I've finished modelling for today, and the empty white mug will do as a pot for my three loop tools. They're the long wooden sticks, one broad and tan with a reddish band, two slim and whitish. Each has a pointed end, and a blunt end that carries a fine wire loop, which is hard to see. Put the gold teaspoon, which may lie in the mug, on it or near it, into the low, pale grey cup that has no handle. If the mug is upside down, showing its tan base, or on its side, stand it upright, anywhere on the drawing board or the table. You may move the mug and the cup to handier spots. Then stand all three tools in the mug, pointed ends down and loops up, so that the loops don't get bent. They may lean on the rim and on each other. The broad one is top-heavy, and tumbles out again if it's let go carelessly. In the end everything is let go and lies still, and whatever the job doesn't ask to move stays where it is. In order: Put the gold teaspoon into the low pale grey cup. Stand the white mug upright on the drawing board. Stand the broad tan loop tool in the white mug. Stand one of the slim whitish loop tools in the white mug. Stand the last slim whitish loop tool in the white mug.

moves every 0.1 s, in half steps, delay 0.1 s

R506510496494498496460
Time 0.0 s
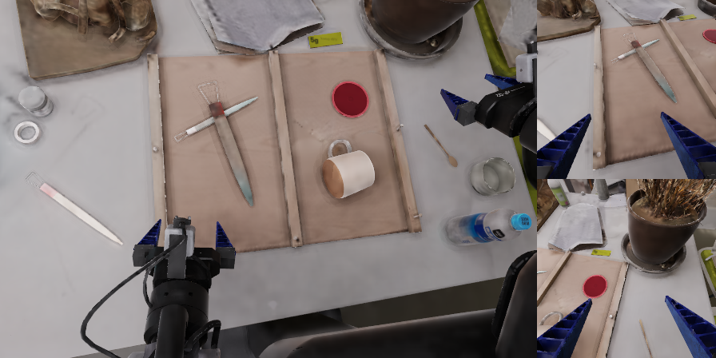C574 R625659338471561574593499536104e665628228 L497689273503560580600498498104e497624155

R511520491488498493460
R523546482473494484460
R534566475462492477460
R544580469454488470468
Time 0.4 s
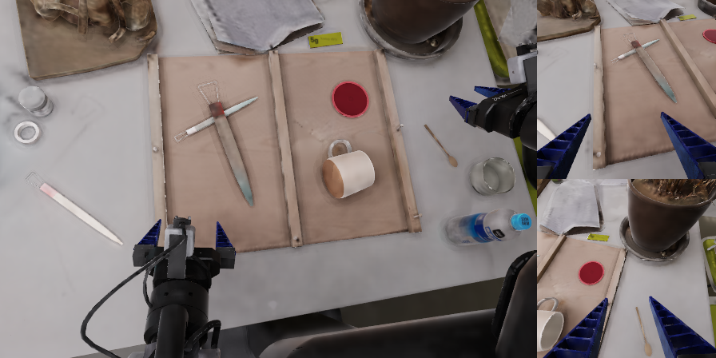C574 R630668335477576561591496540043e667624235 L497689273503560580600498498104e497624155

R547592463446486470483
R549594466444486470495
R547592465444484472500
R538582471452486478500
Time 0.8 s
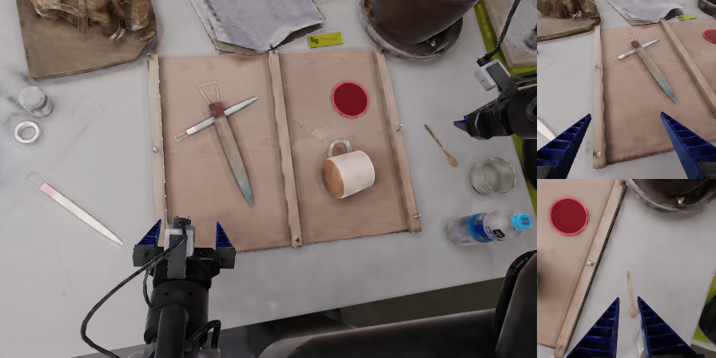C574 R640687327491597523584495553027e665619251 L497689273503560580600498498104e497624155

R528572478457490483500
R517550487471494488500
R508530495483496493500
R506514496492498495500
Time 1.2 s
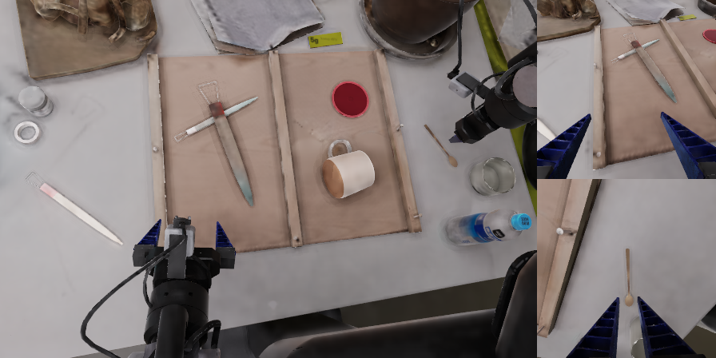C574 R644698324500600501581500559027e658619263 L497689273503560580600498498104e497624155

R502504498
hold
hold
R502518496
R504534494500502500500
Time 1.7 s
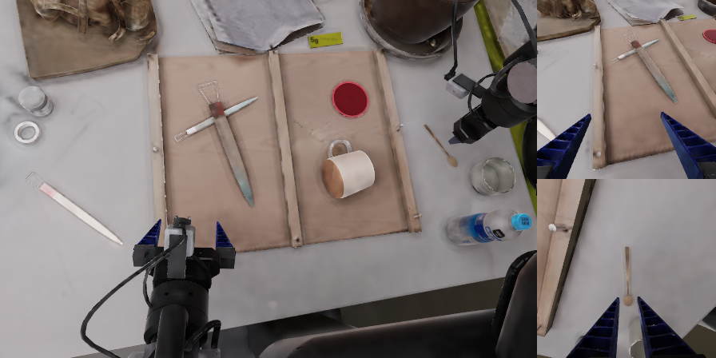C574 R645700324500600501581499559027e656620264 L497689273503560580600498498104e497624155

R503546492
R502548496
R500544498
R500538498
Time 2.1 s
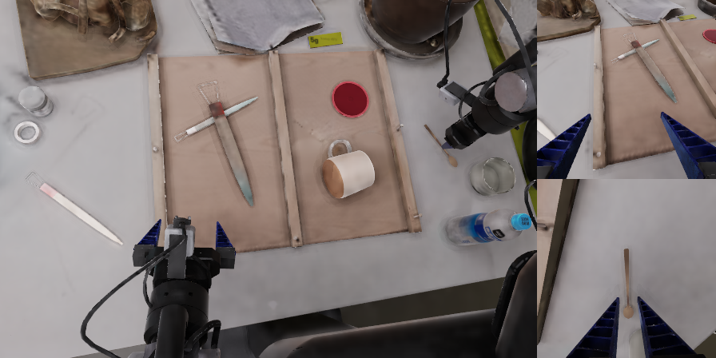C574 R645709323500600500581500558027e654622264 L497689273503560580600498498104e497624155

R500524500
R500514500
R500508500
R498508498
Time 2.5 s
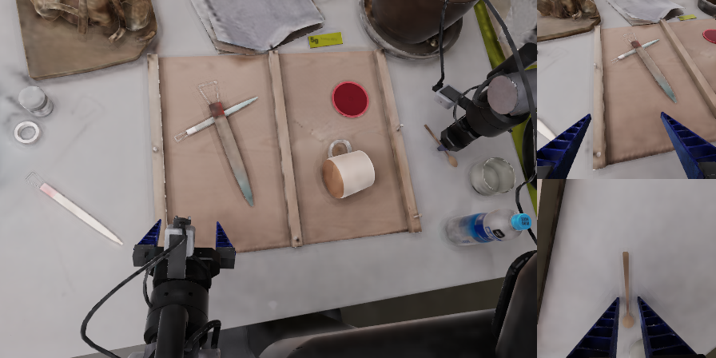C574 R645711323500600500581500558027e652623264 L497689273503560580600498498104e497624155

R498508496
R498508496
R498508496
R498508496
R498508496
R498508496
R498508496
R498508496
R498508496
R498508496
R498508496
R498508496500500500473
R498508496500500500473
R500508494498500500486
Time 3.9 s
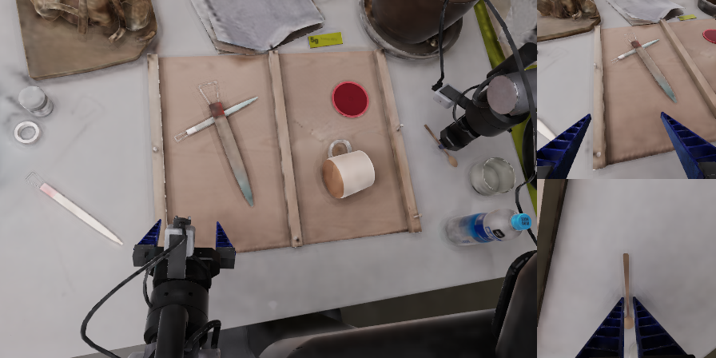C574 R645711324500600501581499558005e652623265 L497689273503560580600498498104e497624155

R502506494
R500506494
R501506492
R501506492
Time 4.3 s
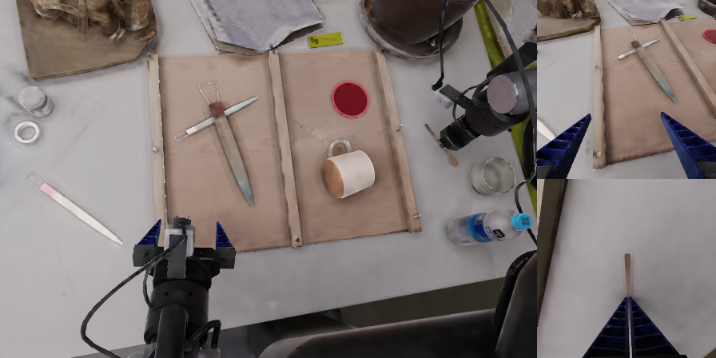C574 R645711324500600501581500558005e653623264 L497689273503560580600498498104e497624155

R501506492
R501506492
R500506494
R500506494
R501506492
R501506492
R501506492
R501506492
R500506494
R500506494
R501506492
R501506492
R500494494500502502496
R500482494504502502496
R504446498512502507496
R502418498517502511496
R520392496527502516496
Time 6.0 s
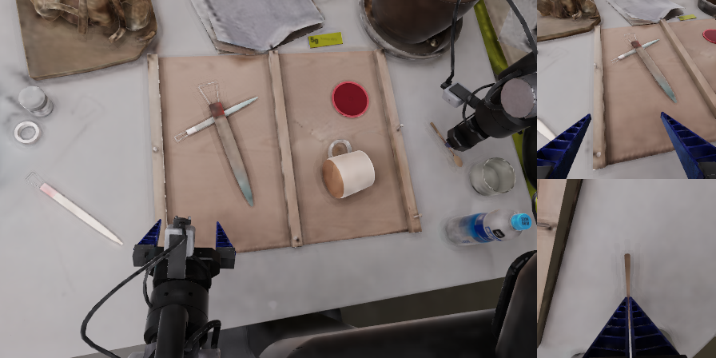C574 R646701323495600508583499556005e661620256 L497689273503560580600498498104e497624155

R529380488534502523496
R550398482533504521496
R558422476529502518496
R562454473525504514496
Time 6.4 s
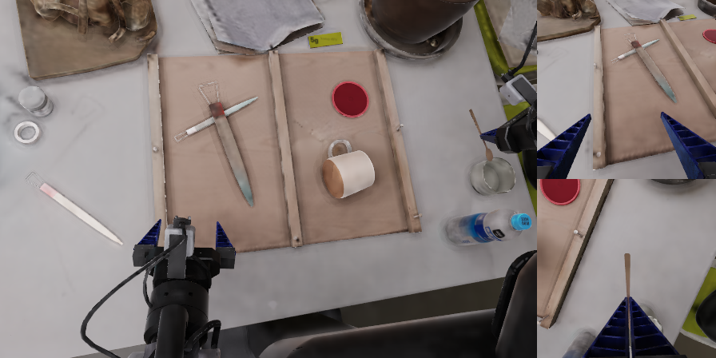C574 R654680320480593530583500555005e673613238 L497689273503560580600498498104e497624155

R562476473523504514496
R542516475519504513496
R533544483517506513496
R517548485513504511496
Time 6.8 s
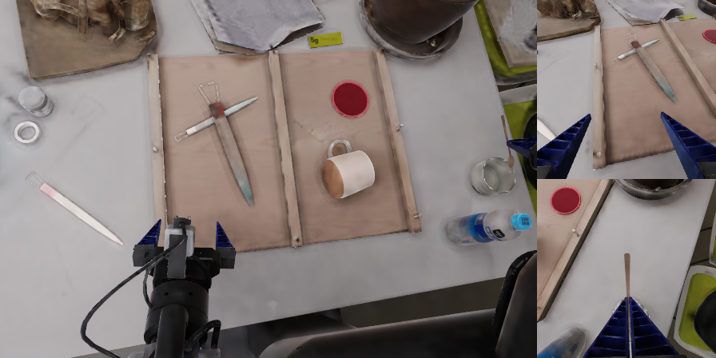C574 R663682315472585544584499555005e675613223 L497689273503560580600498498104e497624155

R513538491508504507496
R504520498
R502506500
hold
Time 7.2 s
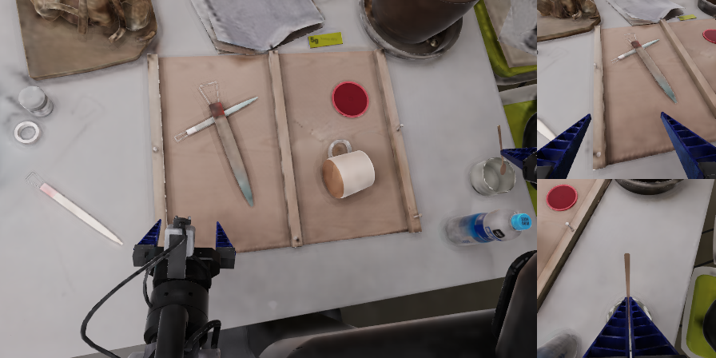C574 R665687314470583547585500553005e672618219 L497689273503560580600498498104e497624155

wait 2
R502514496
R507528490
R509540483
R512542481
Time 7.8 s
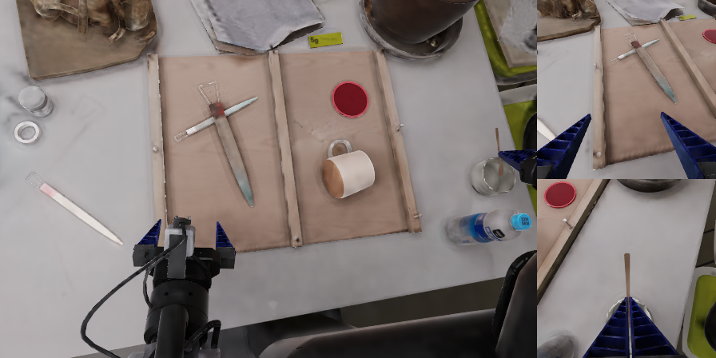C574 R666691313470582548585500553005e671619218 L497689273503560580600498498104e497624155

R510542481
R509540483
R509534485
R507528488
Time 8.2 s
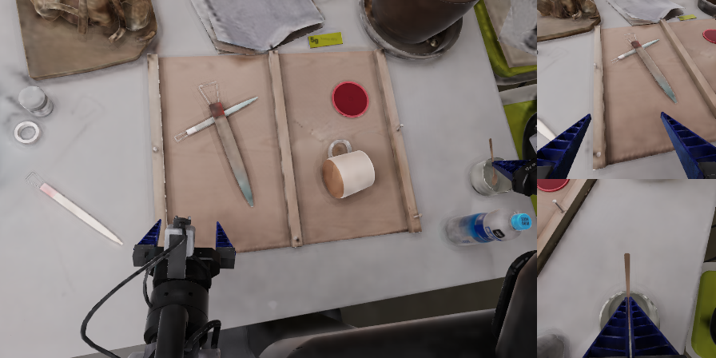C574 R668698310470582548585500553005e670622217 L497689273503560580600498498104e497624155

R504516494
R500510496
R498504498502500500514
R498504498500500500514e506492498
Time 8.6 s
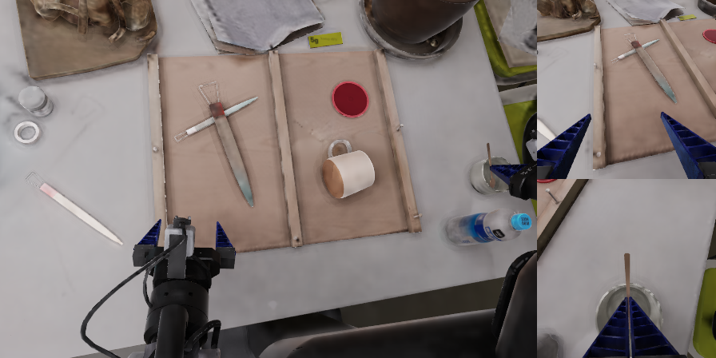C574 R668701309470582548585500553007e669623216 L497689273503560580600498498104e497624155

R500502498500500500511e506490500
hold
hold
hold
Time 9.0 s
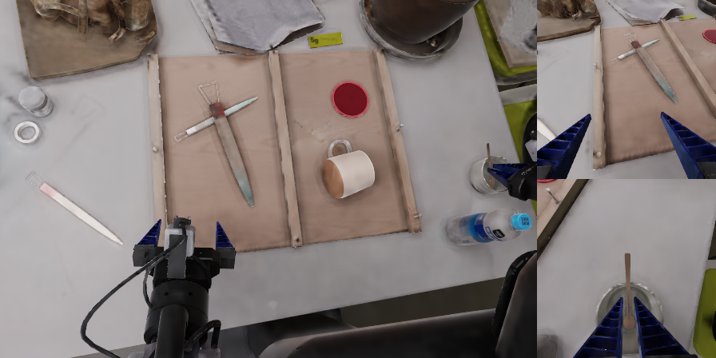C574 R668701309470582548585499553018e669622216 L497689273503560580600498498104e497624155

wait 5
R505488492
R511478485
R516448477498504504500
R516426473496506506500
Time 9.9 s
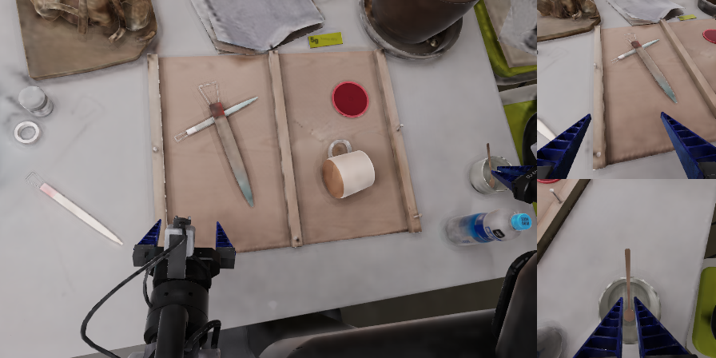C574 R670698306470582548585501552018e671619214 L497689273503560580600498498104e497624155

R507396483489516513500
R495378490482526525500
R480370496480528525540
R469376492478530524540
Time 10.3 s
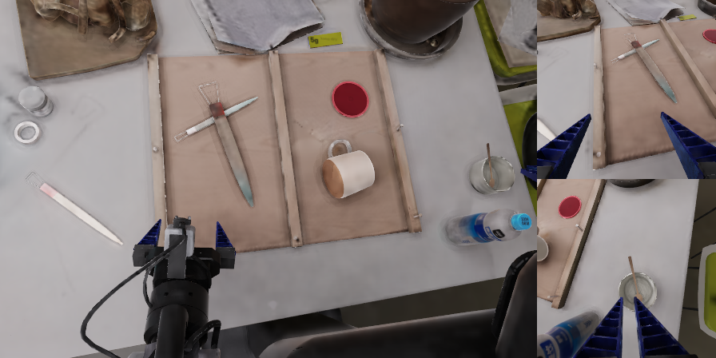C574 R669673302464583543592522534031e676607212 L497689273503560580600498498104e497624155

R450382492478528524540
R438390493476530524540
R420402494476528522540
R406414493476528522525
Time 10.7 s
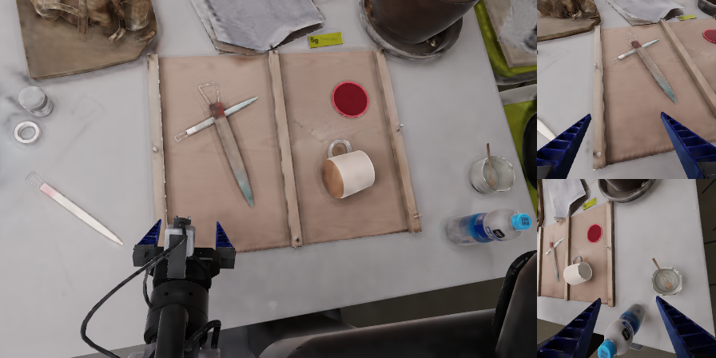C574 R658652301459583538591541509086e679598214 L497689273503560580600498498104e497624155

R390438492474528522510
R382456493474526520500
R374482494474526520500
R372504496474528520500
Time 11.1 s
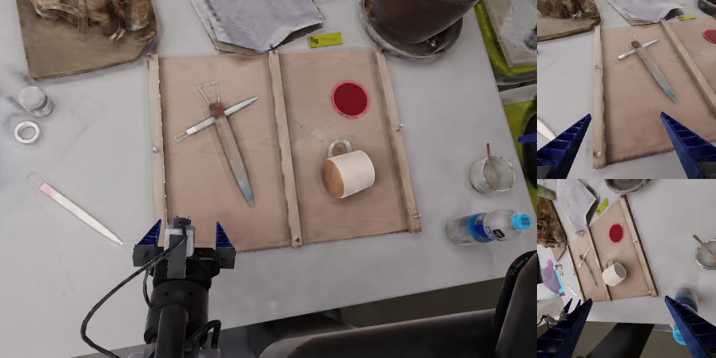C574 R631640300452582532579556475103e681590220 L497689273503560580600498498104e497624155

R376532492470526522500
R382552493470526520500
R402568492471524518500e500482558
R418576492473520516500e495492562
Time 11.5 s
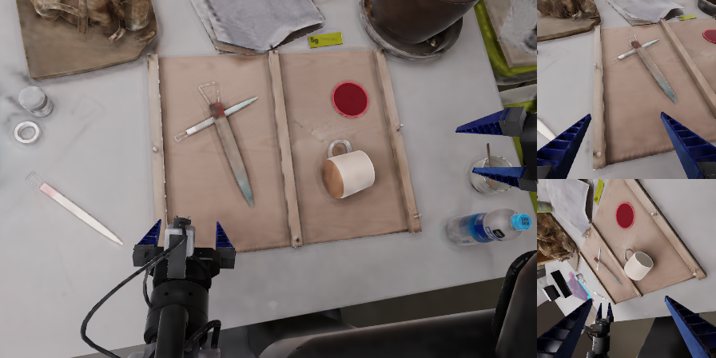C574 R607649299445580525562559448103e682586229 L497689273503560580600498498104e497624155

R440576495475520512500
R454574496477518510500
R460588499475522512500
R460600501471524514500
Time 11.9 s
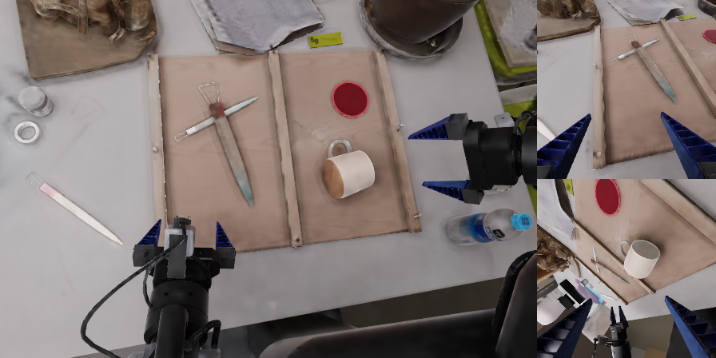C574 R596667299441579520546552428103e680592238 L497689273503560580600498498104e497624155

R470596500473522512500
R482584501477520510500
R492558501483514507500
R498536502490508503500
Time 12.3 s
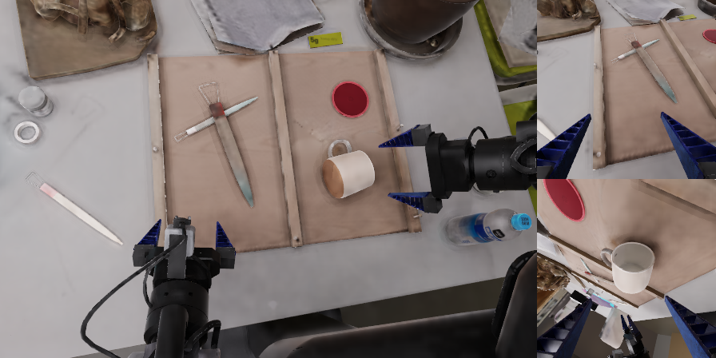C574 R592682299438577515532543416103e676607240 L497689273503560580600498498104e497624155

R498516502
R498504500
hold
hold
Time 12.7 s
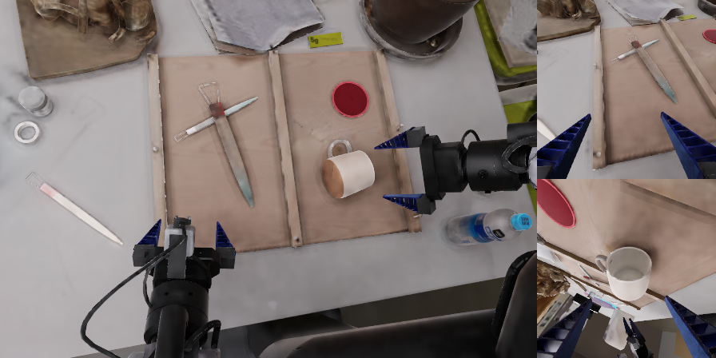C574 R592686299438577514530540414103e674611241 L497689273503560580600498498104e497624155

hold
R486516501
R474530502
R464540501
R463542505500498502500
R463542505
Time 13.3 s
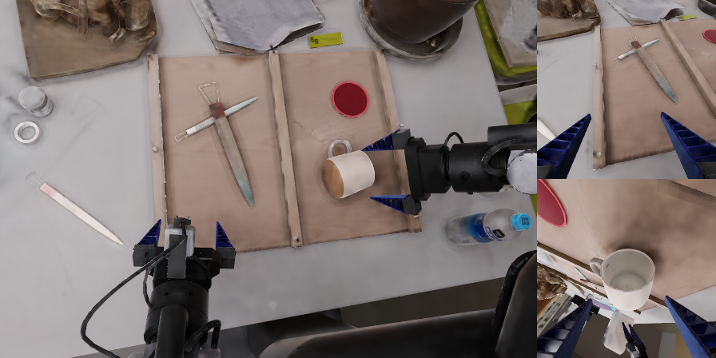C574 R585693299437576514530541414103e670617243 L497689273503560580600498498104e497624155

R467540508
R471534506
R477528506
R486518505
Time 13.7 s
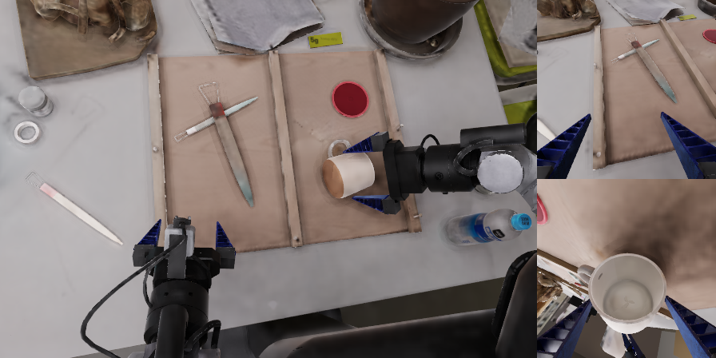C574 R580700300437576513530540414103e666623245 L497689273503560580600498498104e497624155

R492508503
R498504504
R498502502
hold
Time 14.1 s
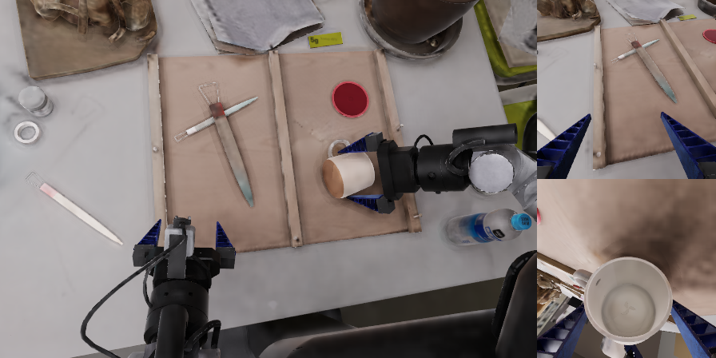C574 R579702301437577514530540414103e664625246 L497689273503560580600498498104e497624155

hold
hold
R498498500502500500460
R500498500502500500460
R500500498500500500460
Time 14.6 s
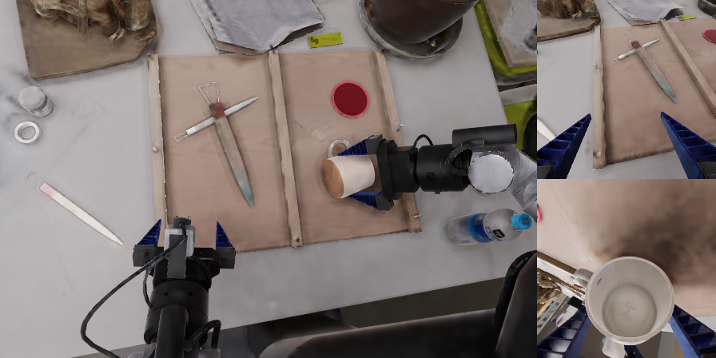C574 R578702301437576514530541414086e664625246 L497689273503560580600498498104e497624155

R502500500500500500460
R502500500500500500460
R502500500500500500460
R502490500502498498490
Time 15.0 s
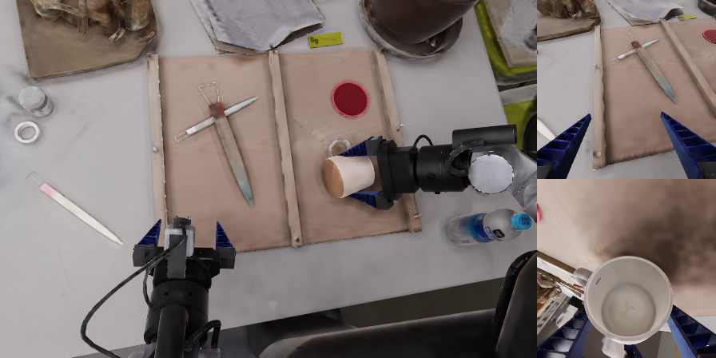C574 R578702301437576514530541414086e664624245 L497689273503560580600498498104e497624155

R500478500506496498490
R496462504516490499490
R493454508524486498490
R489460515537478495490
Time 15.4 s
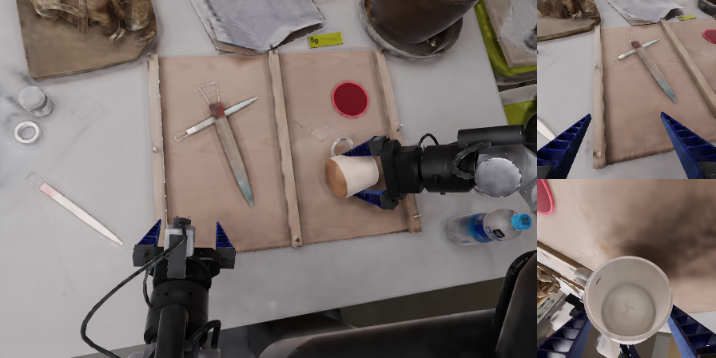C574 R579696301438576517537548420086e666622245 L497689273503560580600498498104e497624155

R482470521547472494490
R480476525551470490490
R478480526553468486490
R474482530553466484490
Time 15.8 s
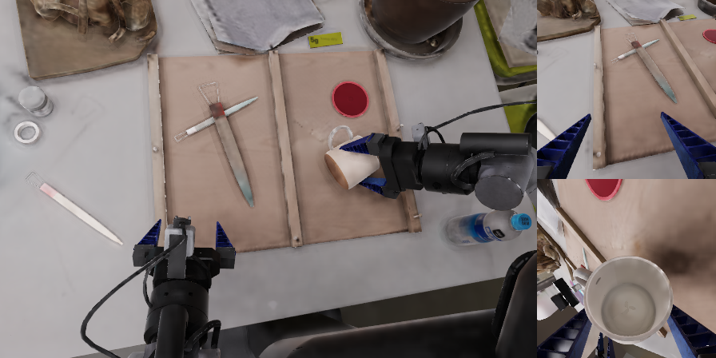C574 R577692306440573532557567453086e667621244 L497689273503560580600498498104e497624155

R471484532553466484490
R469486532554468482490
R471490532554470480490
R470492530554470476490
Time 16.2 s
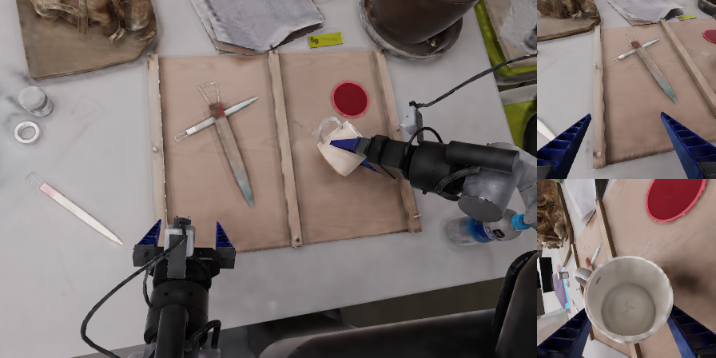C574 R573691312441568544573568492086e665623245 L497689273503560580600498498104e497624155

R472494530552472474490
R472498528550474474490
R474502530550474470490
R476508526549476468490
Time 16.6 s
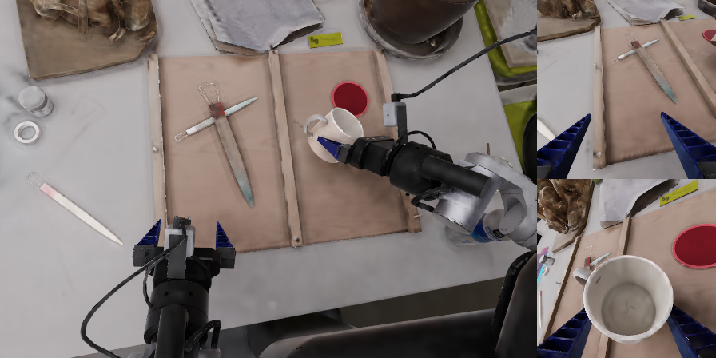C574 R568691320445559559584541536086e659631243 L497689273503560580600498498104e497624155

R476510528547478467490
R481514519540482471490
R485514513534484475490
R490514505521490482490
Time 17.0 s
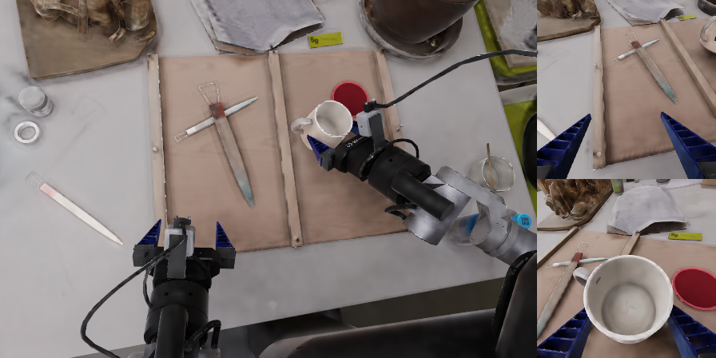C574 R565694325449552569583507555086e652637241 L497689273503560580600498498104e497624155

R492508503513494489490e481516485
R494500502506496496490
R498496504
R498494504
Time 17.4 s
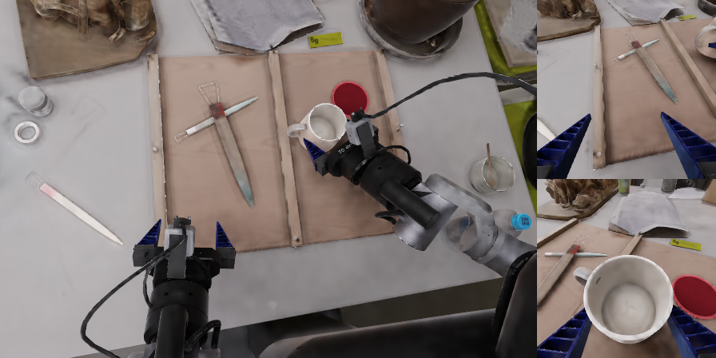C574 R564695325450551570582500558086e650640239 L497689273503560580600498498104e497624155

R498494502
R498494502
R496494504
R496496502
R498496502
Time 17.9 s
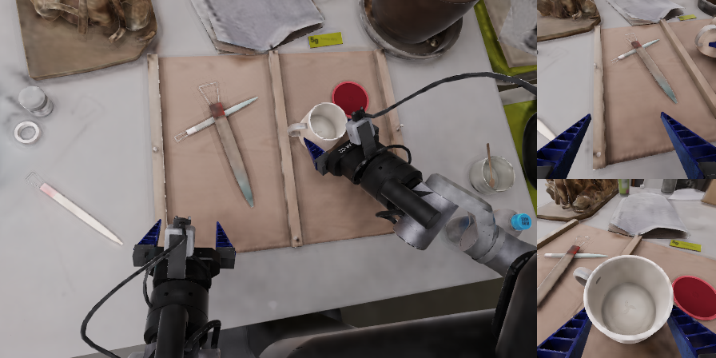C574 R564695325450550570581500558086e650640239 L497689273503560580600498498104e497624155

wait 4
R500510498
R502520498498500498490
R506532496
R502532498
R502530496
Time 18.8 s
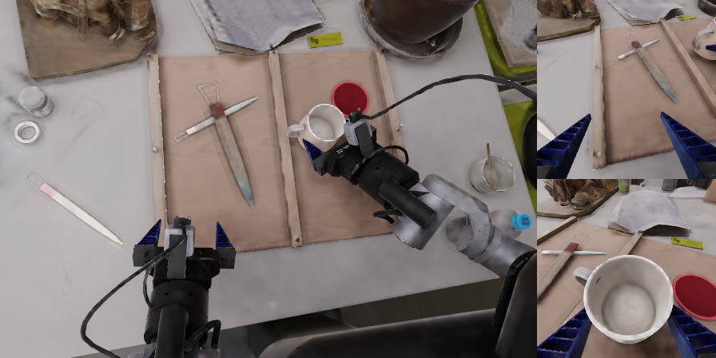C574 R564699325450551570581500558086e649641238 L497689273503560580600498498104e497624155

R502526496
R502520498
R502512498
R502508498498502498519
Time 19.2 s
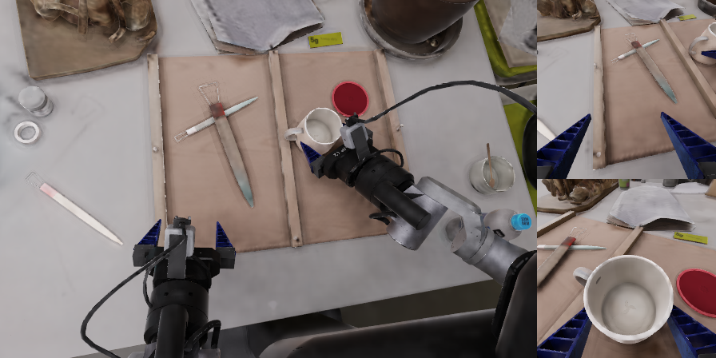C574 R564702325450551570581500558086e647642237 L497689273503560580600498498104e497624155

R502504498498502500519
R500502498500500500516
R504506498
R504508496
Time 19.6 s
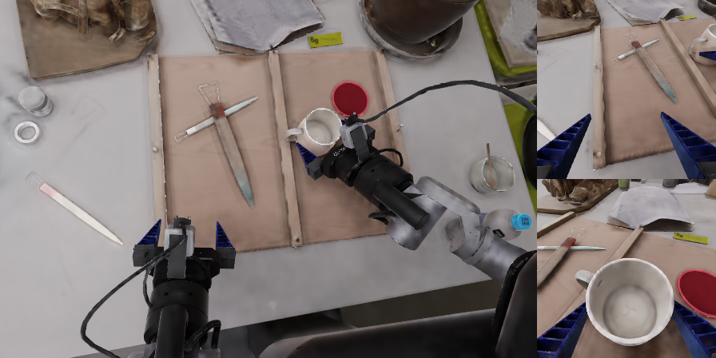C574 R564702325450551570581500558103e647642237 L497689273503560580600498498104e497624155

R504506496
R502504498
hold
hold
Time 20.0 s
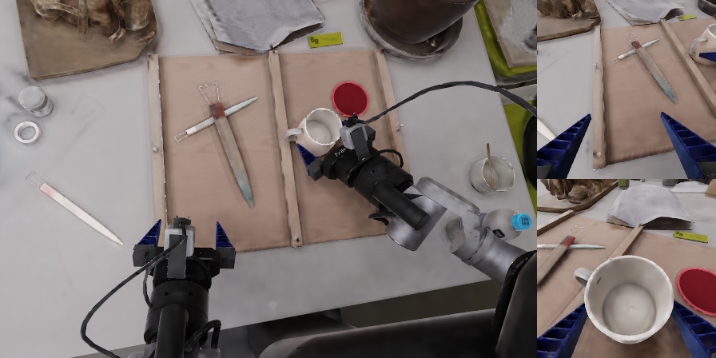C574 R564703325450551570582500558103e647642237 L497689273503560580600498498104e497624155

hold
hold
R507494492 L499504510496500496460
R511488485 L500508520493498491460
R523474466 L501508544485496481461
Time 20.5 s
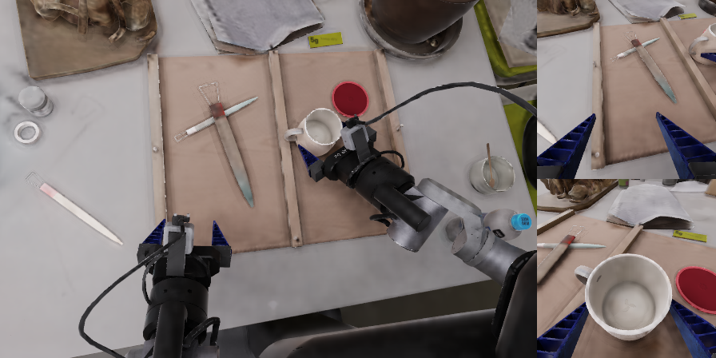C574 R565702324450551570582500558103e649641236 L497690274504561579600496498080e495626158

R534462452 L501510564478494470479
R549452436494504500500 L501494588471494466491
R558442428488508497500 L505486597461494461500e408580675
R567440435482516495500 L513484615458494471500e423562717
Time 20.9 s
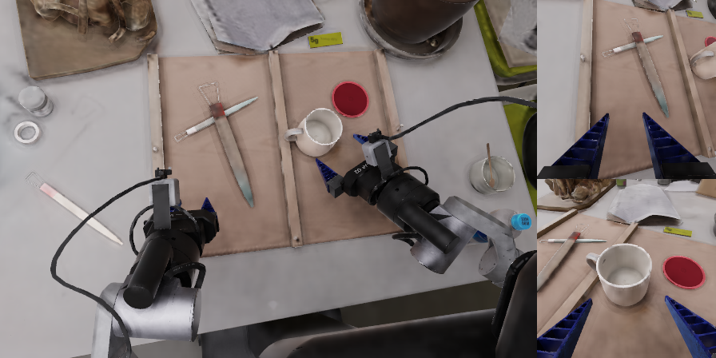C574 R576693311454556569583501555103e659634228 L500691289520576561594468509051e484641185

R576442448476520494500 L519498620453492480500
R567450463478518494500 L546504612452490498500
R556458476484514495500e529462492 L558510601450490518500
R535472485490510497500e517476491 L566514575460494525500
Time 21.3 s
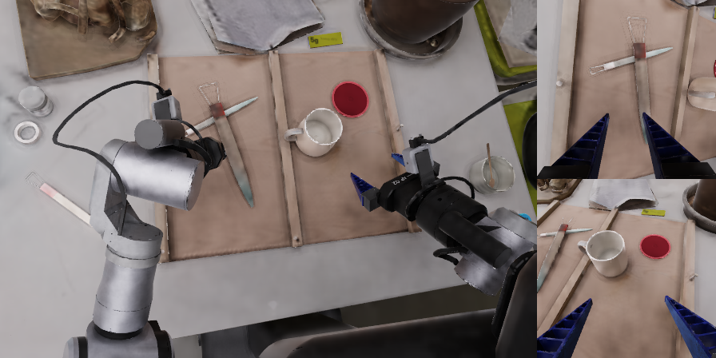C574 R591684302466569565590504543103e668624225 L507693311517593531592473529051e480645227

R525482492496506498500 L554518554470492528500e540448637
R510492495 L536518529480494521500e517454588
L515510517489500515500
L506508506494500506500
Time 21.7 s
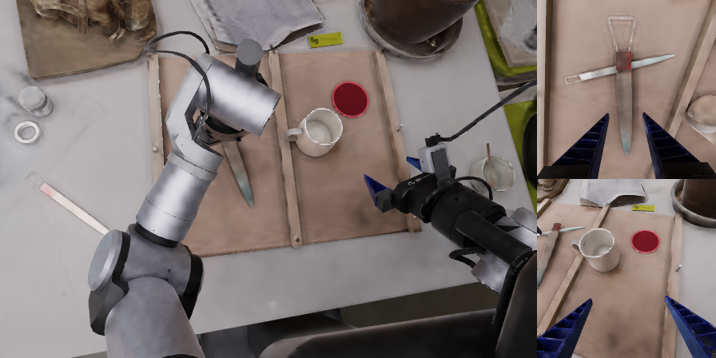C574 R594682301469570564592504540103e670622224 L515696318502599517593492536051e486638251

L504502502
hold
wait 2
L502516498
L502534496
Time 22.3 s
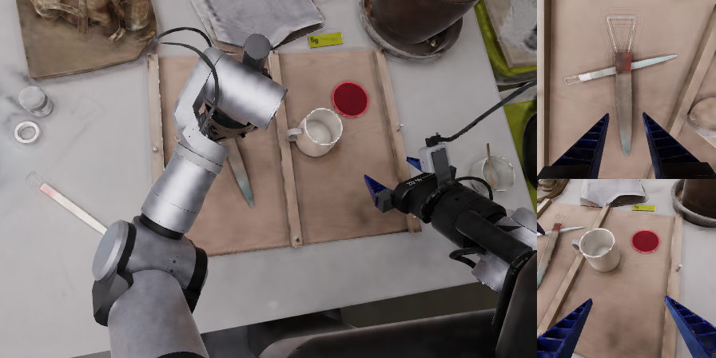C574 R594682301469570564591504540103e670622224 L515697319502599516593492536051e487637252

L500546494
L500548496e490496499
L500542498e488494503
L494536502
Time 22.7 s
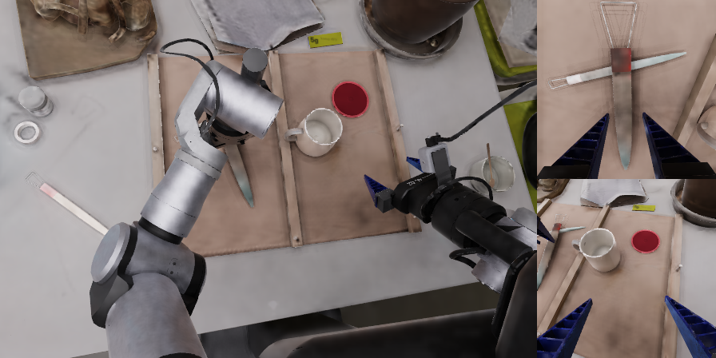C574 R594682301469570564591504540103e670622224 L516707318502599516593492536051e487638251

L500522502
L500514498
L500506500
L500504498e494494506
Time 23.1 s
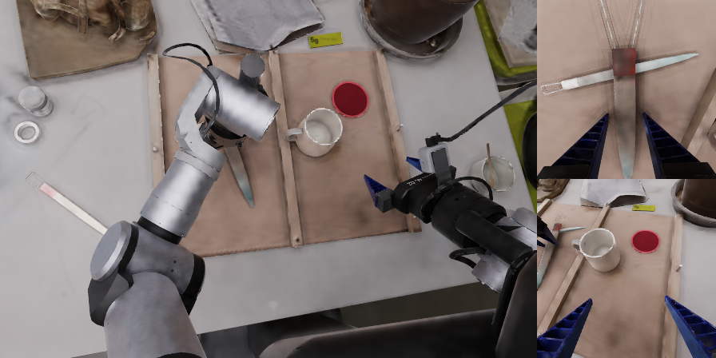C574 R594682301469570564591504540103e670622224 L515710319502599516593493536051e486638252

Le494494506
hold
hold
hold
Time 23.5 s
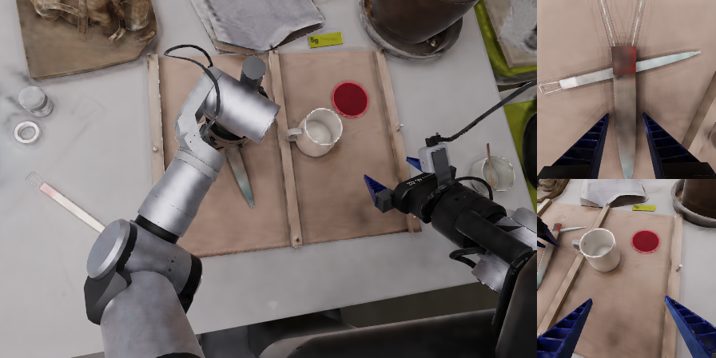C574 R594682301469570564591504540103e670622224 L516710318502599515593493535051e486637252

L500500502500498502460
L500500502500498502460
L502500500500500500463
L500500498500500500474
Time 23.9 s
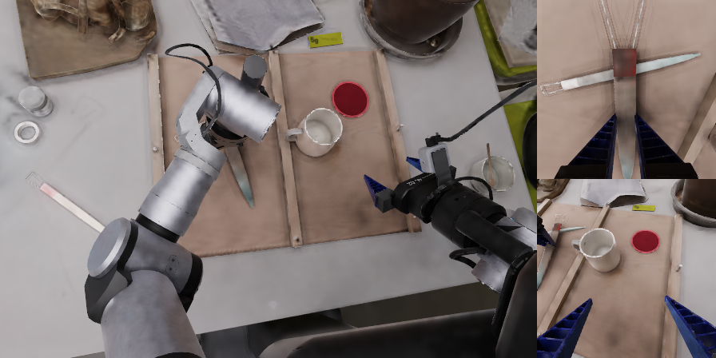C574 R594682301469570564591504540103e670622224 L516710319501599516593493536027e486637252

L500500498500500500474
L500500500500500500474
L502490500500502498490
L502478500502506498490
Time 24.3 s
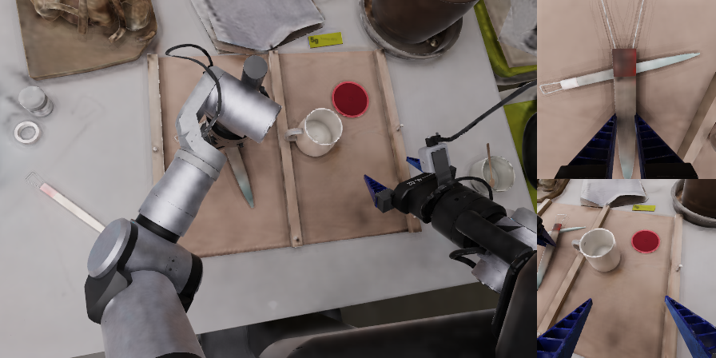C574 R594682301469570564591504540103e670622224 L516710318502599516593493536027e486637252

L513454509508514495490
L525438512511520493490
L556424524517532487490
L585416537525544484490
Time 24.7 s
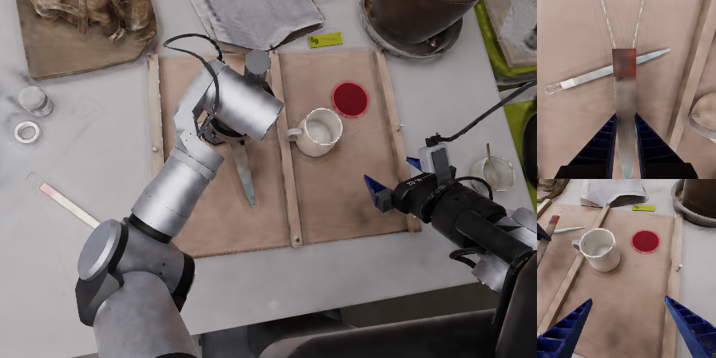C574 R594682301469570564591504540103e670622224 L522698320510597521597485519027e483636253

L597416542531546484490
L597422540531546486490e500484520
L599426538533546488490e506484521
L597426540537544491490
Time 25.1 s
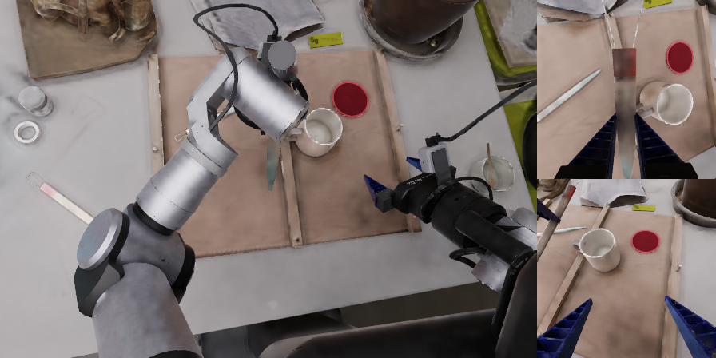C574 R594682301469570564591504540103e670622224 L542682329530588536595476481027e484633256

L604430536537542491490
L606430536539540491490
L606434536541538493490
L604436536540538495490
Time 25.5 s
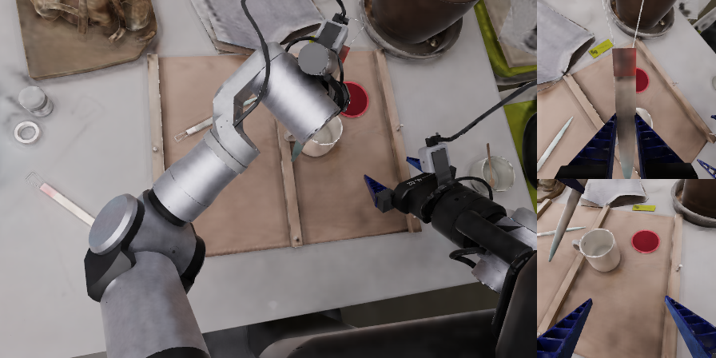C574 R594682301469570564591504540103e670622224 L564667337548574548582481447027e488631259

L590452529536530497490
L574468524532522496490
L551484514520516498490
L529490510512510499490e499484514
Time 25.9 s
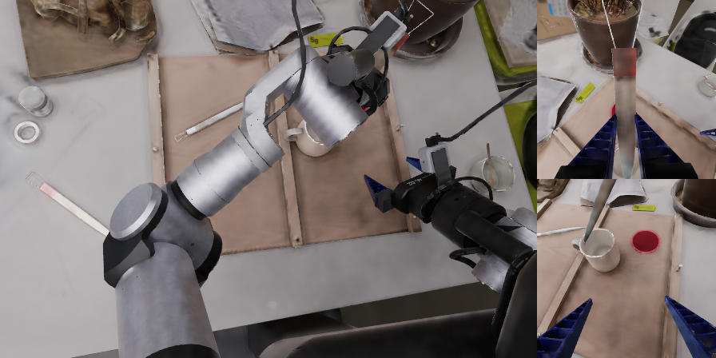C574 R594682301469570564591504540103e670622224 L580660342559561553571493430027e493630262

L513494507506504500490e493486512
hold
hold
hold
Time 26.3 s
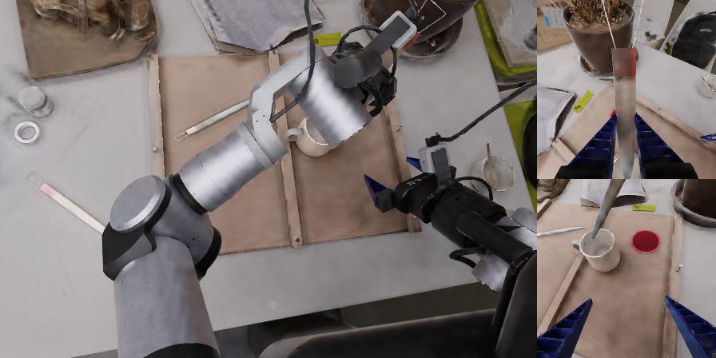C574 R594682301469570564591504540103e670622224 L582659342560560554569495428027e492629263

L496506498
L492512493
L491524489
L491530489
L487546487
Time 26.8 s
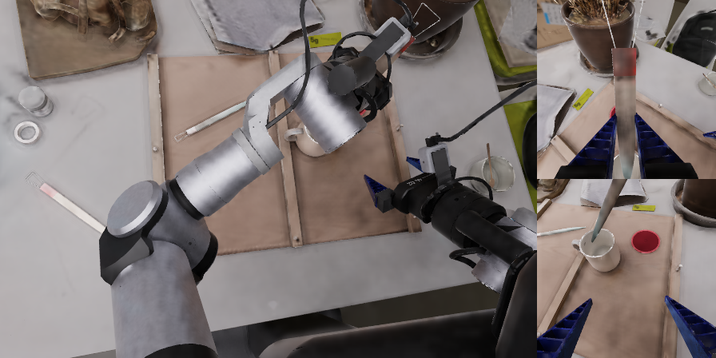C574 R594682301469570564591504540103e670622224 L580663341560560554570495428027e491630261

L485556485e480516478
L485562485e481514481
L485560487
L487550489
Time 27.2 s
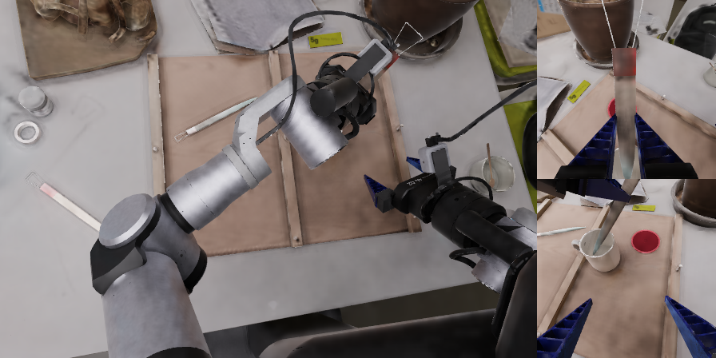C574 R594682301469570564591504540103e670622224 L578675338560559554569495428027e489634257

L489542491
L492526495
L494516496
L496506498500500500516
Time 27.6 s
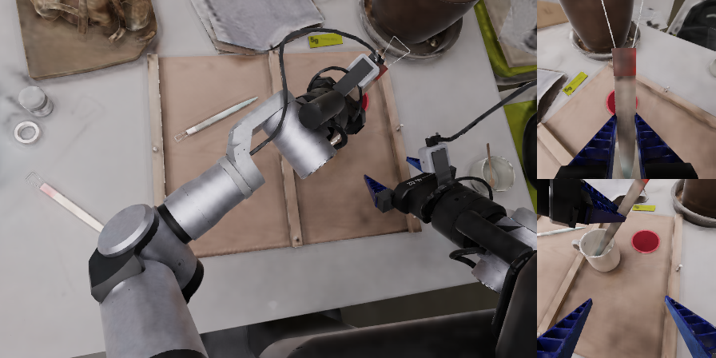C574 R594682301469570564591504540103e670622224 L577680337560559554569495428027e488636255

L498504500500500500516
L498500500500500500513
L498502500
hold
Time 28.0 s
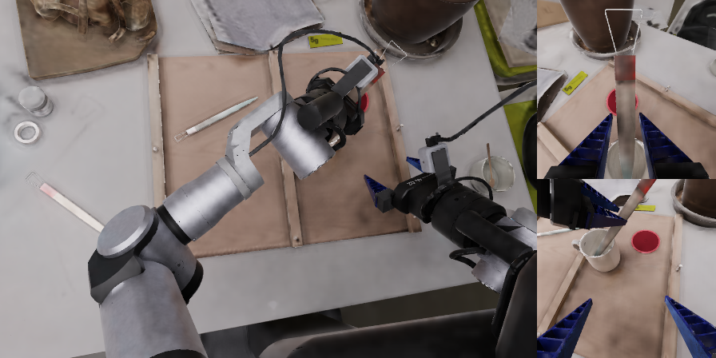C574 R594682301469570564591504540103e670621225 L576681337560560554570495428041e487636254

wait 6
R514500505494504500500 L494490494
R529500508490506497500 L487480485
R567492519483514493500 L468466471498498498500
R597490521473522492500 L451460460496496498500
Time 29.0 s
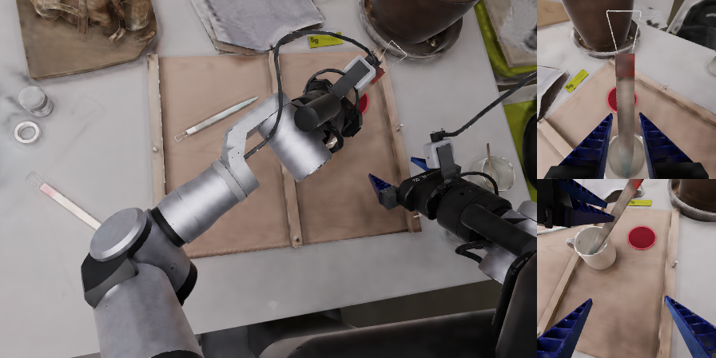C574 R600682301473577558594507534103e673615229 L572678333559560553570494429041e483636252

R619466521471528488500 L421472454482486497500
R628448510467530485500 L402488450468478496500
R612446507473528486500 L387500455464474495496
R598452504479526486500e511428515 L385504457464472495500
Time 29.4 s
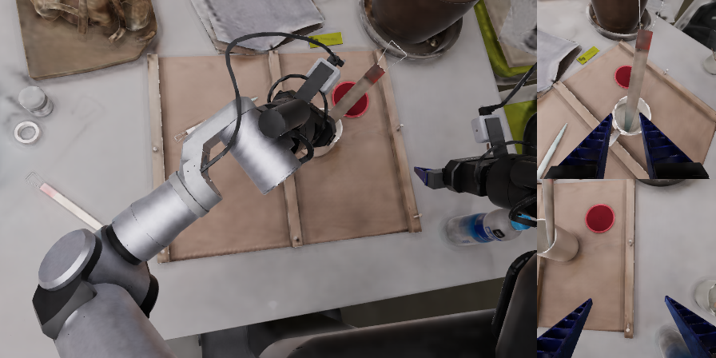C574 R622676302488589543599505516103e679598236 L555675325555568549578481440040e471634246

R566470497485518491500e504460506 L383508459464470497500
R544482501490512493500 L385510461466468499500
R520494500494504496500 L383512461468466500500e459488457
R508496505 L383514459468466500500e463488455
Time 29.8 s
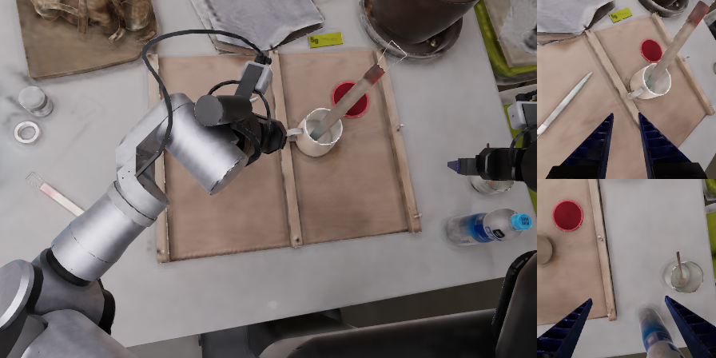C574 R634670301498594534600500504103e681589238 L530678316545579541588467467038e459630238

L383516459468466502500
L381516461470464504500
L379518461472462504500
L379520461472462504500
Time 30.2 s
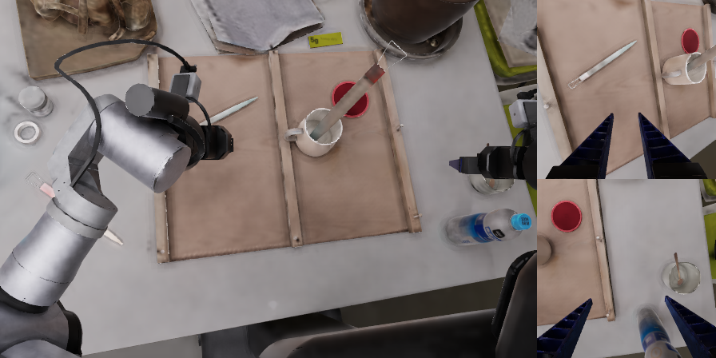C574 R634670302499594534600500504103e681588238 L506681307535588532593463499038e452626230

L379522461471460506500
L379522461473460508500
L381522461475460508500
L381524461475458508500
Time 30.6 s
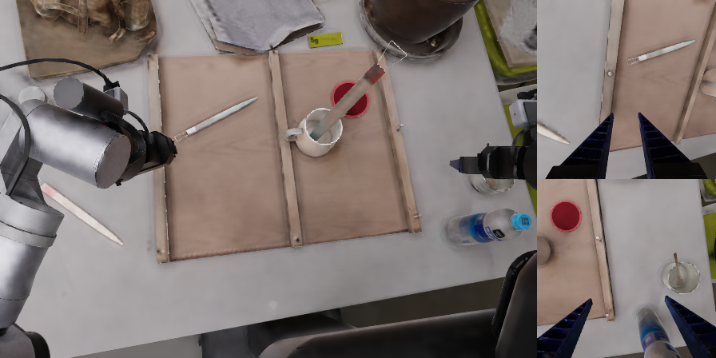C574 R634670302499594534600500504103e681588238 L477686297522595520589472536038e445620224

L381524459475458510500
L381524459477458512500
L383526461481458513500e497494492
L383530461481458513500e498498498
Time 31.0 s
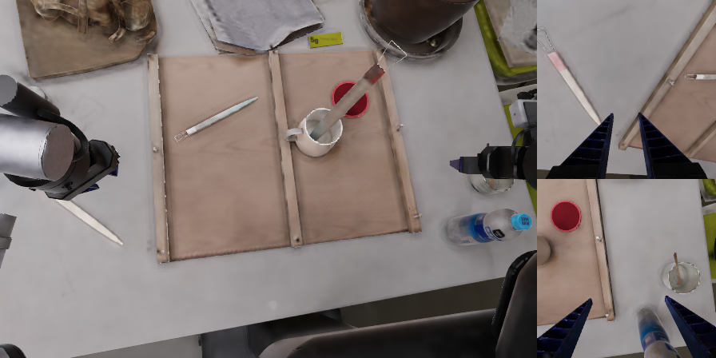C574 R634670302499594534600500504103e681588238 L452691289509599509575487565038e443616221

L404530467485464511500
L420528474487470511500
L449520484491480507500
L471514492496488506500
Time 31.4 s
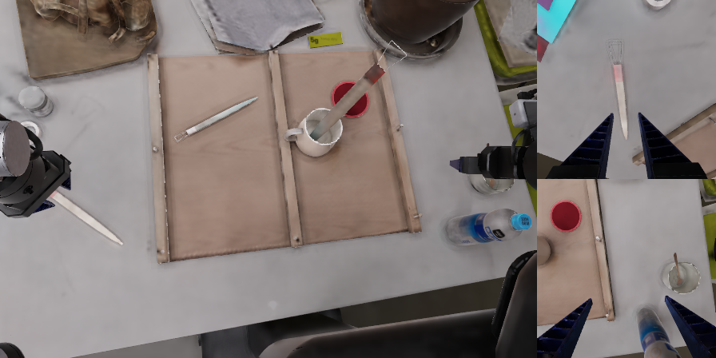C574 R634670302499594534600500504103e681588238 L435697283501600501559499581038e443616221

L490508497
hold
hold
hold
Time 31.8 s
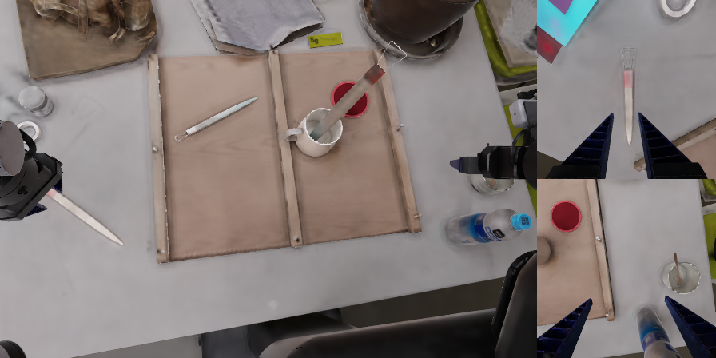C574 R634670302499594534600500504103e681588238 L434698283500600500557500582038e443616222

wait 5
L506504498
L514508497
L517516493
L515520493
L508530495
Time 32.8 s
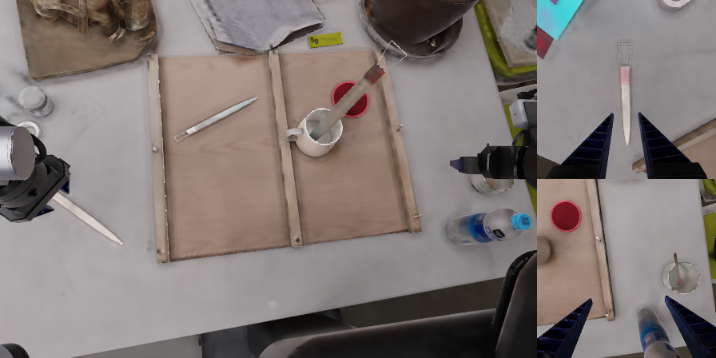C574 R634670302499594534600500504103e681588238 L436700282499600500557500582038e444617221

L504536498
L500536498
L498534500
L498530498
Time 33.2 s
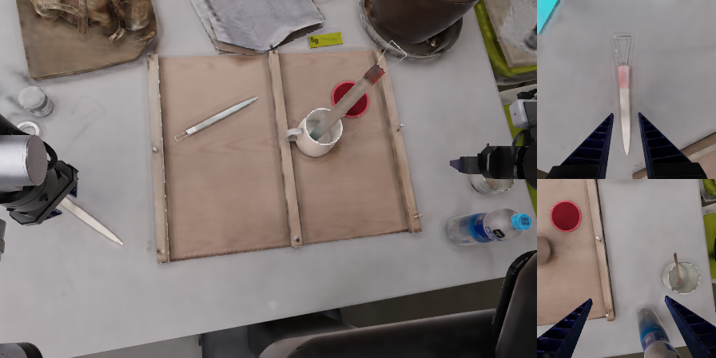C574 R634670302499594534600500504103e681588238 L437707282499600500558500582038e446620222

L498524498
L498514500
L498508500
hold
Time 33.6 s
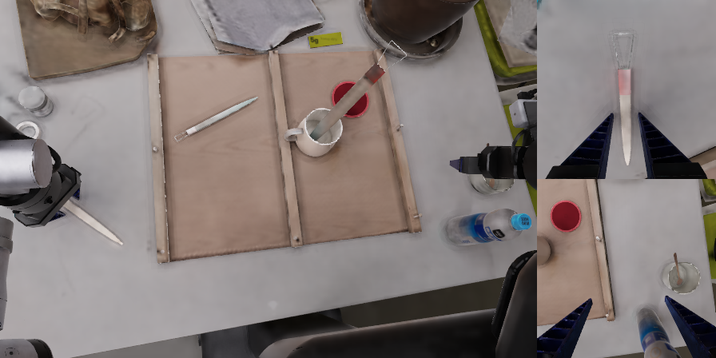C574 R634670302499594534600500504103e681588238 L437712282500600500557500582038e447622222

hold
hold
hold
L500500500500500500462
L500500500500500500462
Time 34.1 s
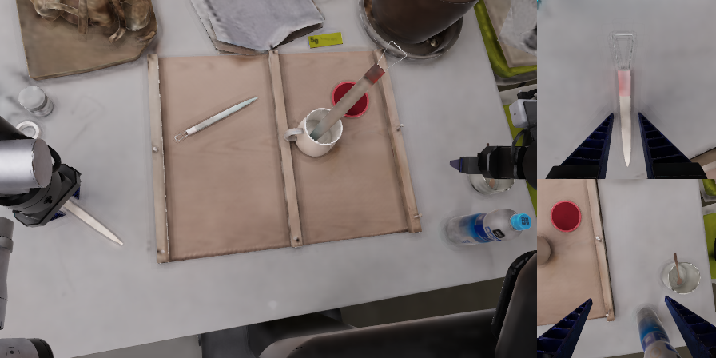C574 R634670302499594534600500504103e681588238 L437712282499600500557500582023e447622223

L500500500500500498477
L500500500500500498487
L500500500500500500487
L500500500500500500487
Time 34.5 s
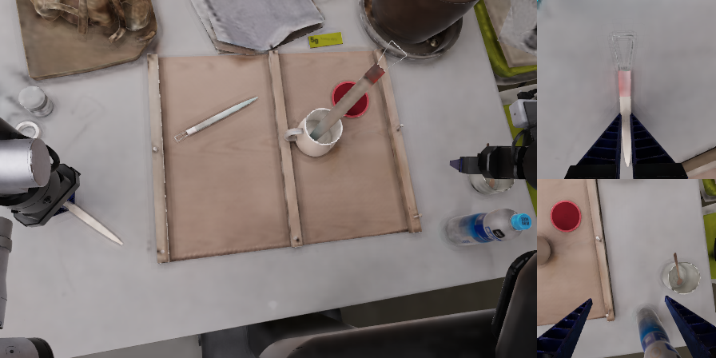C574 R634670302499594534600500504103e681588238 L437712282500600500558500582014e447622222

L504488500502502500490
L508476503502504498490
L523456510506512496490
L541444517508520495490
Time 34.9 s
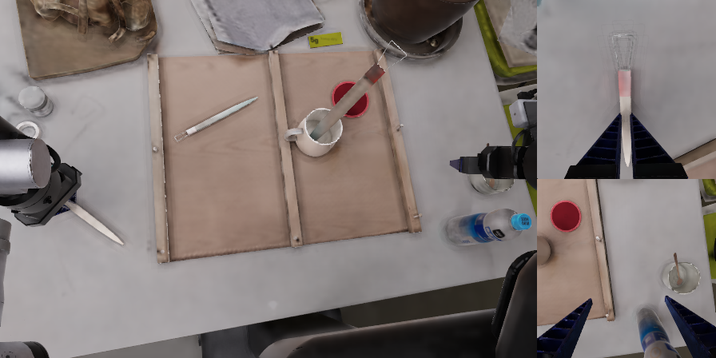C574 R634670302499594534600500504103e681588238 L440707282501600502561497579014e446621221

L580442528515530493490
L609444538521540492490
L623448540523544492490
L619450541525542494490
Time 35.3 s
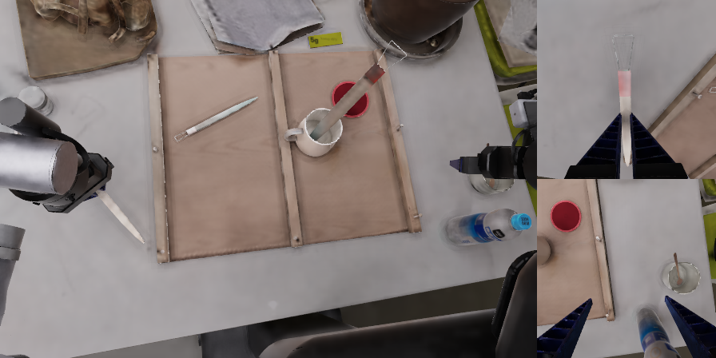C574 R634670302499594534600500504103e681588238 L457697288508599512576486563014e445620219

L623454542524542496490
L623454542524542496490
L625454544526542498490
L621456543528540500490
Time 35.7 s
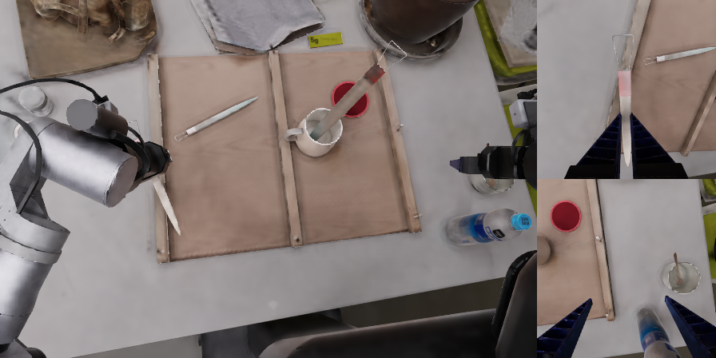C574 R634670302499594534600500504103e681588238 L485687298517595527592474531014e448623222

L625458542528540500490e531530535
L623458542528540500490e537532541
L625458540530540502490
L623458542532538504490
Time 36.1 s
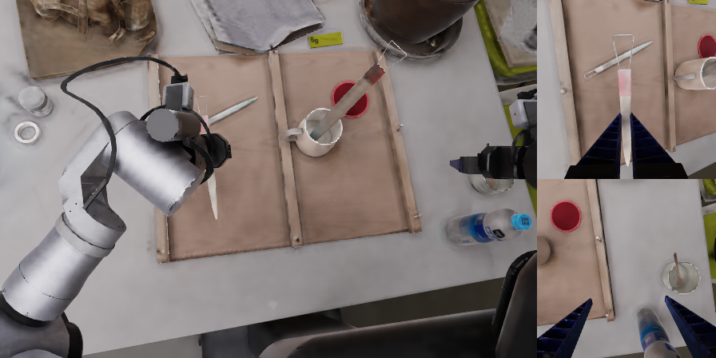C574 R634670302499594534600500504103e681588238 L511679307526588540596472498014e455629231

L627460540532536504490
L625460540532536506490
L625462538531536508490
L623462542533534509490
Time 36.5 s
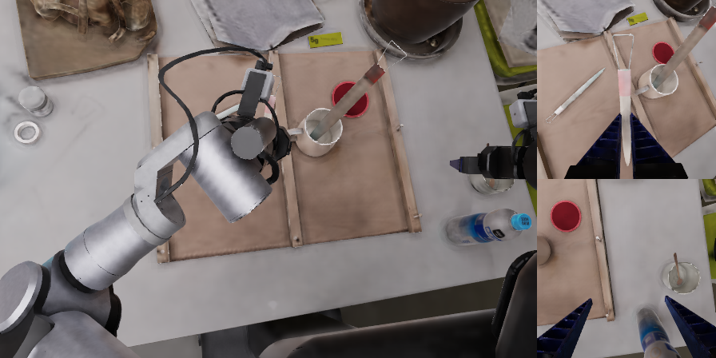C574 R634670302499594534600500504103e681588238 L537671316534578552593481467014e466633242

L623466540533532511490
L623466540535530513490e578512550
L623468540535528513490e581508544
L621472539533528513490
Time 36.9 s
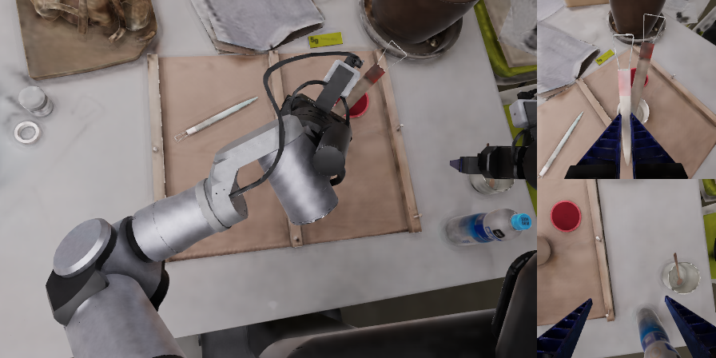C574 R634670302499594534600500504103e681588238 L564663324541566563583500445014e480634252

L604482534531524514490
L586490529527518512490
L557498518517512509490
L533500513510506505490
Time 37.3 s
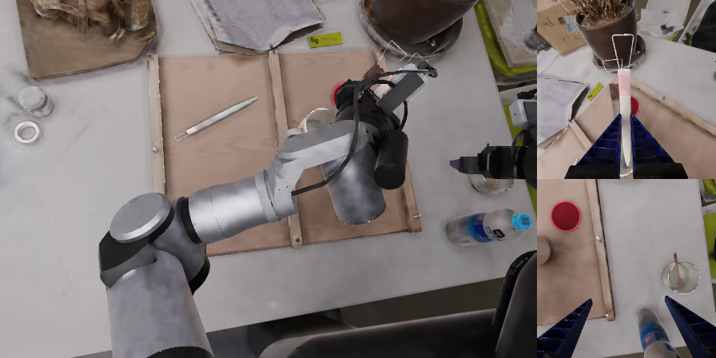C574 R634670302499594534600500504103e681588238 L582661330546557568574518435014e492634258

L511500509
L502500504
L498498504
hold
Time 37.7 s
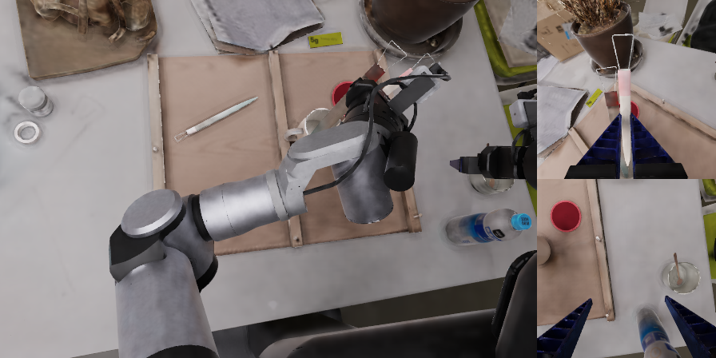C574 R634670302499594534600500504103e681588238 L584660331546556569573520435014e493634258

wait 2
L492516497
L487534493
L479552486
L479554486
L481556488
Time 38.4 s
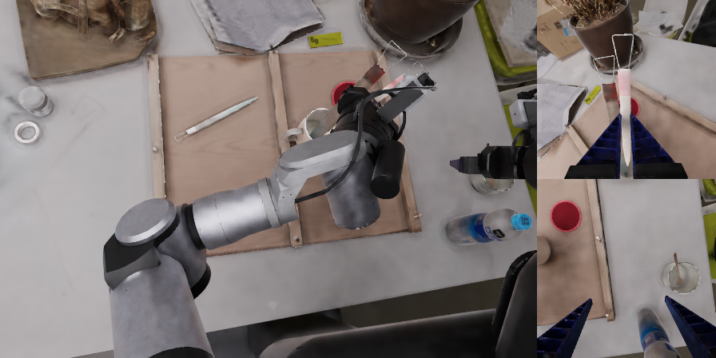C574 R634670302499594534600500504103e681588238 L581668329547555569573520435014e491636255

L483556491
L483552491
L483548491e487506487
L487538493e489502491
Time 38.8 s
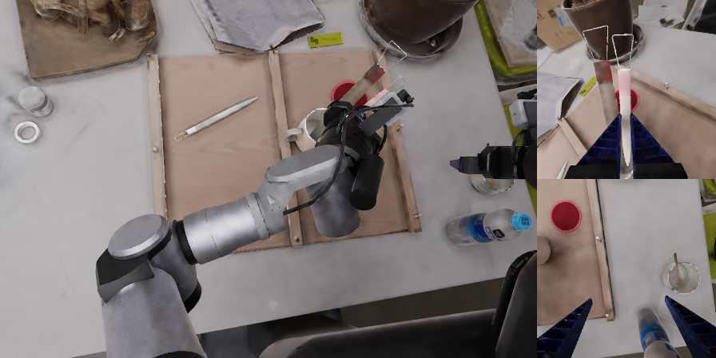C574 R634670302499594534600500504103e681588238 L579677327547555569573520435014e489639251

L488532495
L492522495
L494516498
L498508498500500502515
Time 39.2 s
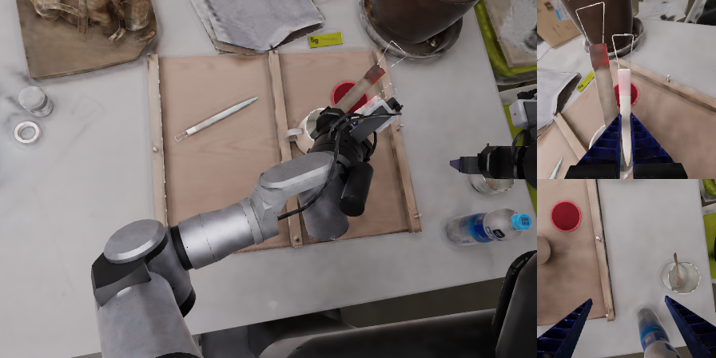C574 R634670302499594534600500504103e681588238 L577682327546555569573520435014e487640249

L498504498500500502515
L500502498500500500512
hold
hold
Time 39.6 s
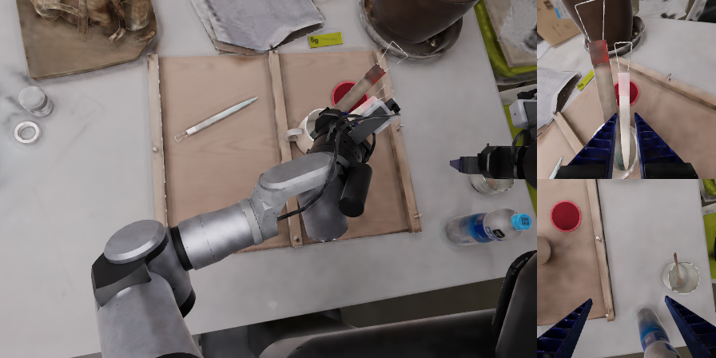C574 R634670302499594534600500504103e681588238 L577683327546556569573521435027e487640249

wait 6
L497488488
L492480477
L477472466
L463468459
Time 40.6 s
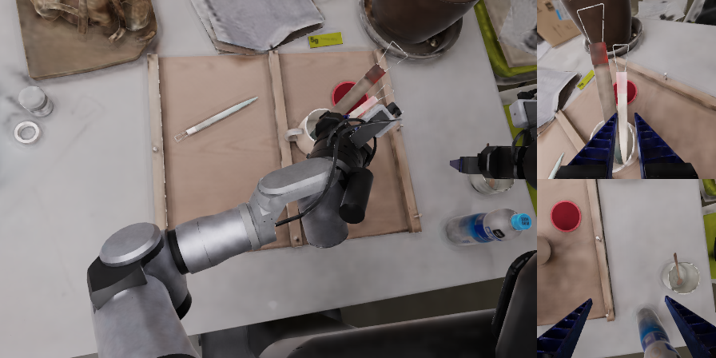C574 R634670302499594534600500504103e681588238 L576680323546556569573520435027e484639248

L432478471492504503500
L405492485483508507500
L381502509485510511505
L379510515483512511505
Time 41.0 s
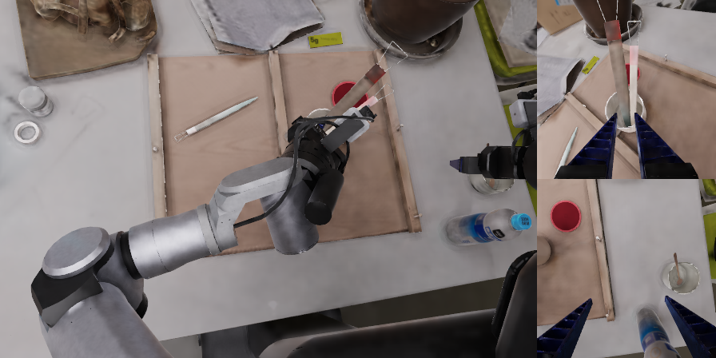C574 R634670302499594534600500504103e681588238 L560679317547563562569517430028e470633246

L372518524483510513500e420424498
L371522528483510511500e438428497
L371528530481508511500
L369532536483508513500
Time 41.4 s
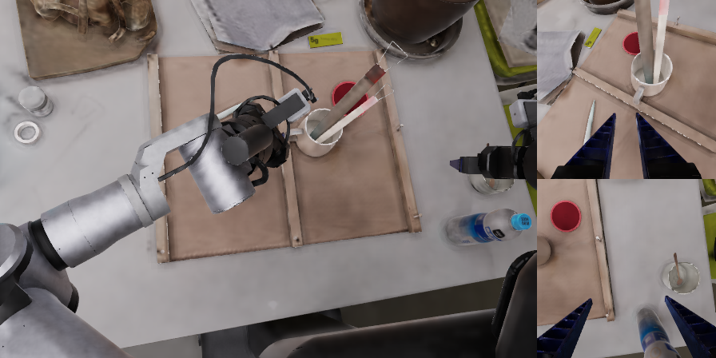C574 R634670302499594534600500504103e681588238 L535683320547575547561510421031e454617247

L373534534483510511500
L373538534481508511500
L393538532485506509500
L416538528487504507500
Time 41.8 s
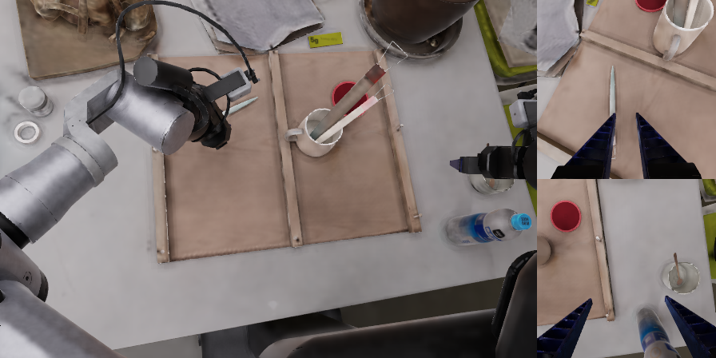C574 R634670302499594534600500504103e681588238 L508692326545584530552503415031e452609250

L448528518490502505500
L469516516494500504500
L489506509
L496498506
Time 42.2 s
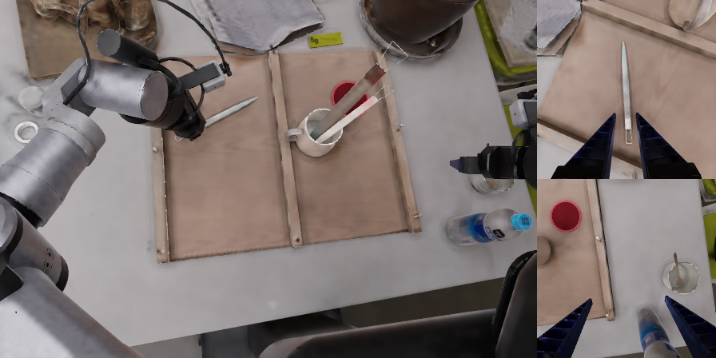C574 R634670302499594534600500504103e681588238 L500697328543587525551500414031e455610253

L500496502
L502496502
L502496502
L502496502
L500496502
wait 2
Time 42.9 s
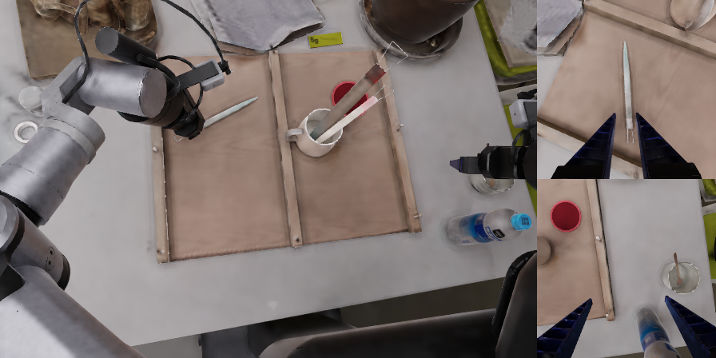C574 R634670302499594534600500504103e681588238 L501697328543587525551500414031e455610253

hold
L502504498502498500500
L504508496
L507522492498496500500
L506530494
L510542499
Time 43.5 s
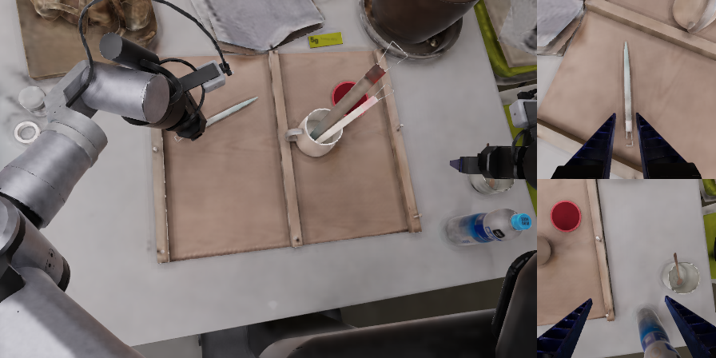C574 R634670302499594534600500504103e681588238 L502700328543586526553500415031e456612253

L508548503
L508544503
L504540502
L502528500
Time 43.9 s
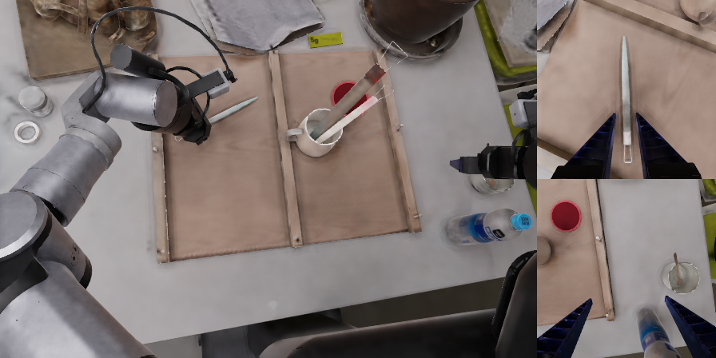C574 R634670302499594534600500504103e681588238 L504708329543586526552500415031e460616255

L502518498
L500510498
L500506498
L500504498
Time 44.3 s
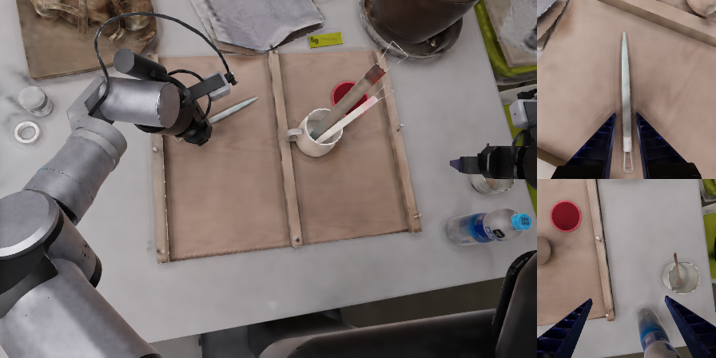C574 R634670302499594534600500504103e681588238 L504710329542587526553500415031e461617255

L502504498
L502504498
L502504498
hold
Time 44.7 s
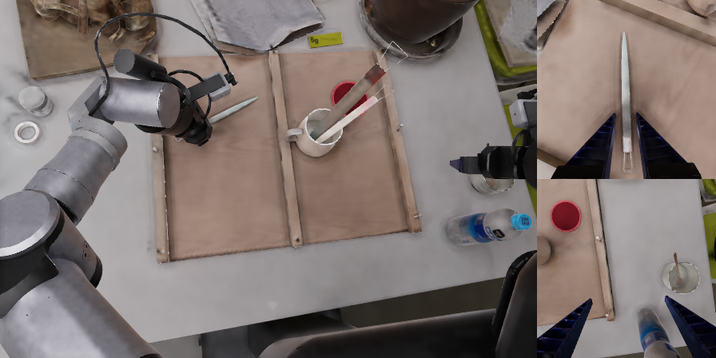C574 R634670302499594534600500504103e681588238 L504710329543587526553500415031e462617255

hold
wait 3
L498500500500500500468
L498500500500500500468
L500500500500500500482
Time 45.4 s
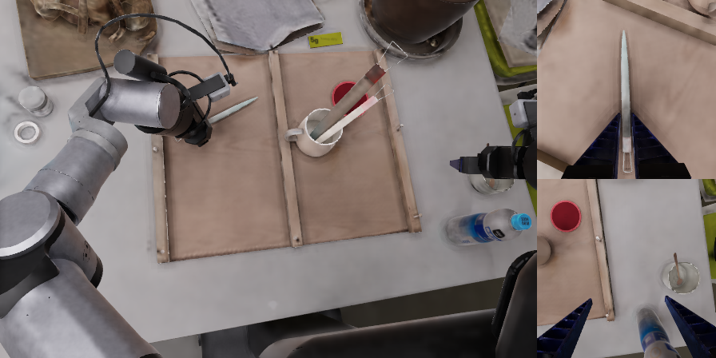C574 R634670302499594534600500504103e681588238 L504710329542587526553500415011e462618255

L500498500500500500490
L500498500502500500490
L500500500502500500490
L500488500498494500490
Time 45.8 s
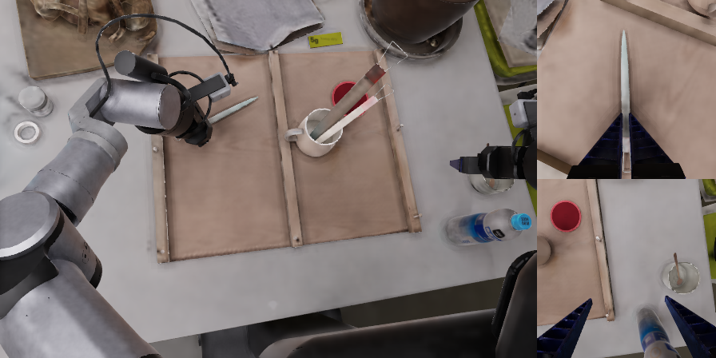C574 R634670302499594534600500504103e681588238 L504710329542586527553500415011e461617255

L500474500494490498490
L510458505490478493490
L517450507487464491490
L531452508483456491490
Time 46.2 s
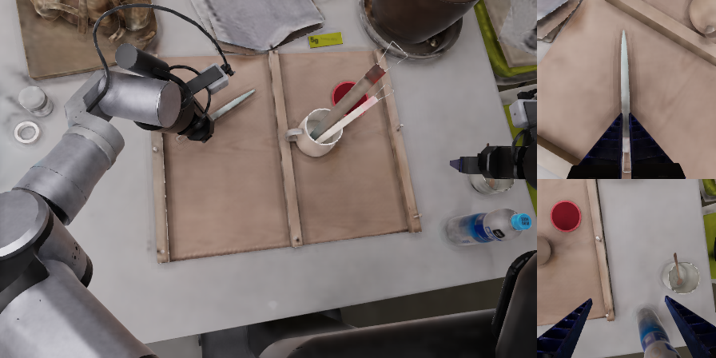C574 R634670302499594534600500504103e681588238 L505703329541587527568491427011e460614256

L537458509479448488490
L541460511477446486490
L541462511477446486490
L547462512479446486490
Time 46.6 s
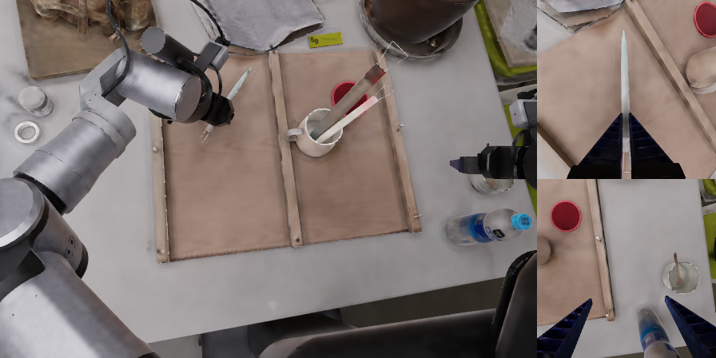C574 R634670302499594534600500504103e681588238 L513695331538588528590473465011e460611258

L547462510481446487490
L547464510481446485490e515504511
L549464512481446485490e519508512
L549464512481444485490
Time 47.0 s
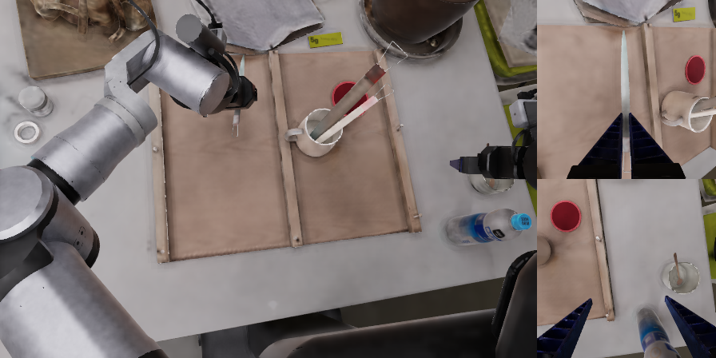C574 R634670302499594534600500504103e681588238 L521689333534589529591461511011e463610261

L547464512481444485490
L549464512483444485490
L549466512483444485490
L549464510483444483490
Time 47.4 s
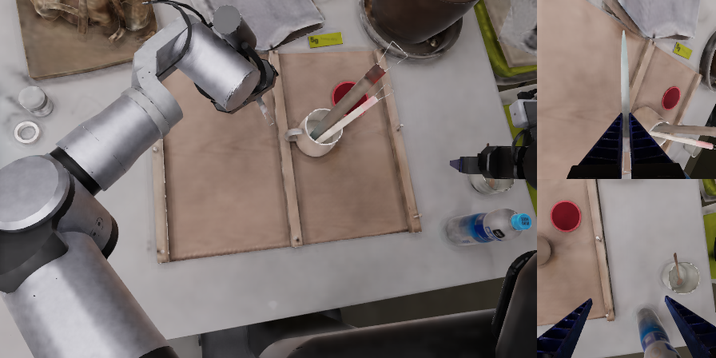C574 R634670302499594534600500504103e681588238 L529683335531590530575457551011e467610264

L547464512483444483490
L549466512485444483490
L549466512485442483490e537514515
L549468510485444483490e541516513
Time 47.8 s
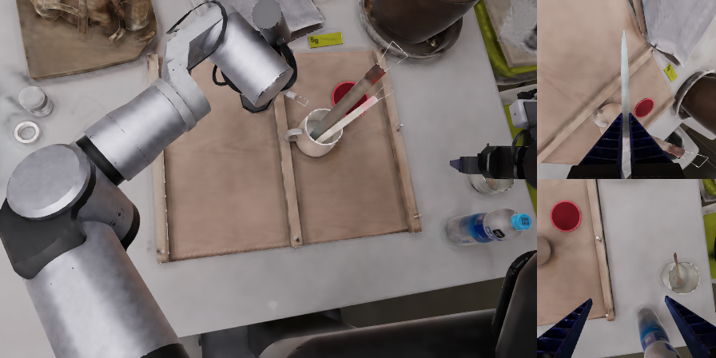C574 R634670302499594534600500504103e681588238 L539676338528591532533460585011e474611268

L551468510485444483490
L549468510485442483490
L549466514485442483490
L547470514487442483490
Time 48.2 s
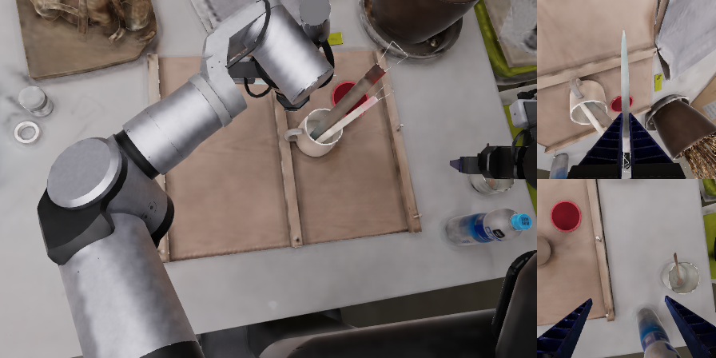C574 R634670302499594534600500504103e681588238 L549670340525591532487470595011e482612271

L547468514487442483490
L549470510487442481490
L549468514489440481490e558506508
L549472512489442481490e562504507
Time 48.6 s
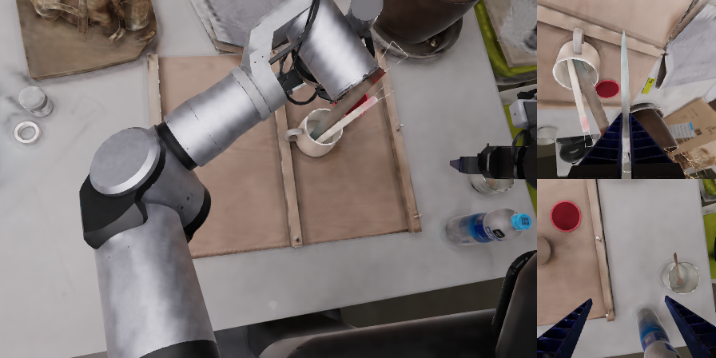C574 R634670302499594534600500504103e681588238 L559665342522592534443483580011e493612274

L549472510489442481490
L541480509491450485490
L538488507493458487490
L522494504495472492490
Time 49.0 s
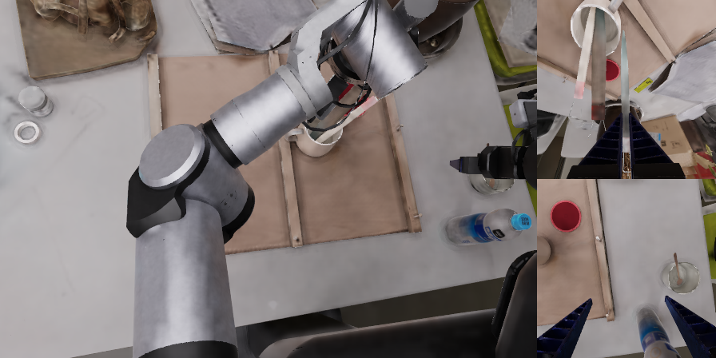C574 R634670302499594534600500504103e681588238 L567661343519592535418496556011e503612275

L516496503498484494490
L506496504500492496490e498488506
L504496500e494488506
L496496506
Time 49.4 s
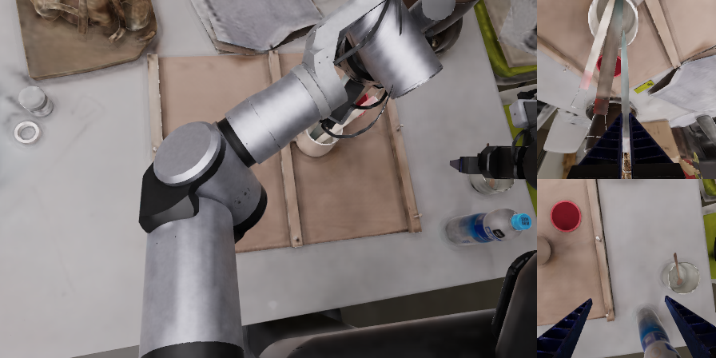C574 R634670302499594534600500504103e681588238 L569661344519592535412500547011e506611275

L502496502
L502496502
L502496502
hold
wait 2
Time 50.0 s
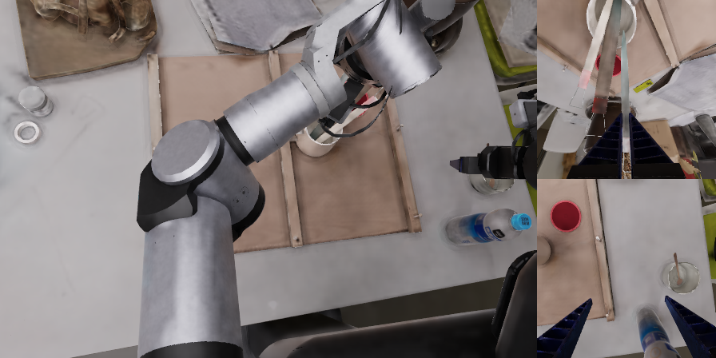C574 R634670302499594534600500504103e681588238 L569660344519592535412500547011e505611275

hold
L496518494
L493534487
L488550479
L488552479
L489554481e479520490
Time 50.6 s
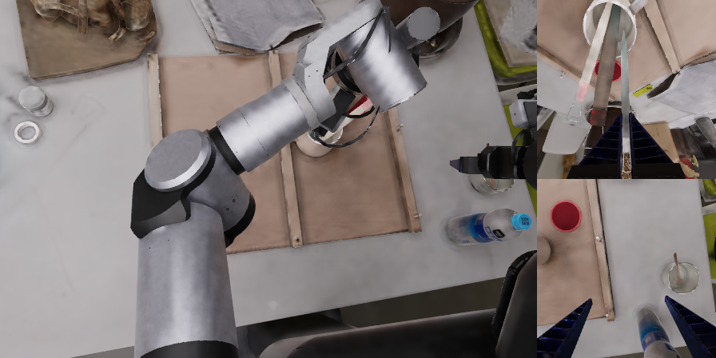C574 R634670302499594534600500504103e681588238 L567669341519591536412500547011e502615273

L491554483e483516491
L491550483
L493546483
L495536488
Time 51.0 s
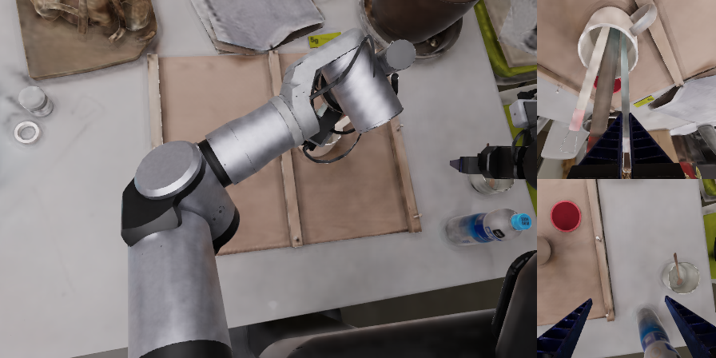C574 R634670302499594534600500504103e681588238 L566678338519591536412500547011e499619271

L495530490
L496520494
L498514496e494494504
L498506498498498500514e496490506
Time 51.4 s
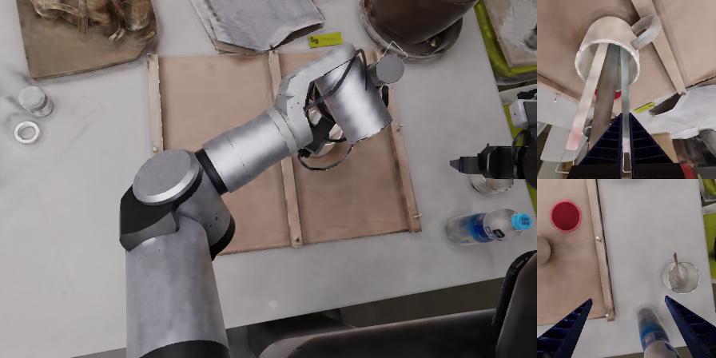C574 R634670302499594534600500504103e681588238 L566683337520591535412501547011e498621270

L496502500500500502514
L498502498500500500511
hold
hold
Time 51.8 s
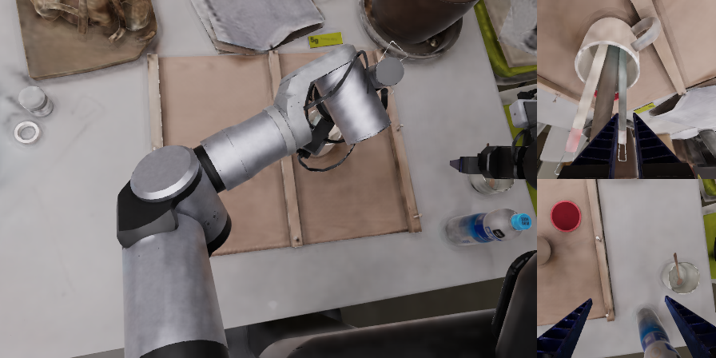C574 R634670302499594534600500504103e681588238 L565683337519591536412500547023e498620270

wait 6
L500486494
L499470488
L489448481
L480430478
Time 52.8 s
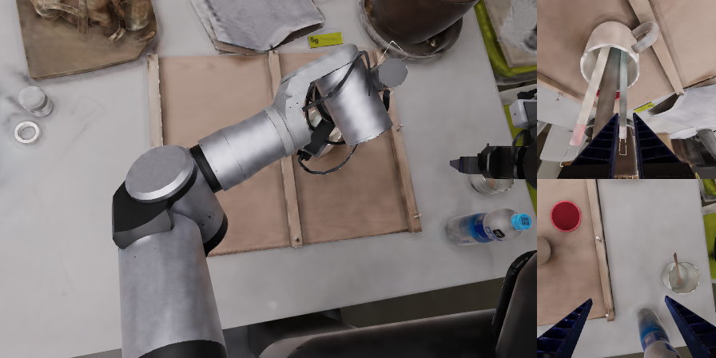C574 R634670302499594534600500504103e681588238 L564679335519592535412500547023e495620270

L441430483
L407438487
L378456493
L376466496
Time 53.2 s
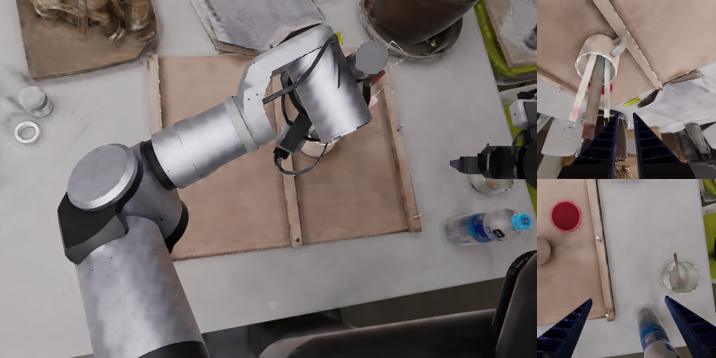C574 R634670302499594534600500504103e681588238 L549666332519592535412500547023e482616268

L386480501e429504458
L406486503e449508462
L438494499
L460494501
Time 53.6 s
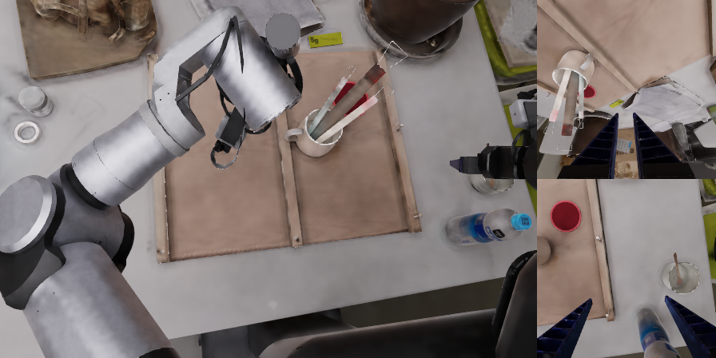C574 R634670302499594534600500504103e681588238 L525661332519591536412500547023e467615261

L486498499
hold
hold
hold
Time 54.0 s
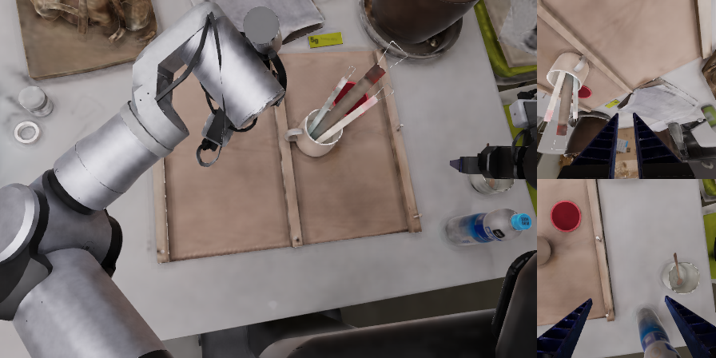C574 R634670302499594534600500504103e681588238 L523661332519591536412500547023e464615260

hold
hold
hold
hold
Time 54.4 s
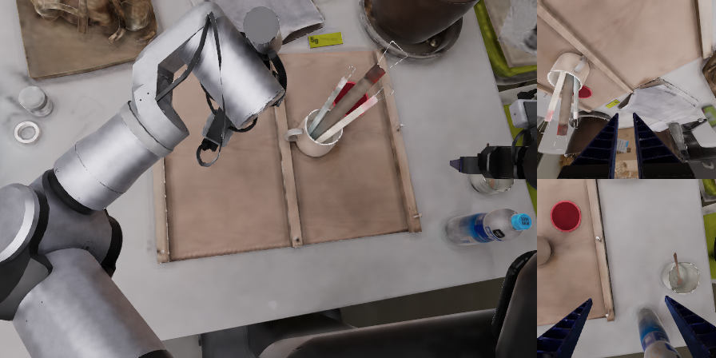C574 R634670302499594534600500504103e681588238 L523661332519591536412500547023e464615260

hold
hold
hold
hold
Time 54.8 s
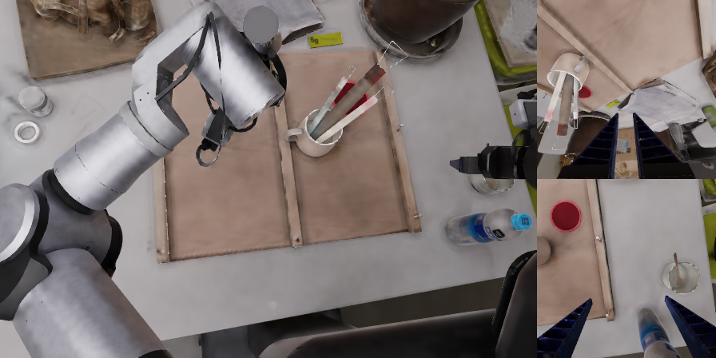C574 R634670302499594534600500504103e681588238 L523661332519591536412500547023e464615260

hold
hold
hold
hold
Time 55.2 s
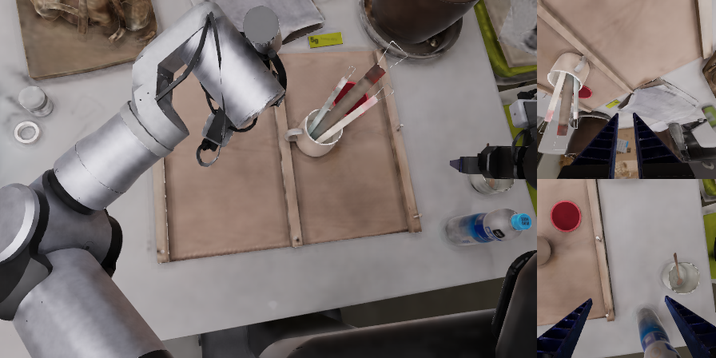C574 R634670302499594534600500504103e681588238 L523661332519591536412500547023e464615260

done
